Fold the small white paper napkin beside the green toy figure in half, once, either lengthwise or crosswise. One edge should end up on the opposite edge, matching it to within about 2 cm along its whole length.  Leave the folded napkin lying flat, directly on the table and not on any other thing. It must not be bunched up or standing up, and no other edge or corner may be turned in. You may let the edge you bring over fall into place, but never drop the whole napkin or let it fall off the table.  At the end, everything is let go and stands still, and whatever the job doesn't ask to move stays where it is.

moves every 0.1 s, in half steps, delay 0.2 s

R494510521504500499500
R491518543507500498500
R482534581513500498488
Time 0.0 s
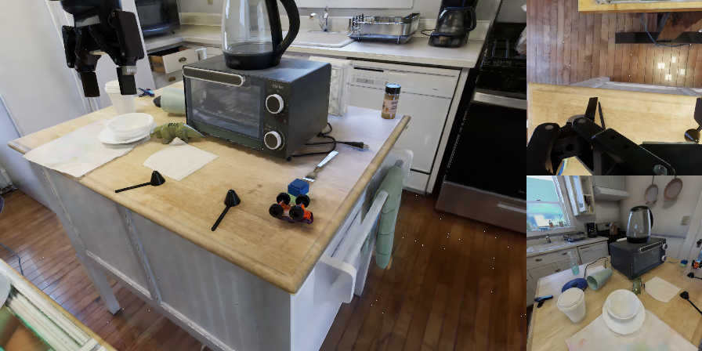C533 R438540359502596471415517550089e357444295

R473548611518500498488
R470558631520500497482
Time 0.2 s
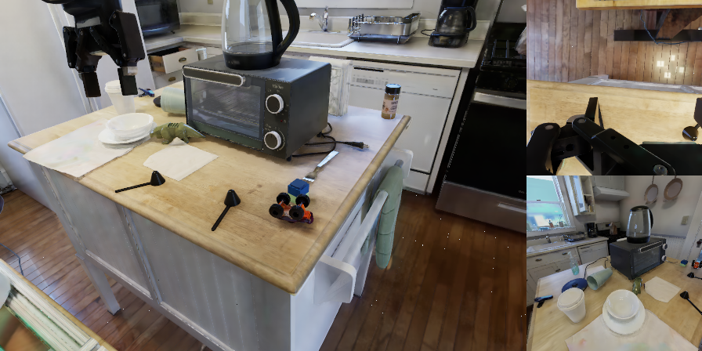C533 R438541362503596473415516549088e358444295

R466564641522500497491
R467566645522502497483
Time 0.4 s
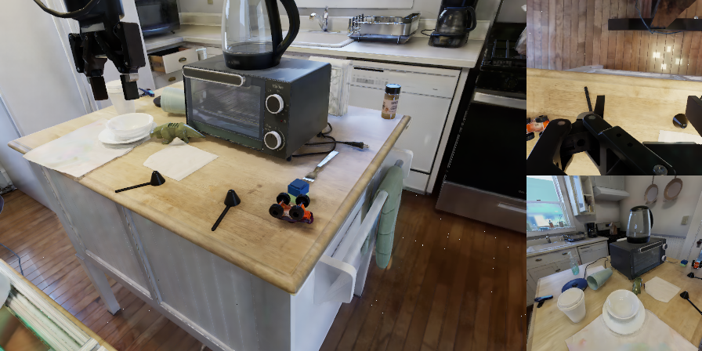C533 R436544370504597478414514550077e360443297

R467566645524502498492
R469566646524502498484
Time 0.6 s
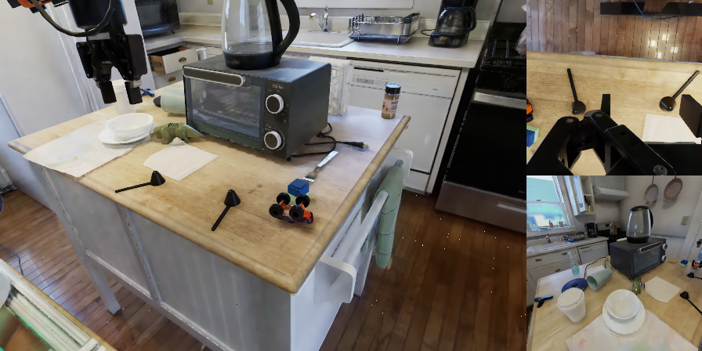C533 R433549380505599484414513550067e363441301

R469566646524502498492
R468566648524502498485
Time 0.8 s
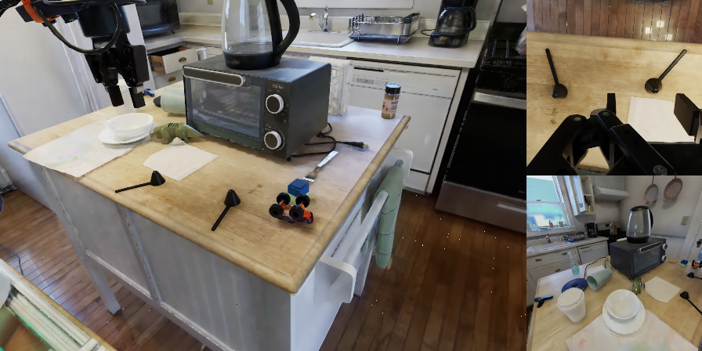C533 R430553391506599490414510550058e366440305

R469564650524502498492
R472570649522502499488
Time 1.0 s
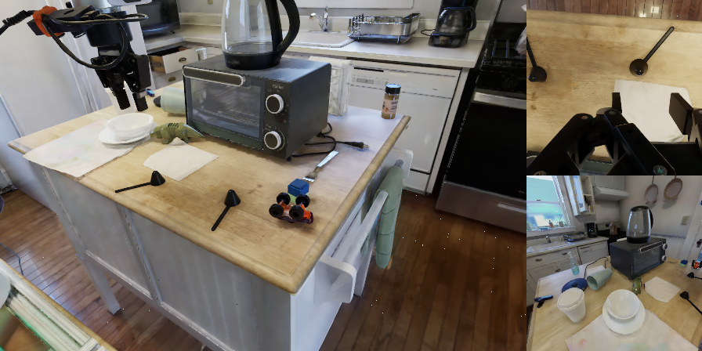C533 R428558401507600497414508550049e370439311

R474574650519502500494
R475584640516504502491
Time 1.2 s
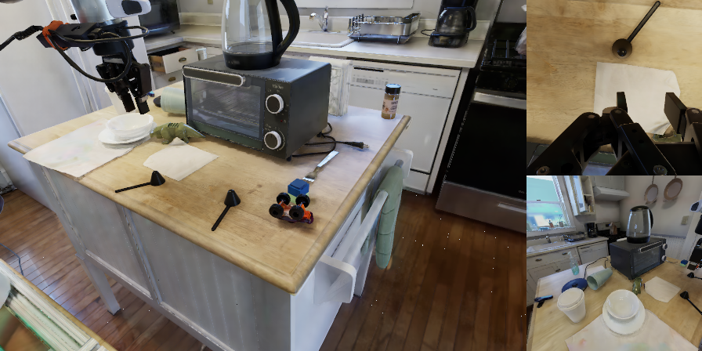C533 R425563411509600503414506550041e373439317

R477590634515504501500
R483580613512502502500
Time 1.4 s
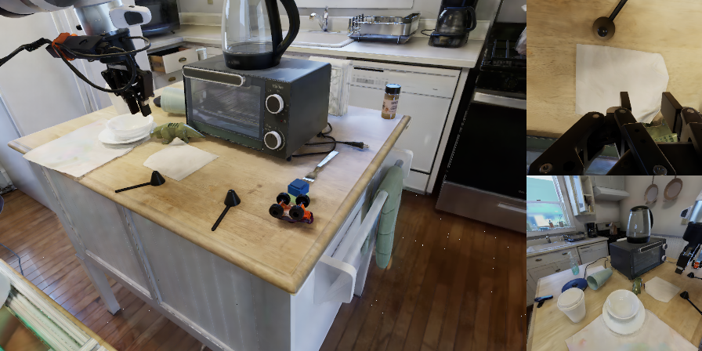C533 R423568420509599508414504550035e377439325

R489568594508502501500
R500542566
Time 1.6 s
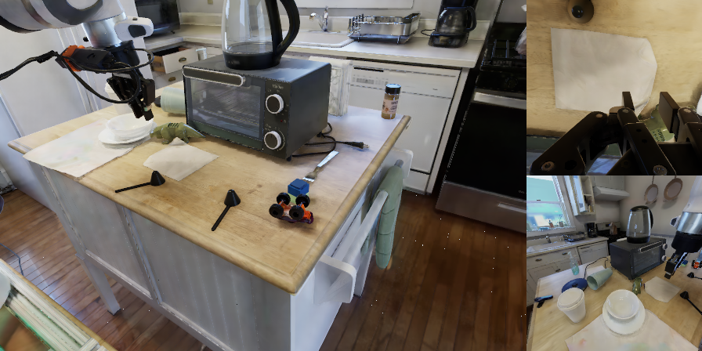C533 R420574428509599512414502551031e380440333

R503520544
R506504530
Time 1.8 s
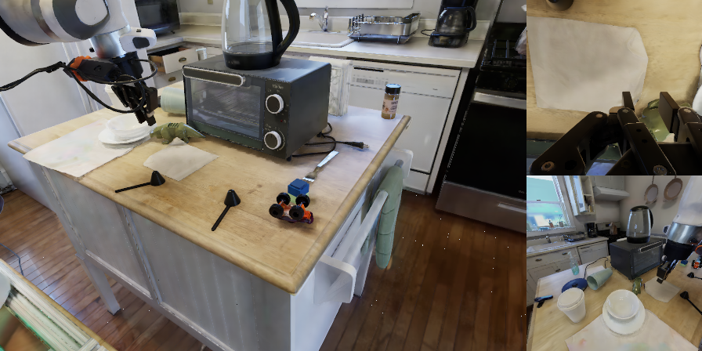C533 R419579434508599513414500551031e384442340

R505496521
R504494518
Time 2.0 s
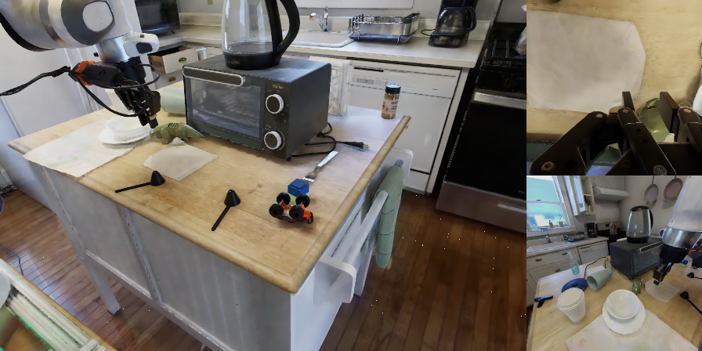C533 R419582436508599513414500551031e385443343

R503496516
R502498513
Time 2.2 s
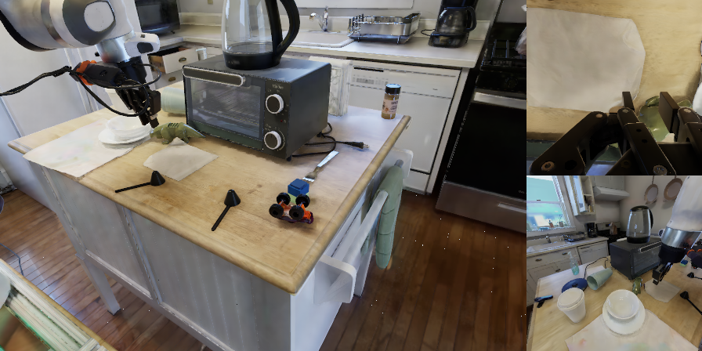C533 R419581436508599514414500551031e385443343

R501500509
R501502504
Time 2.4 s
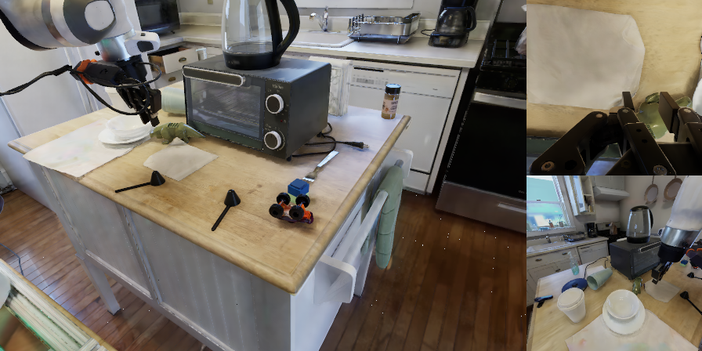C533 R420581437509599514414500552031e385443343

hold
hold
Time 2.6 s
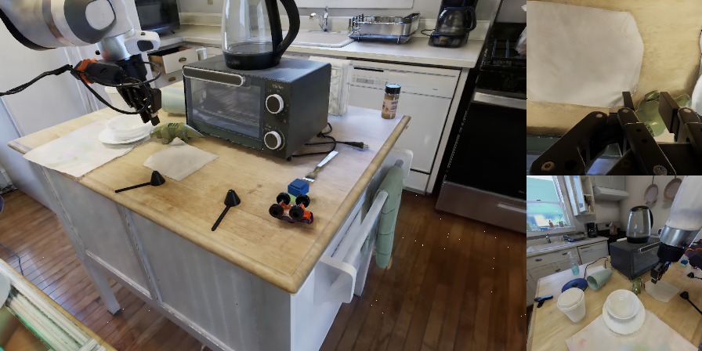C533 R420581438509599515414500552031e385443344

hold
hold
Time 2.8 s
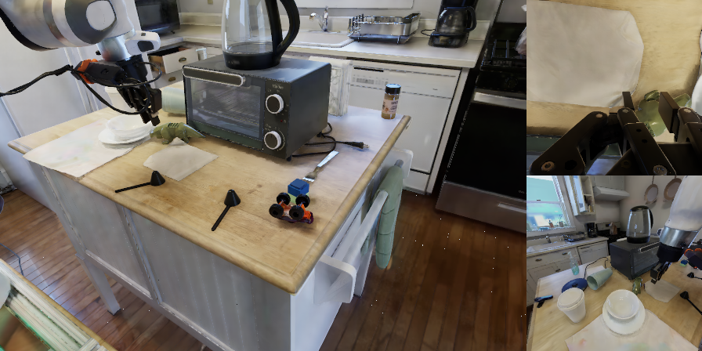C533 R420581438509599515414500552031e386443344

hold
R497520501
R492540504
R490568505
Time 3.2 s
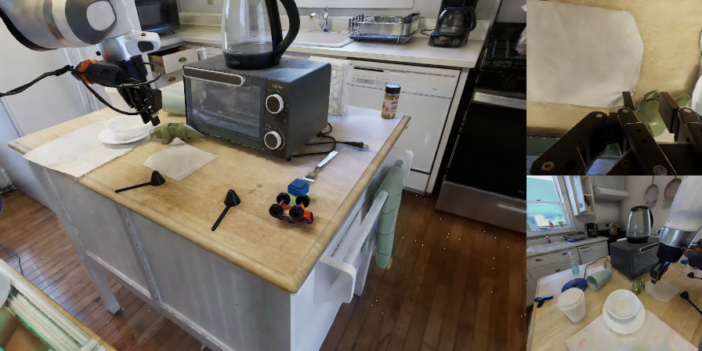C533 R420581438509599515414500552031e386443344

R488590504
R490580503
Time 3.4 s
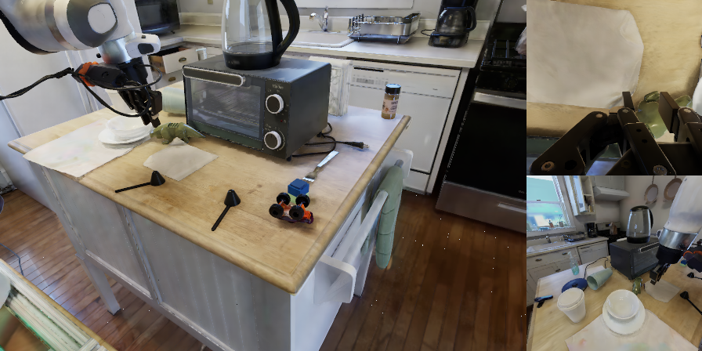C533 R419583439509598515414500552031e387444346

R497578501
R504572501
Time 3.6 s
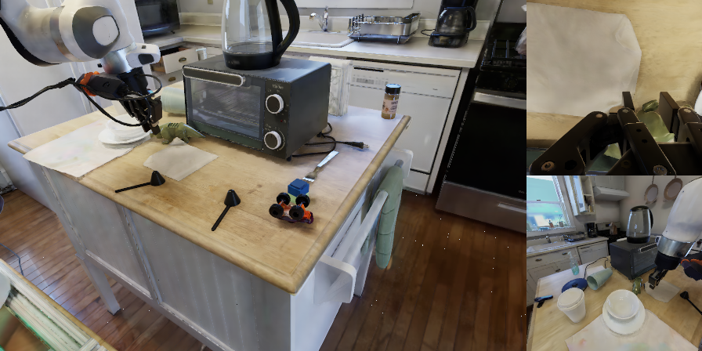C533 R418589439509598515414500551031e388446350

R508556503
R509544503
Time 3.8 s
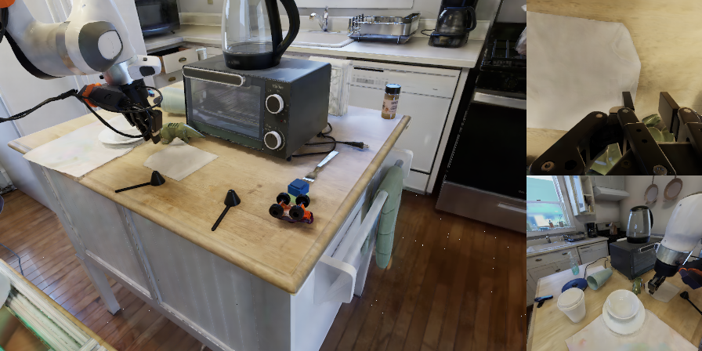C533 R417595439508599515414500551031e390449354

R509530503
R509520503
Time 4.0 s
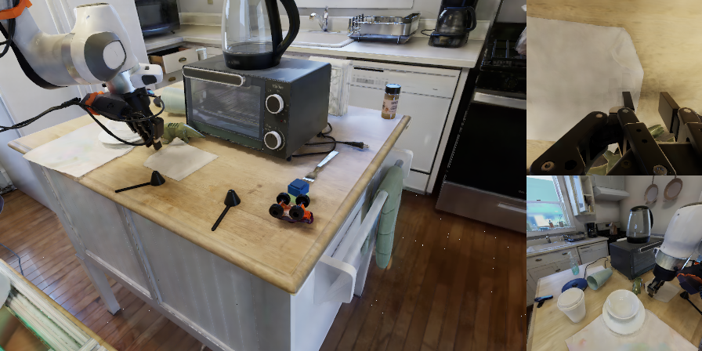C533 R417600439508599515414499551031e392451358

R508510501501502498469
R508504501501500498469
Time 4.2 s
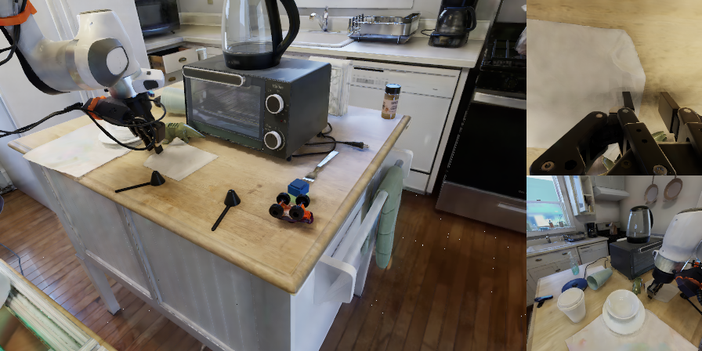C533 R417602439508599515414499552031e392452360

R507502498501500498472
R506504496501500498482
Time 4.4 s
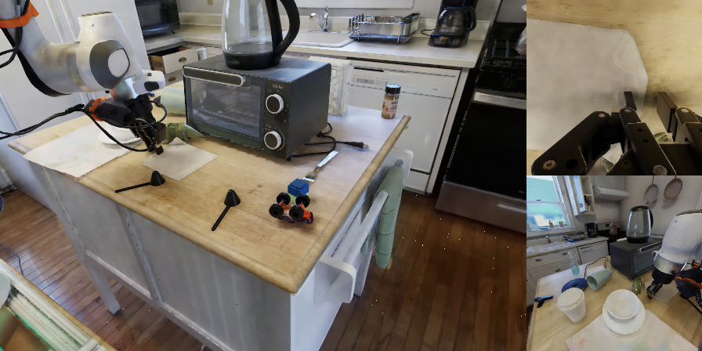C533 R417603439508599515414499552023e393452360

R504504495498500499491
R505504493498500499492
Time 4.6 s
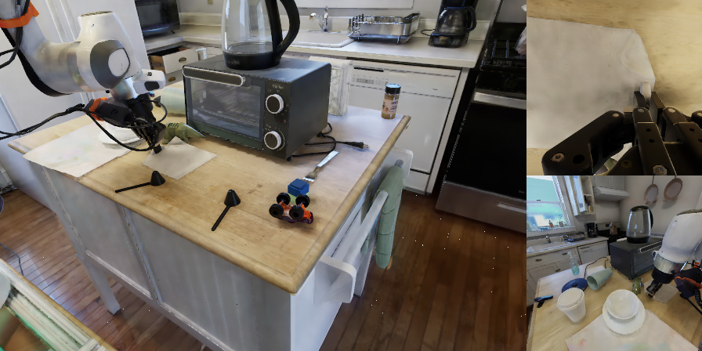C533 R417603440508598515414499552009e393452360

R505504493498500499492
R504504495
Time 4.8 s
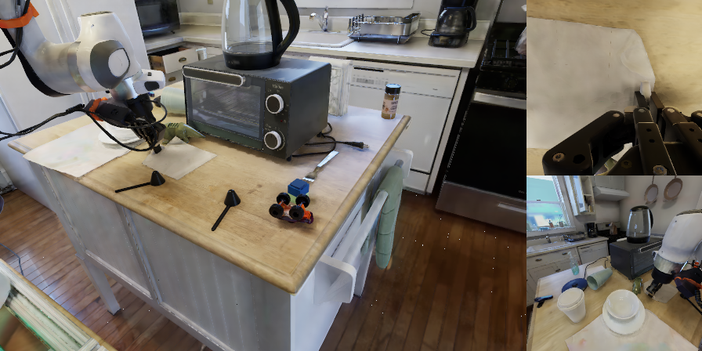C533 R417603440509598515414499552009e393452361

R504504495
R502504494
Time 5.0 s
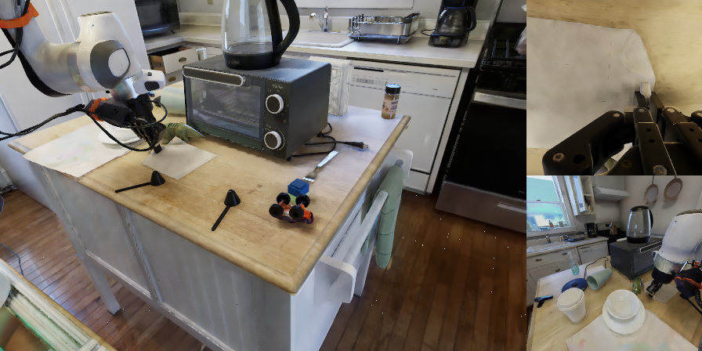C533 R417603440509598515414500552009e392452361

R502504494
R505486493
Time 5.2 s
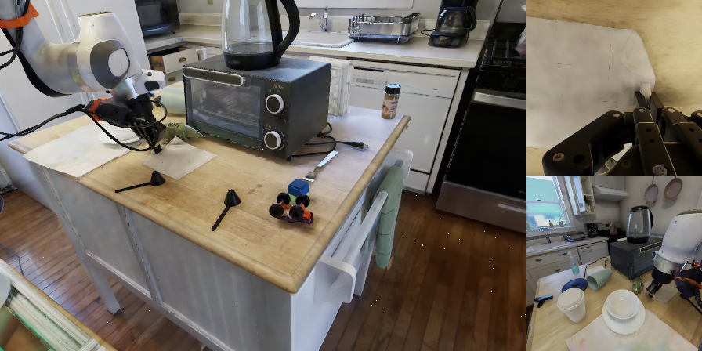C533 R418603440509598515414500552009e392452361

R507470492
R510446489502500505492
R516422485507500511492
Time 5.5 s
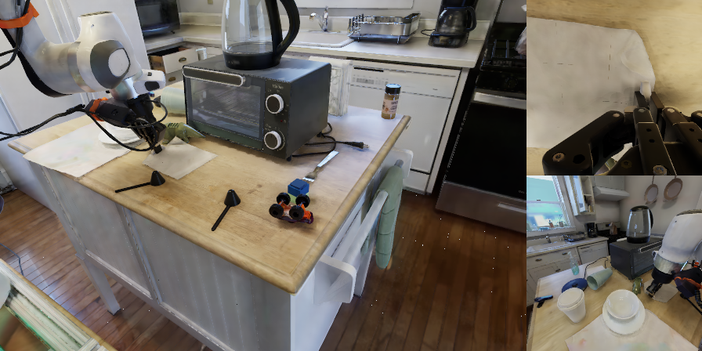C533 R418603440509598515414500552009e392452361

R512412483510500512492
R510412478510498512492
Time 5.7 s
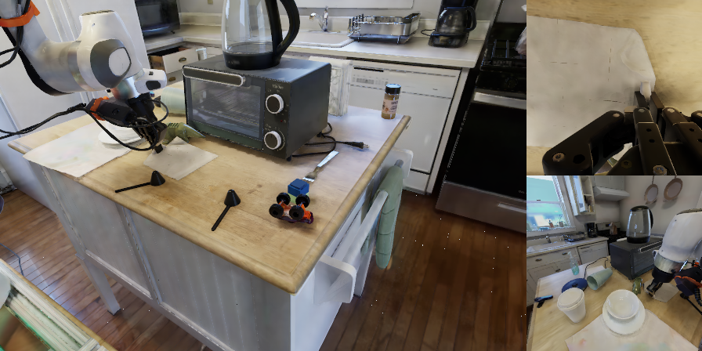C533 R419601440508598516415499552009e393452359

R500432477505496508492
R491452478502496505492
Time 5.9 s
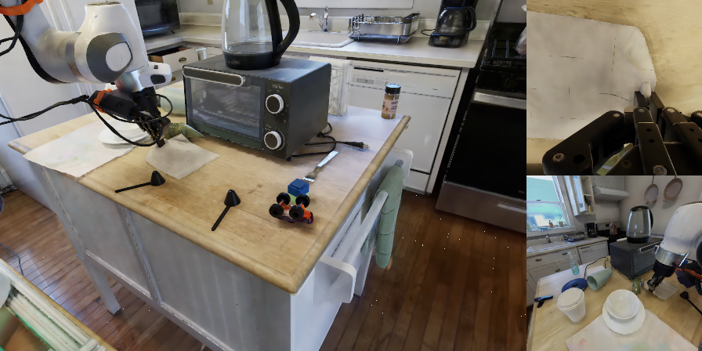C533 R421597440505598518416494553009e394450356

R485468482
R484476486
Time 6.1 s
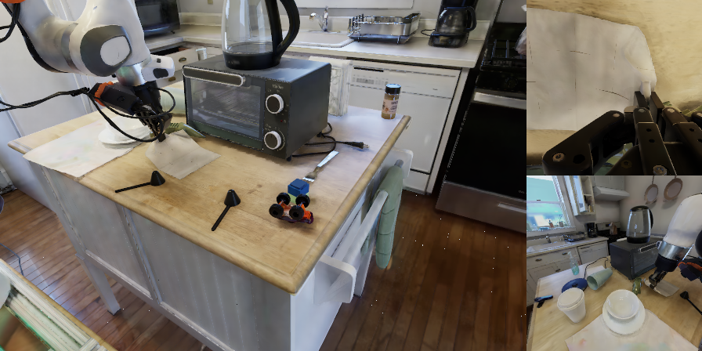C533 R422593439503598520416491553009e394448352

R486478486
R490478488
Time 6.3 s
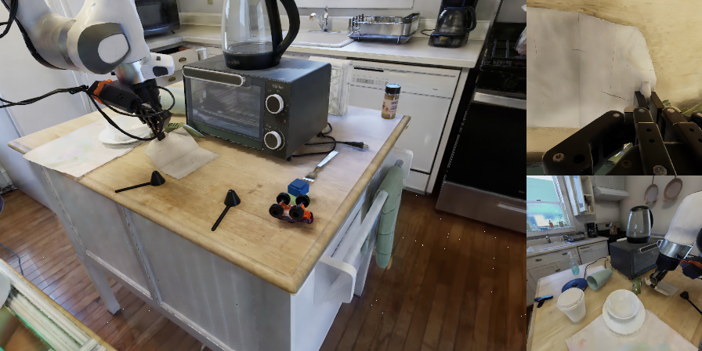C533 R422592439502598520416491553009e393448351

R493478489
R495482492
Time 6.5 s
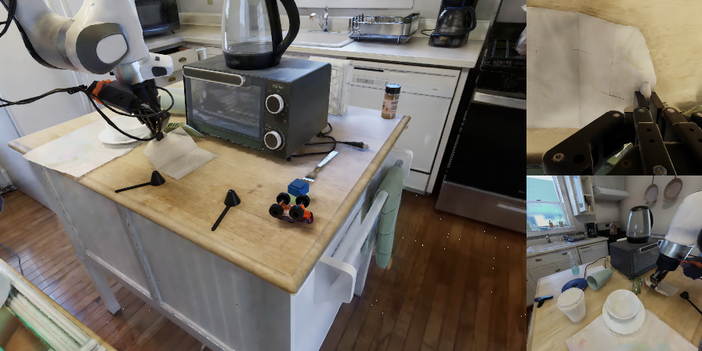C533 R421592438501598520416490553009e393447351

R498490495
R499498497
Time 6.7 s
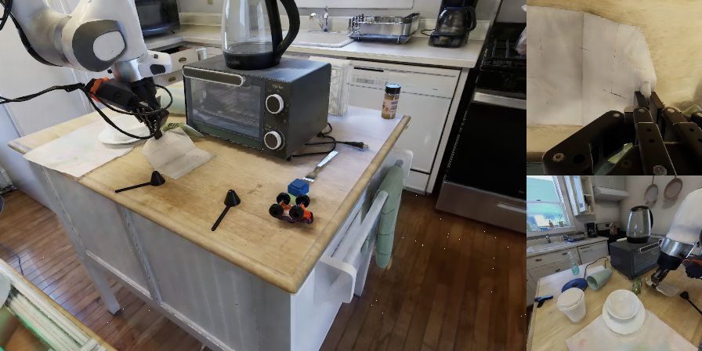C533 R421590438501598520415490552009e392446349

hold
R501504503
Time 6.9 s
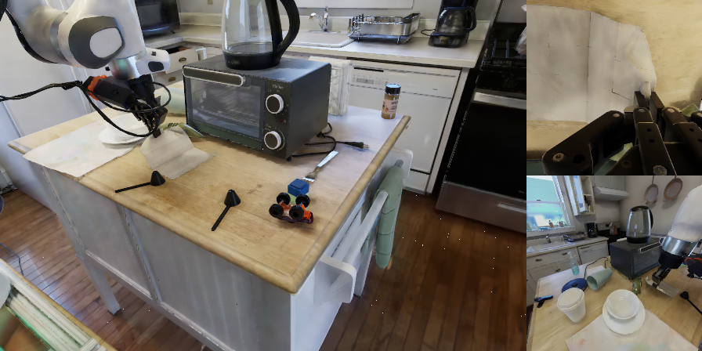C533 R420589437501598520415491552009e391446348

R501504504
R501504504
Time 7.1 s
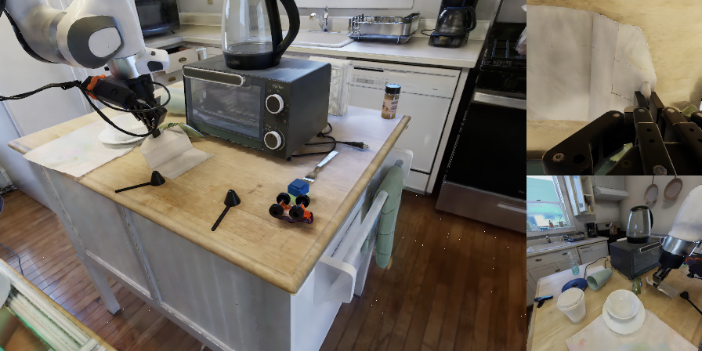C533 R420589437502598520415491552009e391446348

R501504504
R501504504
R501504504
R501504504
R501504504
R506492502504500506492
R513482498509500512492
R527464491516500521492
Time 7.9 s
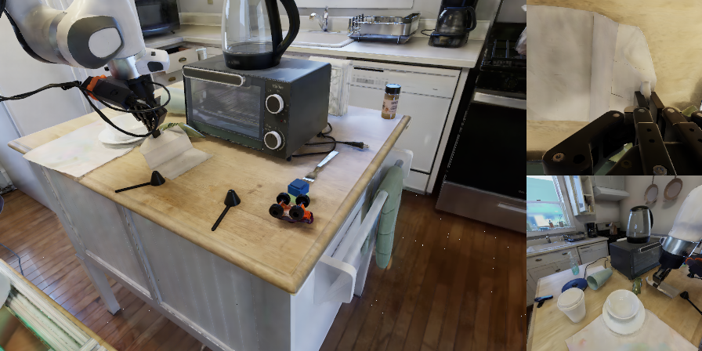C533 R420589437501598520415490552009e391446347

R538446484522500527492
R544444478525500532492
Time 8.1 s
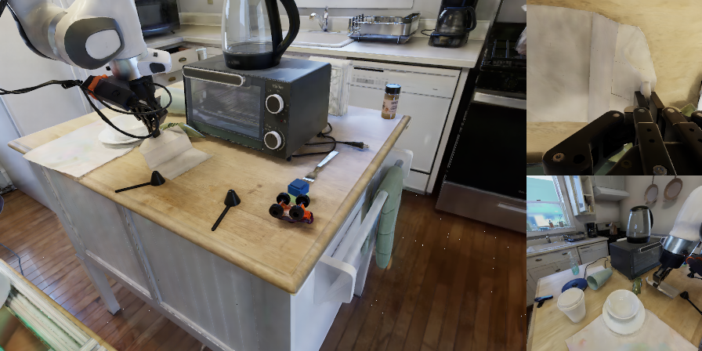C533 R421589436497597523416485552009e392445347

R544448478528498534492
R542460479529500536492
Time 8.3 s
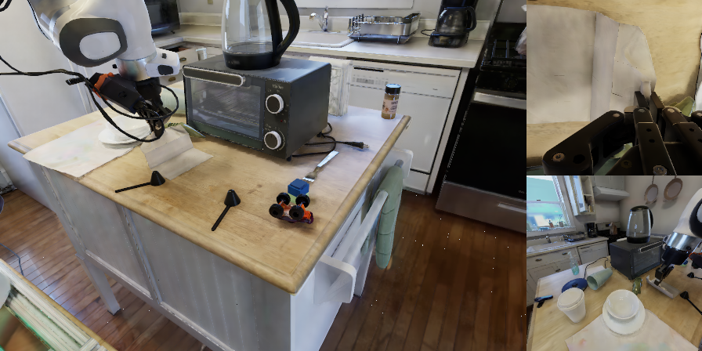C533 R423586435490595528418476552009e392445344

R541470481529500536492
R544484480529502538492
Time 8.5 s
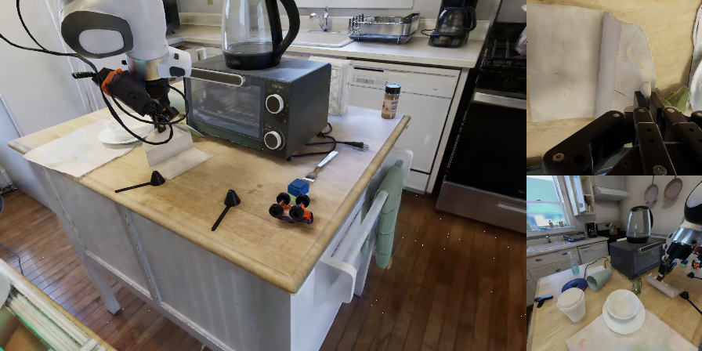C533 R427583433481592535421464550009e393444342

R545494480529502538492
R550508480530502541492
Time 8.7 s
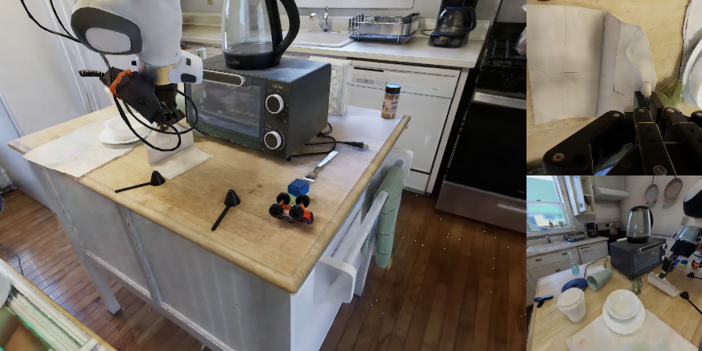C533 R429581431472587541426453548009e395444340

R554520479529502542492
R562538476527504542492
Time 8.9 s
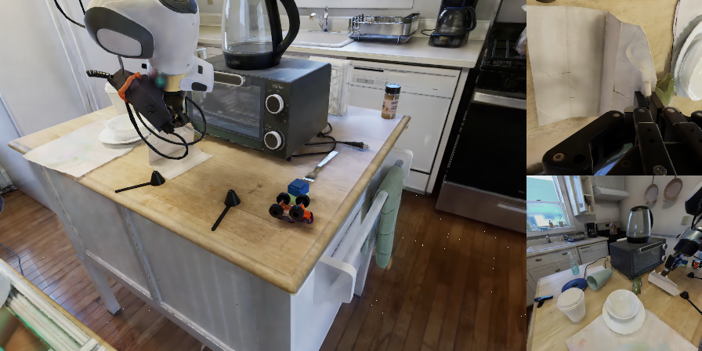C533 R432580428464580548431443544009e398444338

R568554471527504542492
R576568466518504532492
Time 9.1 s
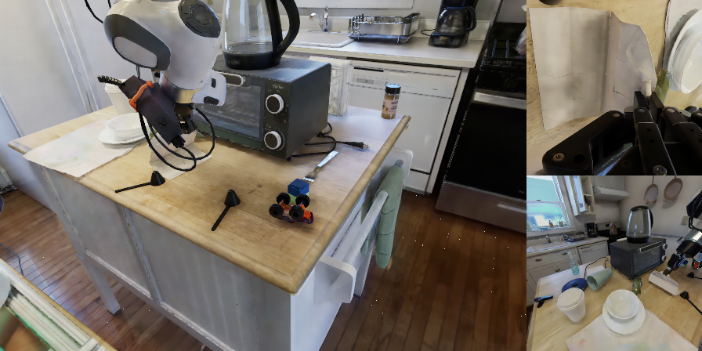C533 R435581426456572554438433540009e404447338

R583578460509504522492
R584574456496502505492
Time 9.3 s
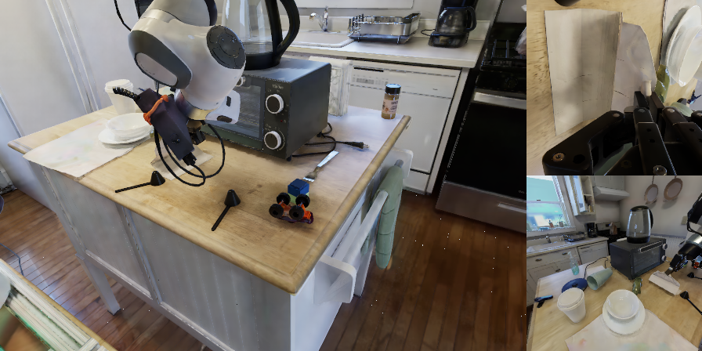C533 R440584423450564559445424536009e413450337

R583566451486500491492
R563548461478498479492
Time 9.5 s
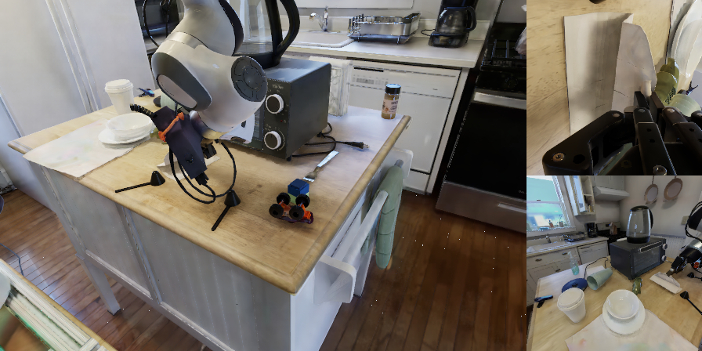C533 R446589419449559562450421535009e421455336

R549538471473496469492
R532534477471496468492
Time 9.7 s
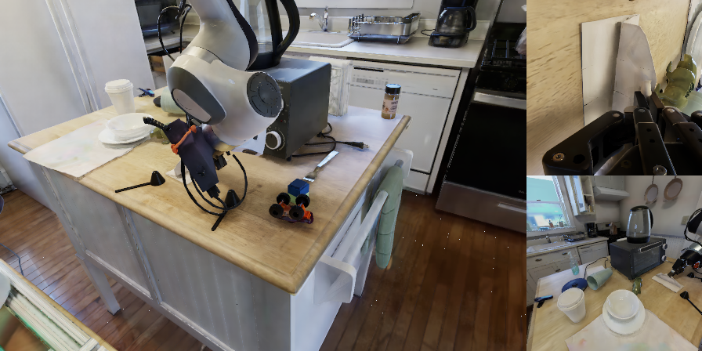C533 R452594416450561561450422536008e425458336

R523536478470498470492
R513536475474500478492
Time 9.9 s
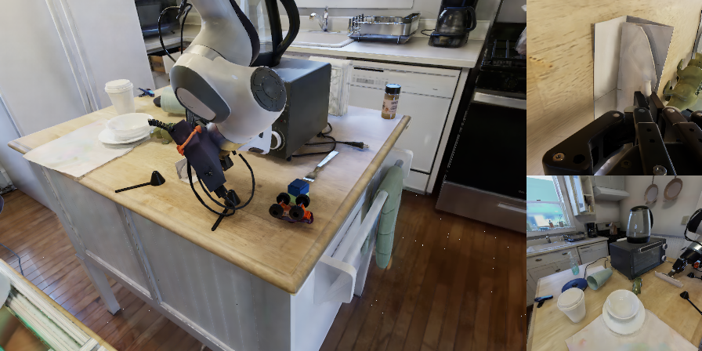C533 R455594415453565559445426538008e424458337

R508536471478502486492
R507536469483502489492
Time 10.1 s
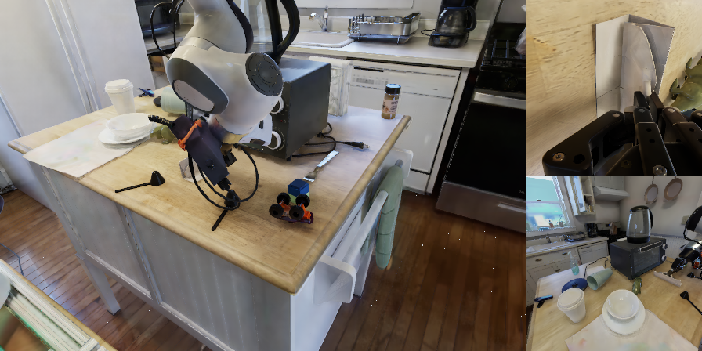C533 R456594416456570557440430540008e422457338

R508536467484502492492
R507536469484502492492
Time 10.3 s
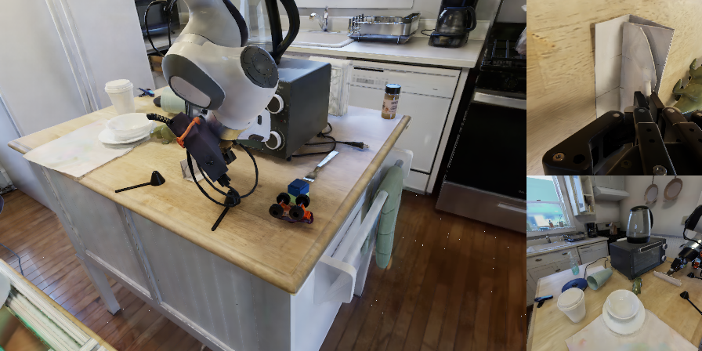C533 R456594417458572555439432541008e421456338

R505536468485502495492
R505536470485502495492
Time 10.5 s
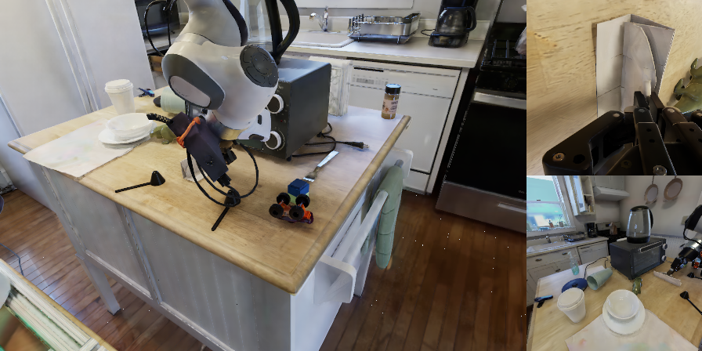C533 R456594416458572555439432541008e421456338

R505536470485502495492
R502536471485502495492
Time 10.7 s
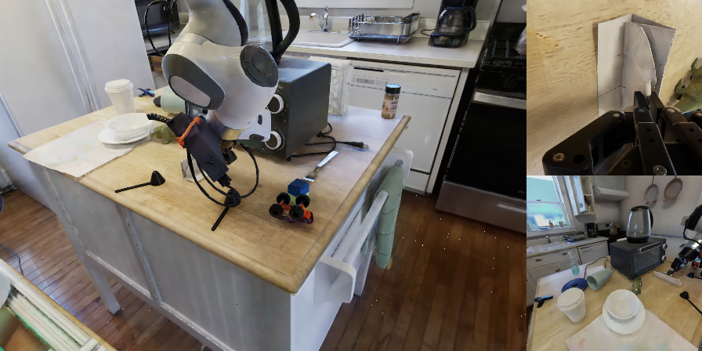C533 R457594416458572555439433541009e421456338

R502536471485502495492
R502536471485502495492
R502536471485502495492
R502536471485502495492
R502536471485502495492
R501536473485502495492
R501536473485502495492
R500500500500500500492
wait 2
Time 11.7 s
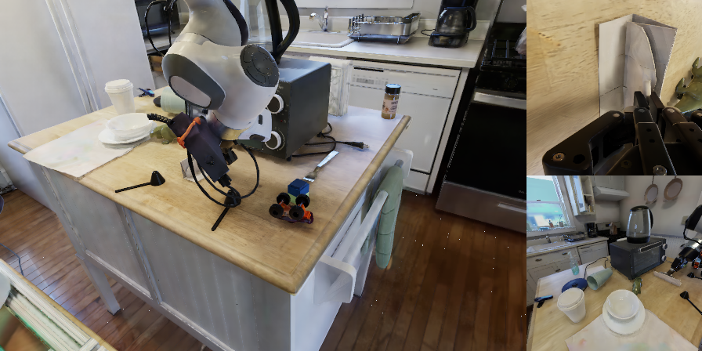C533 R457594416458572555439433541009e421456338

hold
hold
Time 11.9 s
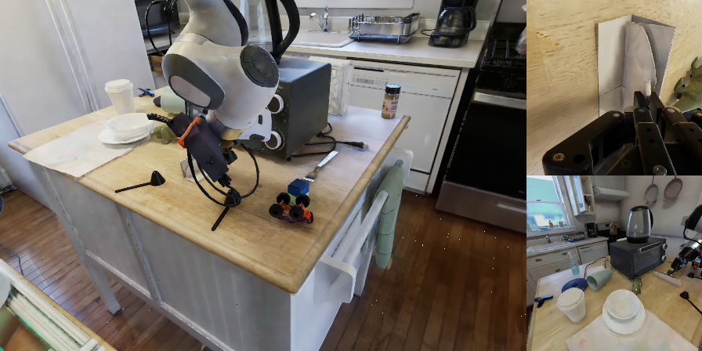C533 R457594416458572556439432541009e421456338

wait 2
R499494497500500506492
R496486499502500513492
R493476502506500524492
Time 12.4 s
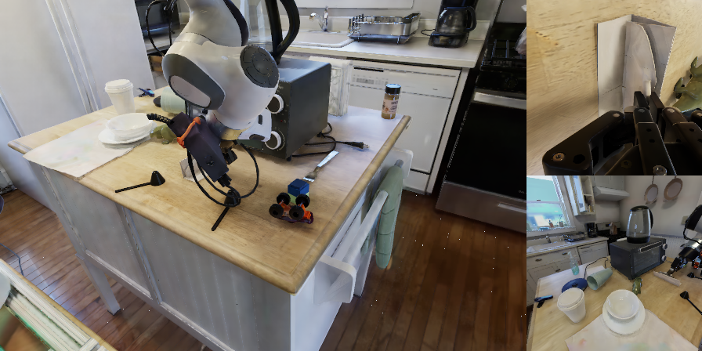C533 R457594416458572556439432541009e421456338

R492468504510502531492
R494470506512502532492
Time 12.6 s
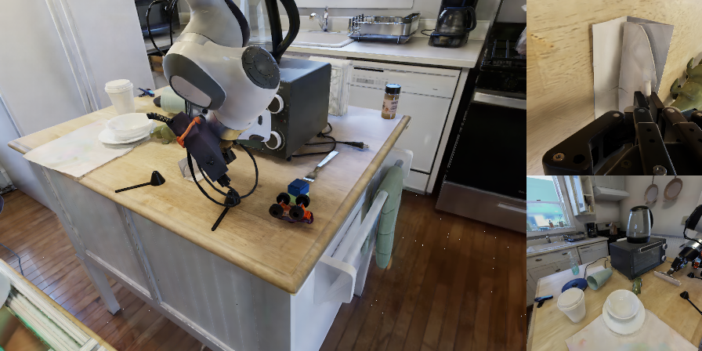C533 R456593416456570557441430540009e421456338

R496476505511502527492
R500488506508502520492
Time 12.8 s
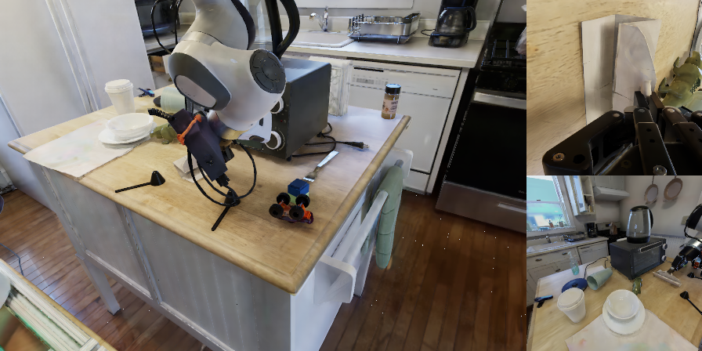C533 R454590417451565558445425537009e422456337

R502494505504502512492
R502496505501502509492
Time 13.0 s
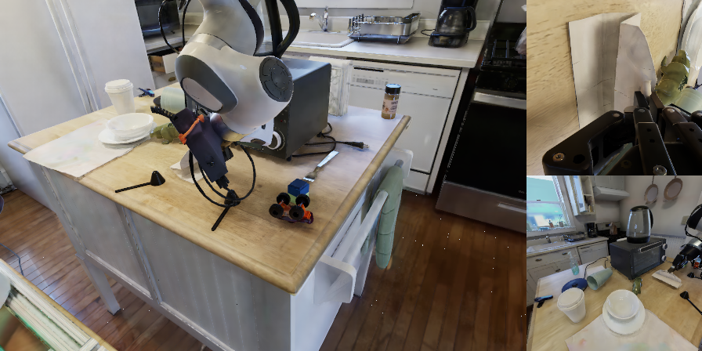C533 R454589417448560560450421535009e424457336

R502496505500502506492
R502496505
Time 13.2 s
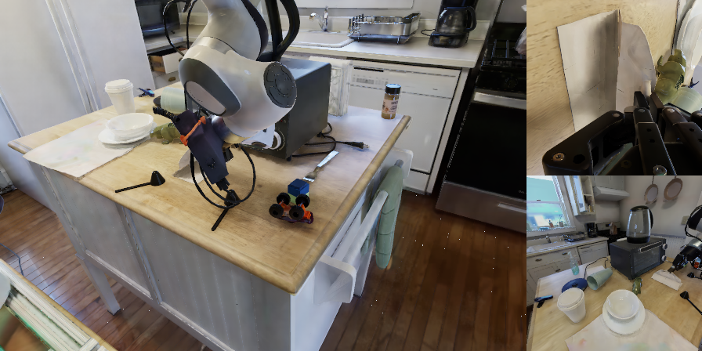C533 R454589417446558561452419534009e425458336

R503496503
R503496503
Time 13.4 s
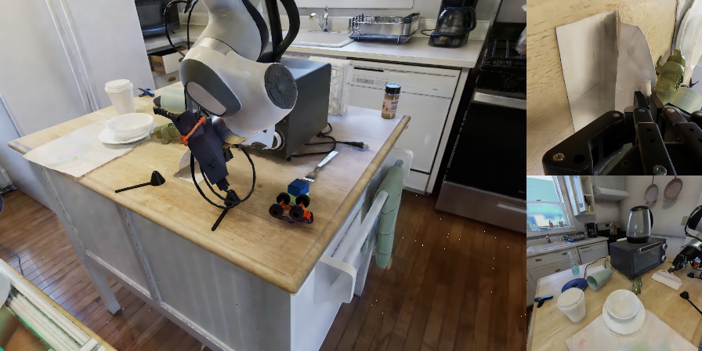C533 R454588417446558561452419534009e425458336

R504498501
hold
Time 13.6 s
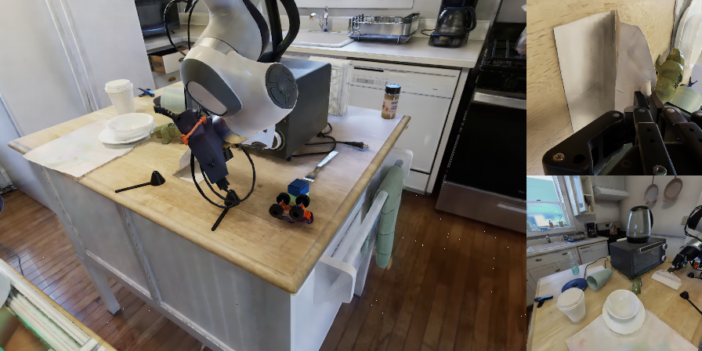C533 R454588417446557561453419534009e425458336

hold
hold
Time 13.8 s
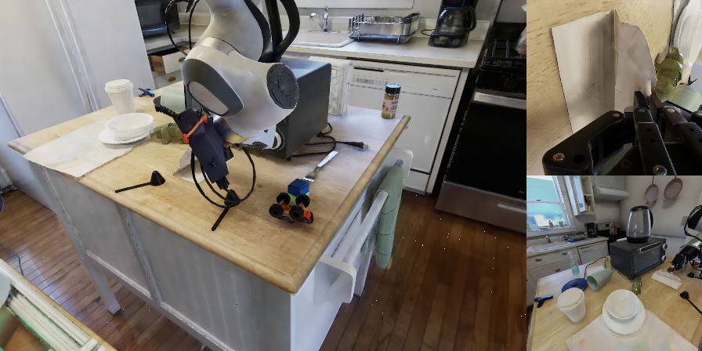C533 R454588418446557562454418535009e425458336

hold
hold
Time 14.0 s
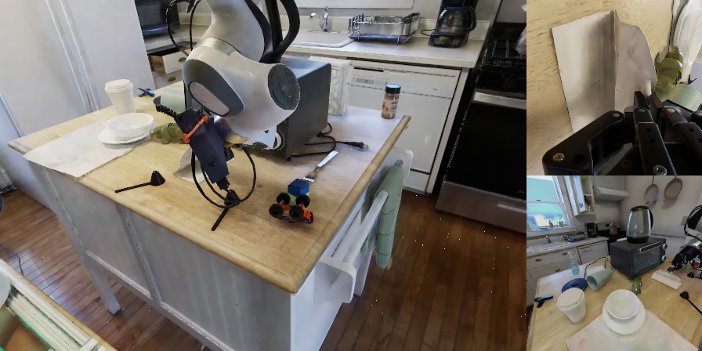C533 R454588418445557562454418535009e426459336

hold
R506508494
R515514488502498501492
R516516486
R519520483
R517522483
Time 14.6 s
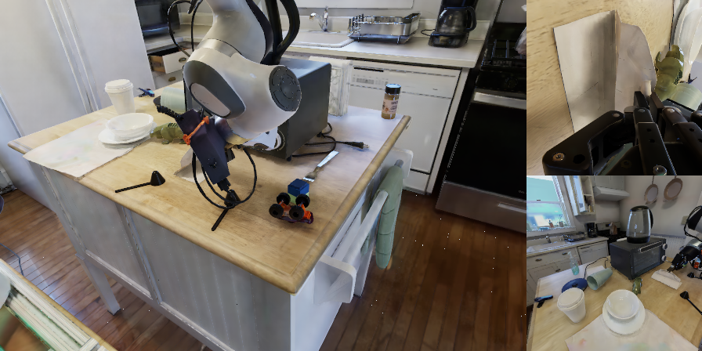C533 R455588417446556562455418535009e426459336

R514522484
R509518486
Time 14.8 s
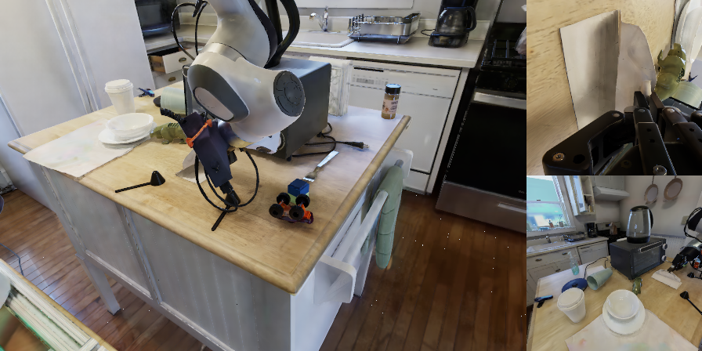C533 R457589416445556563456417535009e428460335

R509518488
R509518488
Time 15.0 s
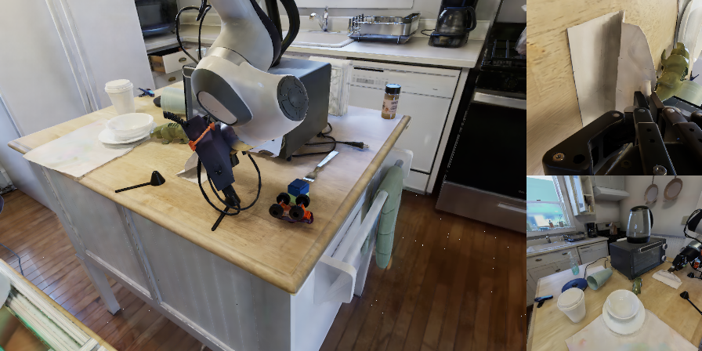C533 R458591416445556563456417535009e429461335

R509520486
R507518488
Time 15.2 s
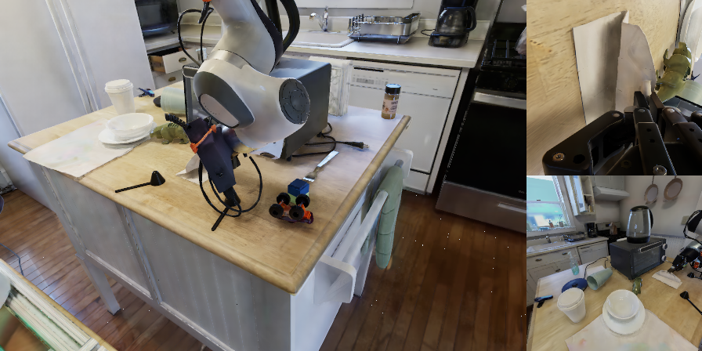C533 R458592415445556563456417535009e430462335

R504514489
R503510491
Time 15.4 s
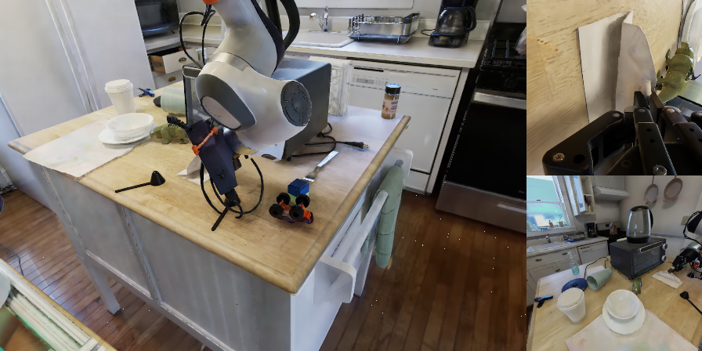C533 R459593415445556563456417535009e430463335

R502508490
R501506492
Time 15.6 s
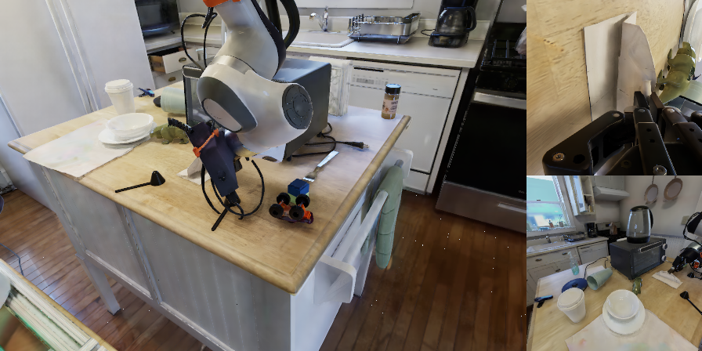C533 R459593415445555563456417535009e431463335

R501506492
R499506496
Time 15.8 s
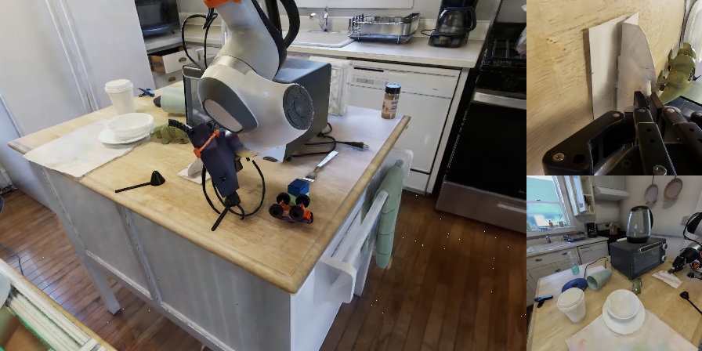C533 R459593415445555563456417534009e431463335

R499504497
hold
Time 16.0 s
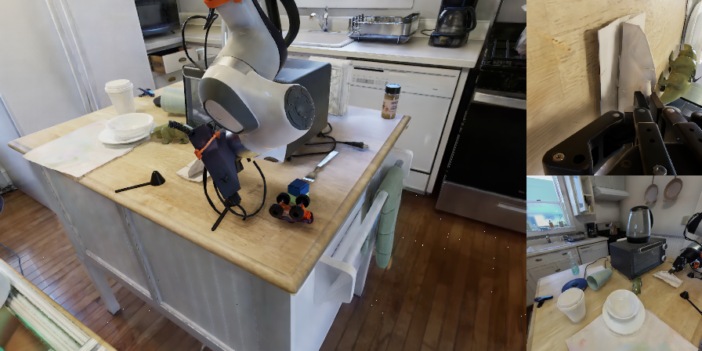C533 R459594414445556562455417534009e431463335

hold
hold
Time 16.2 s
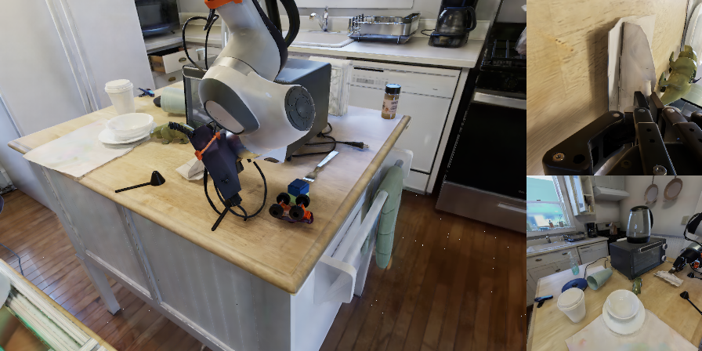C533 R460594414445556562454418533009e431464335

hold
hold
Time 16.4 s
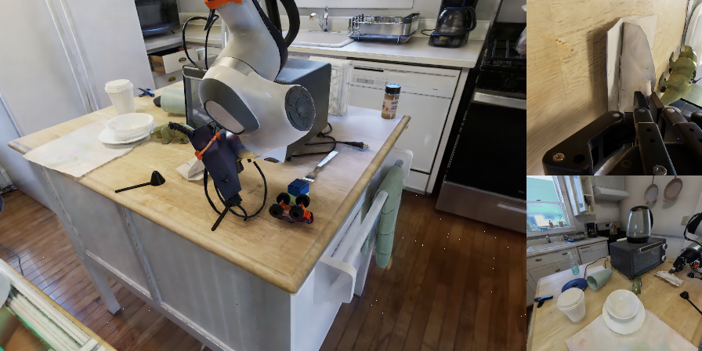C533 R459594414445556562454418533009e431464335

hold
hold
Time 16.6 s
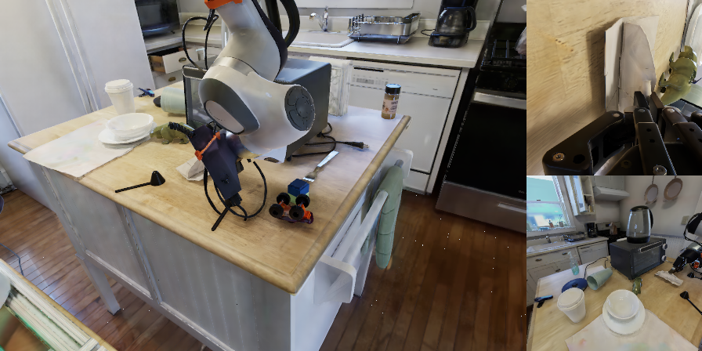C533 R459594414445556562454418533009e431464335

hold
hold
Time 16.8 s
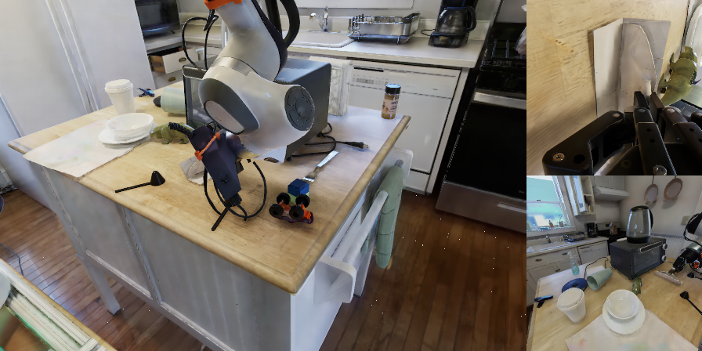C533 R459594414445556562454418533009e431464336

hold
R503502499502502505492
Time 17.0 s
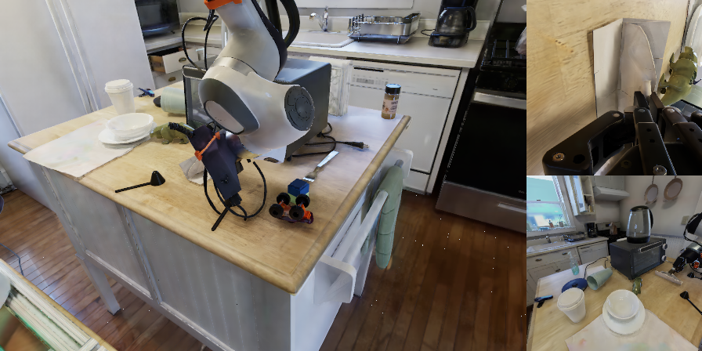C533 R459594414445556562454418533009e431464336

R506502496507502509492
R508504495511502517492
R513506492514502520492
R517506493515502518492
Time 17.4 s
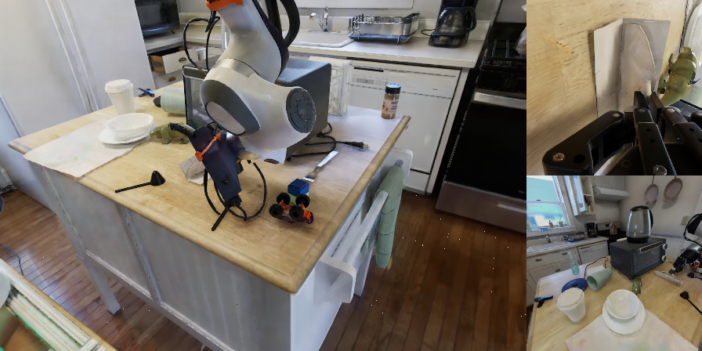C533 R459594413443554562456416533009e432464335

R517508493515502516492
R514506497511500510492
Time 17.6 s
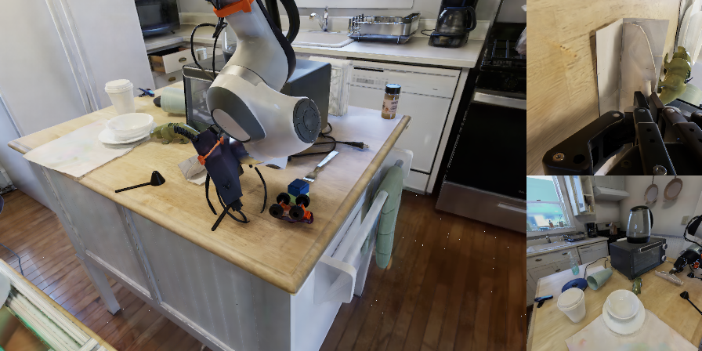C533 R460594413441550564460414531009e434467335

R508504501506500506492
R503500503
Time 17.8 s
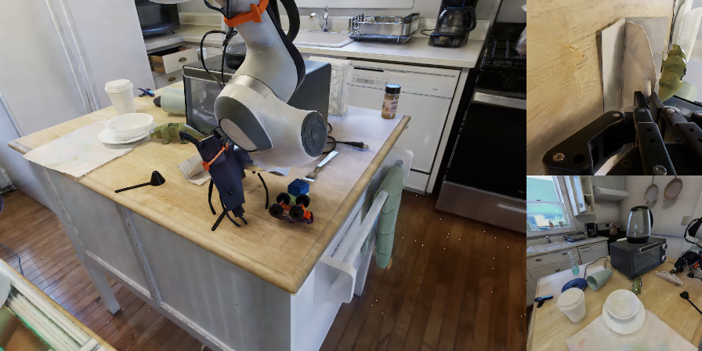C533 R461595412440546565463411528009e437469334

R501494504
R502490505
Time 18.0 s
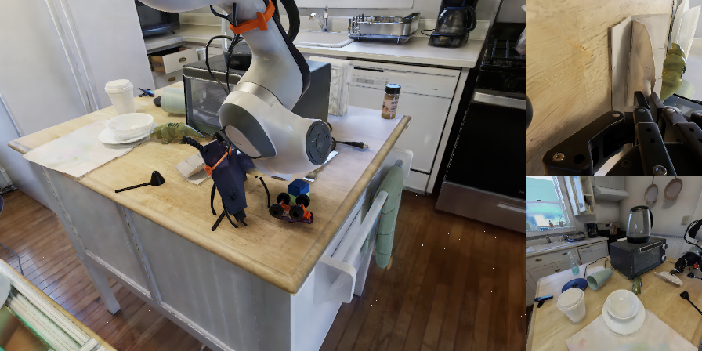C533 R461596412439544566465411528009e438471333

R502488505
R502490505
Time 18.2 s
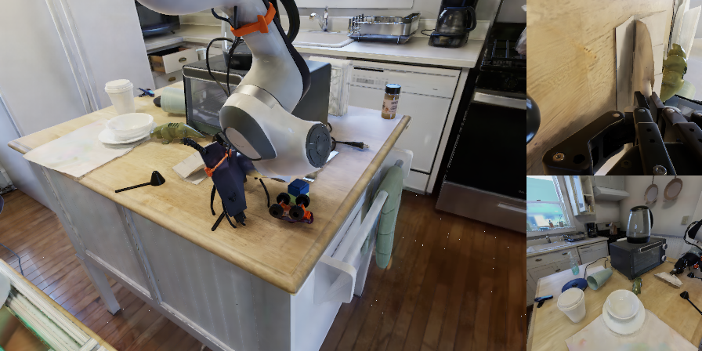C533 R461597412439544566465410527009e439471333

R501492504
R499496502
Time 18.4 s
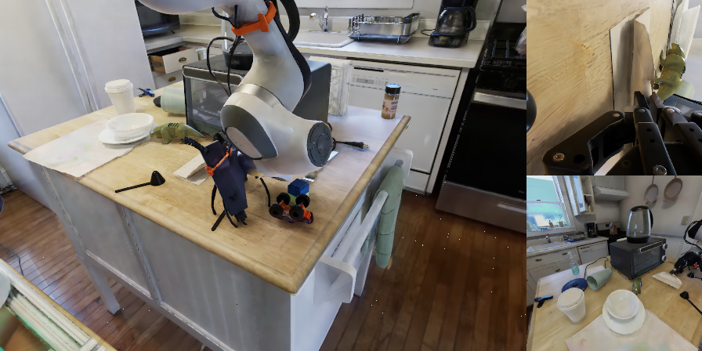C533 R461596412439544566465410527008e439471333

hold
hold
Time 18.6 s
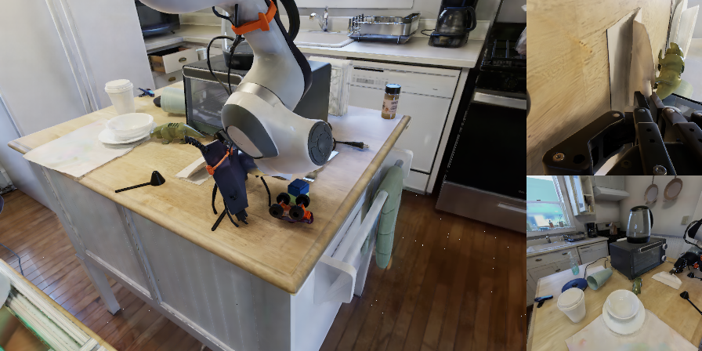C533 R462596412439543566465410526008e438471333

hold
hold
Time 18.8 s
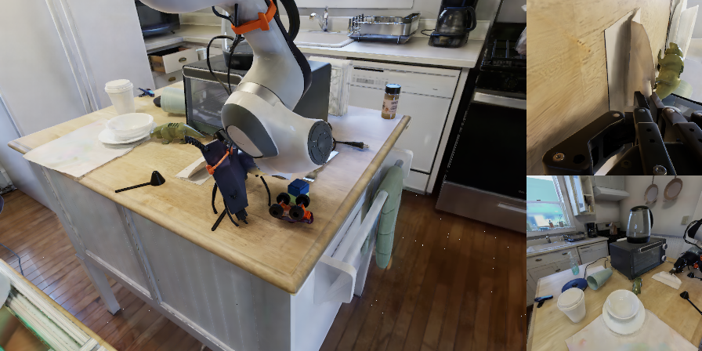C533 R461595412439543566465410526008e439471333

hold
hold
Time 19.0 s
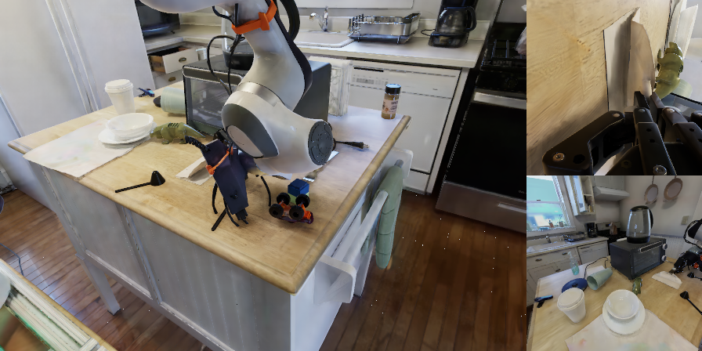C533 R462595412439543566465410526008e439471333

hold
hold
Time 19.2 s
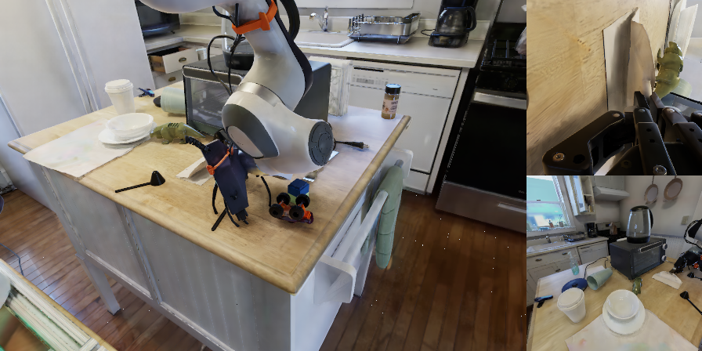C533 R462595412439543566465410526008e439471333

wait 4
R501498498500500500514
R503498497499500497514
R516492486495500492518
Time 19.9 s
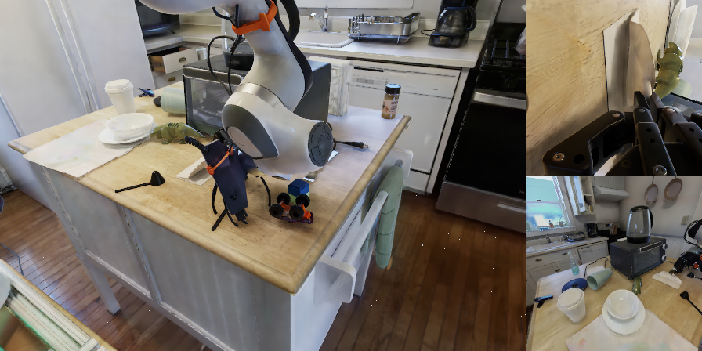C533 R462595412439543566465410526009e439471333

R529486479490500486509
R535472474483502477513
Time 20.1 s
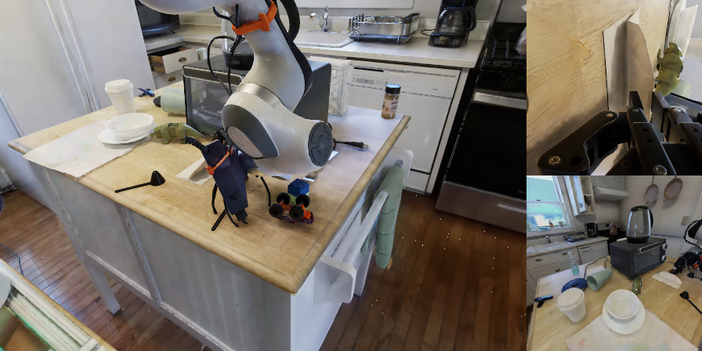C533 R462595412439543566465410526020e439471333

R536460477475502468510
R524450481472502460519
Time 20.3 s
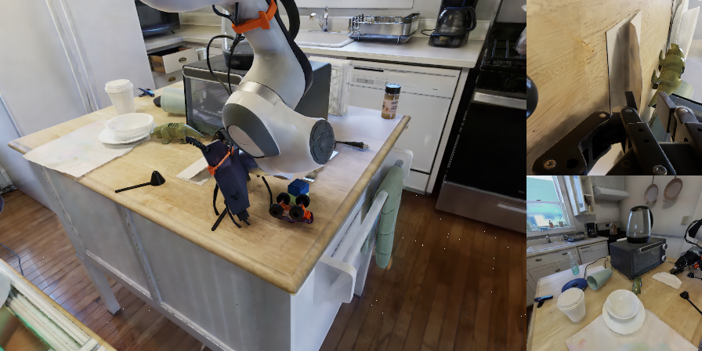C533 R463595411439545565463411527028e438470333

R509442486467500456511
R496438488466500454522
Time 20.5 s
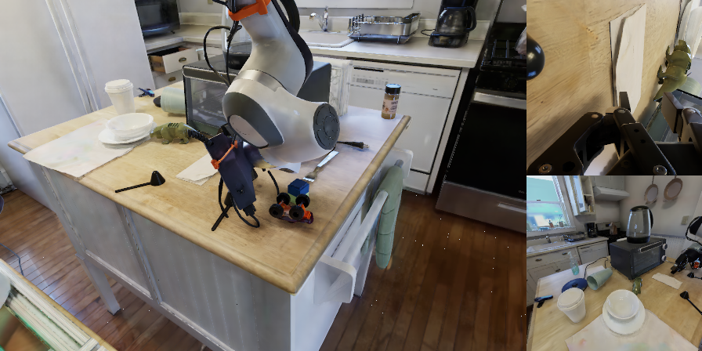C533 R467593410443552563458415531038e435467333

R489436490464500453513
R485434488466502454524
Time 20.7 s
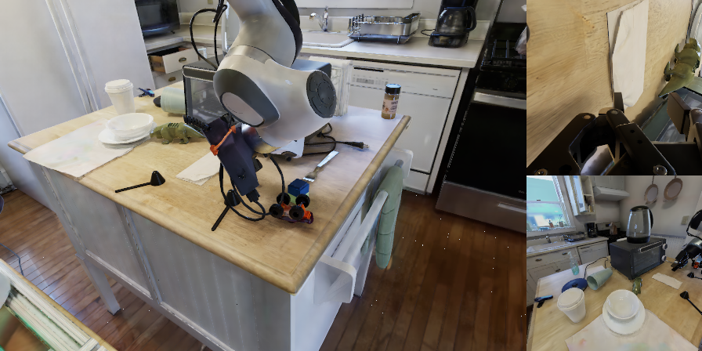C533 R468590410448561559450422537048e430462333

R484432486466502454516
R485432484468502454523
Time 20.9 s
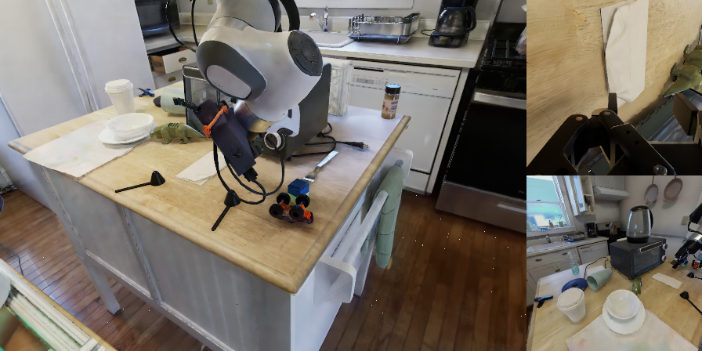C533 R468586410455571553442431543059e422456335

R486434484471502456517
R488444485477504464514
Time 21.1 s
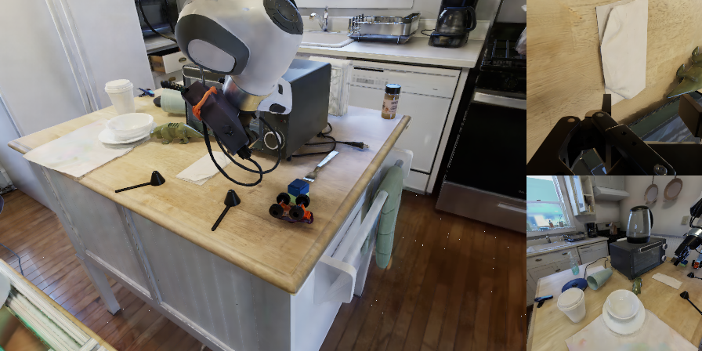C533 R468581411462580547435441548071e414451335

R490454486481504470506
R495472485488504479505
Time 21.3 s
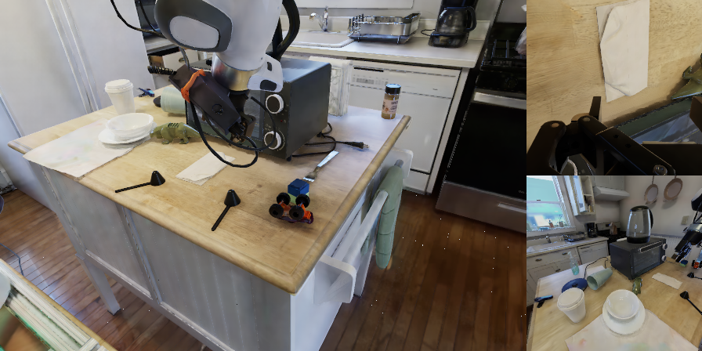C533 R467577411470586541429451551084e407447335

R498484487495504485500
R500492489499502491500
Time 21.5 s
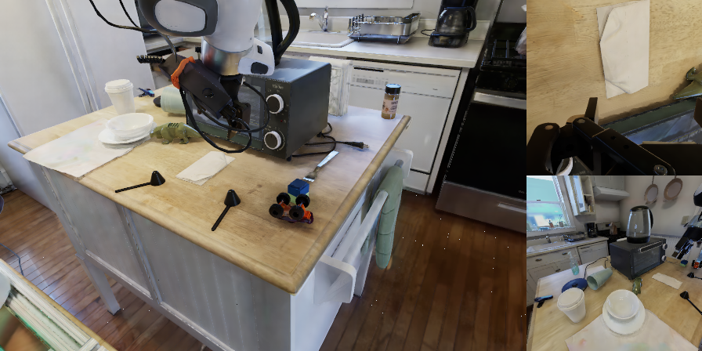C533 R466574410476590537427458554089e402445334

R502496490498502493500
R503496492500502494500
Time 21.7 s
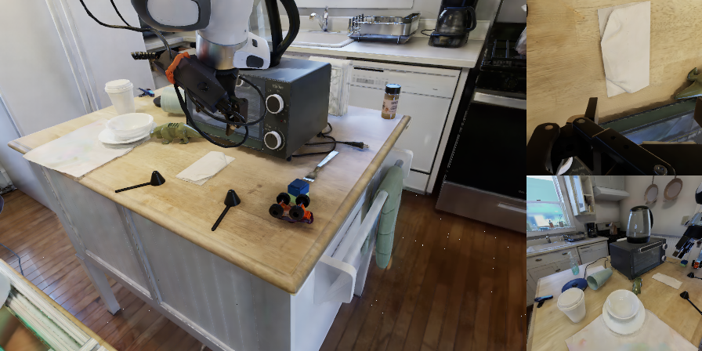C533 R466573410478591536426461554089e400444334

R505496493500502494500
R502494494
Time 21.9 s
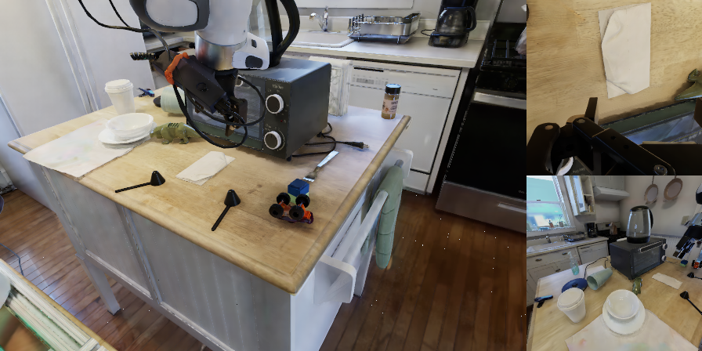C533 R466573410478591535426461555089e399444334

R499494497
R498494499
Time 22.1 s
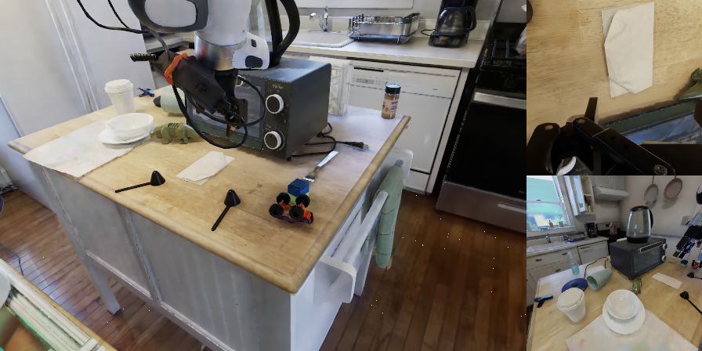C533 R466573409480591535426462555089e399444334

hold
hold
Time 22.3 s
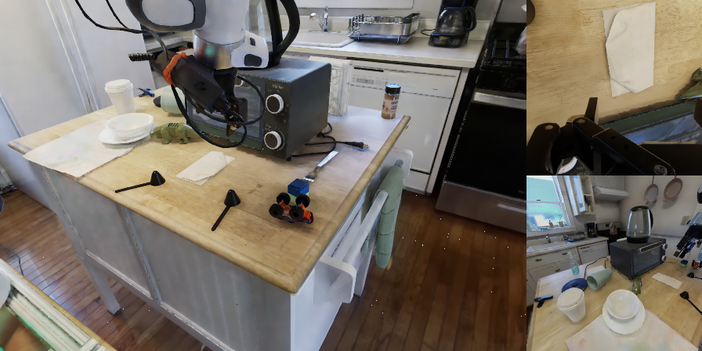C533 R466572409481592535425463555089e398443333

hold
hold
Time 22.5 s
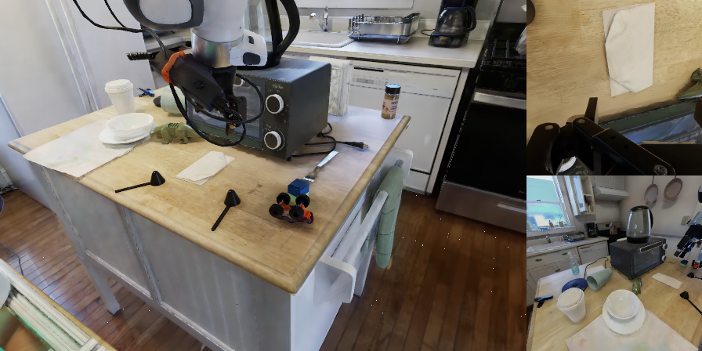C533 R466572409481592535425463555089e397443333

R501502503
R501502504
R501502504
R501502504
R501502503
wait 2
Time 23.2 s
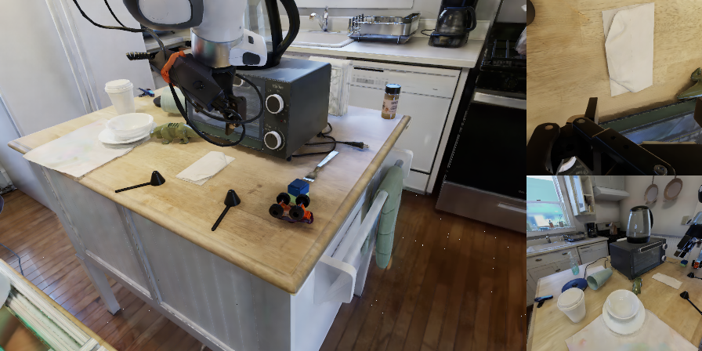C533 R466572409481592536425463555089e397443333

hold
hold
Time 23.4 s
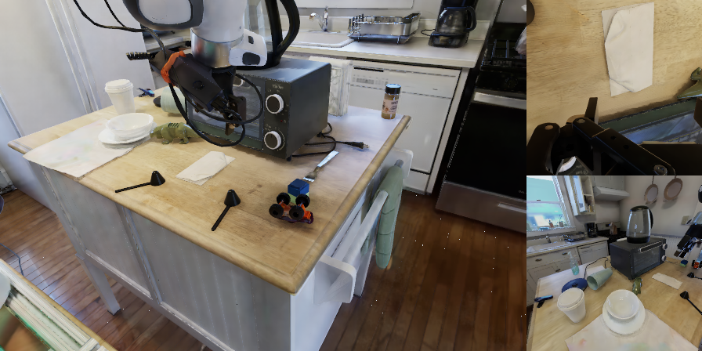C533 R466572409481592536425463555089e397443333

hold
hold
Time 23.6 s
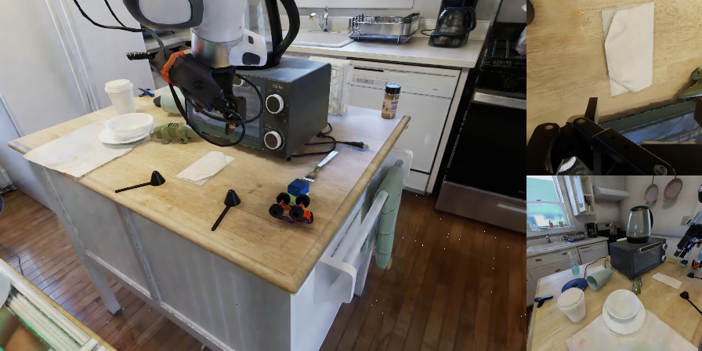C533 R466572409481592536425463556089e397443333

hold
hold
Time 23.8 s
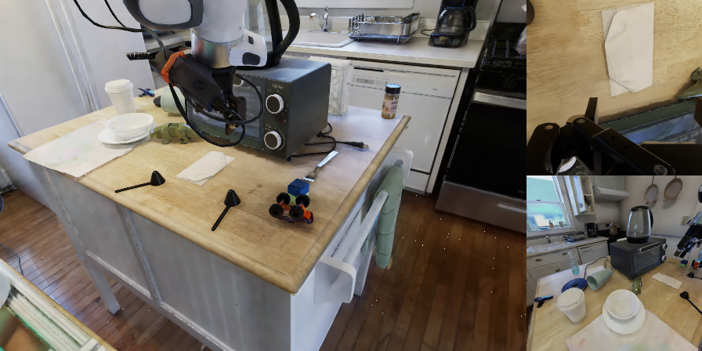C533 R466572409481592536426463556089e397443333

hold
hold
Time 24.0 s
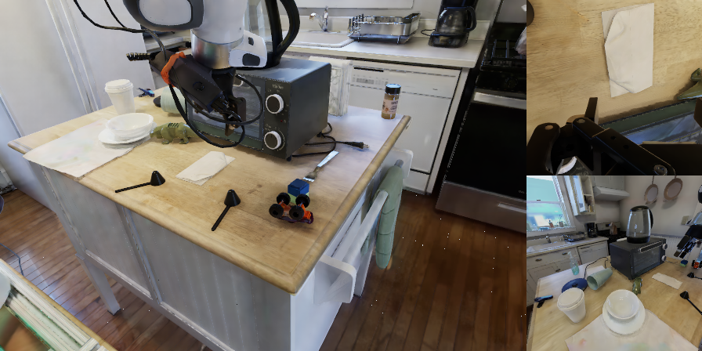C533 R466572409481591536426463556089e398443333

done
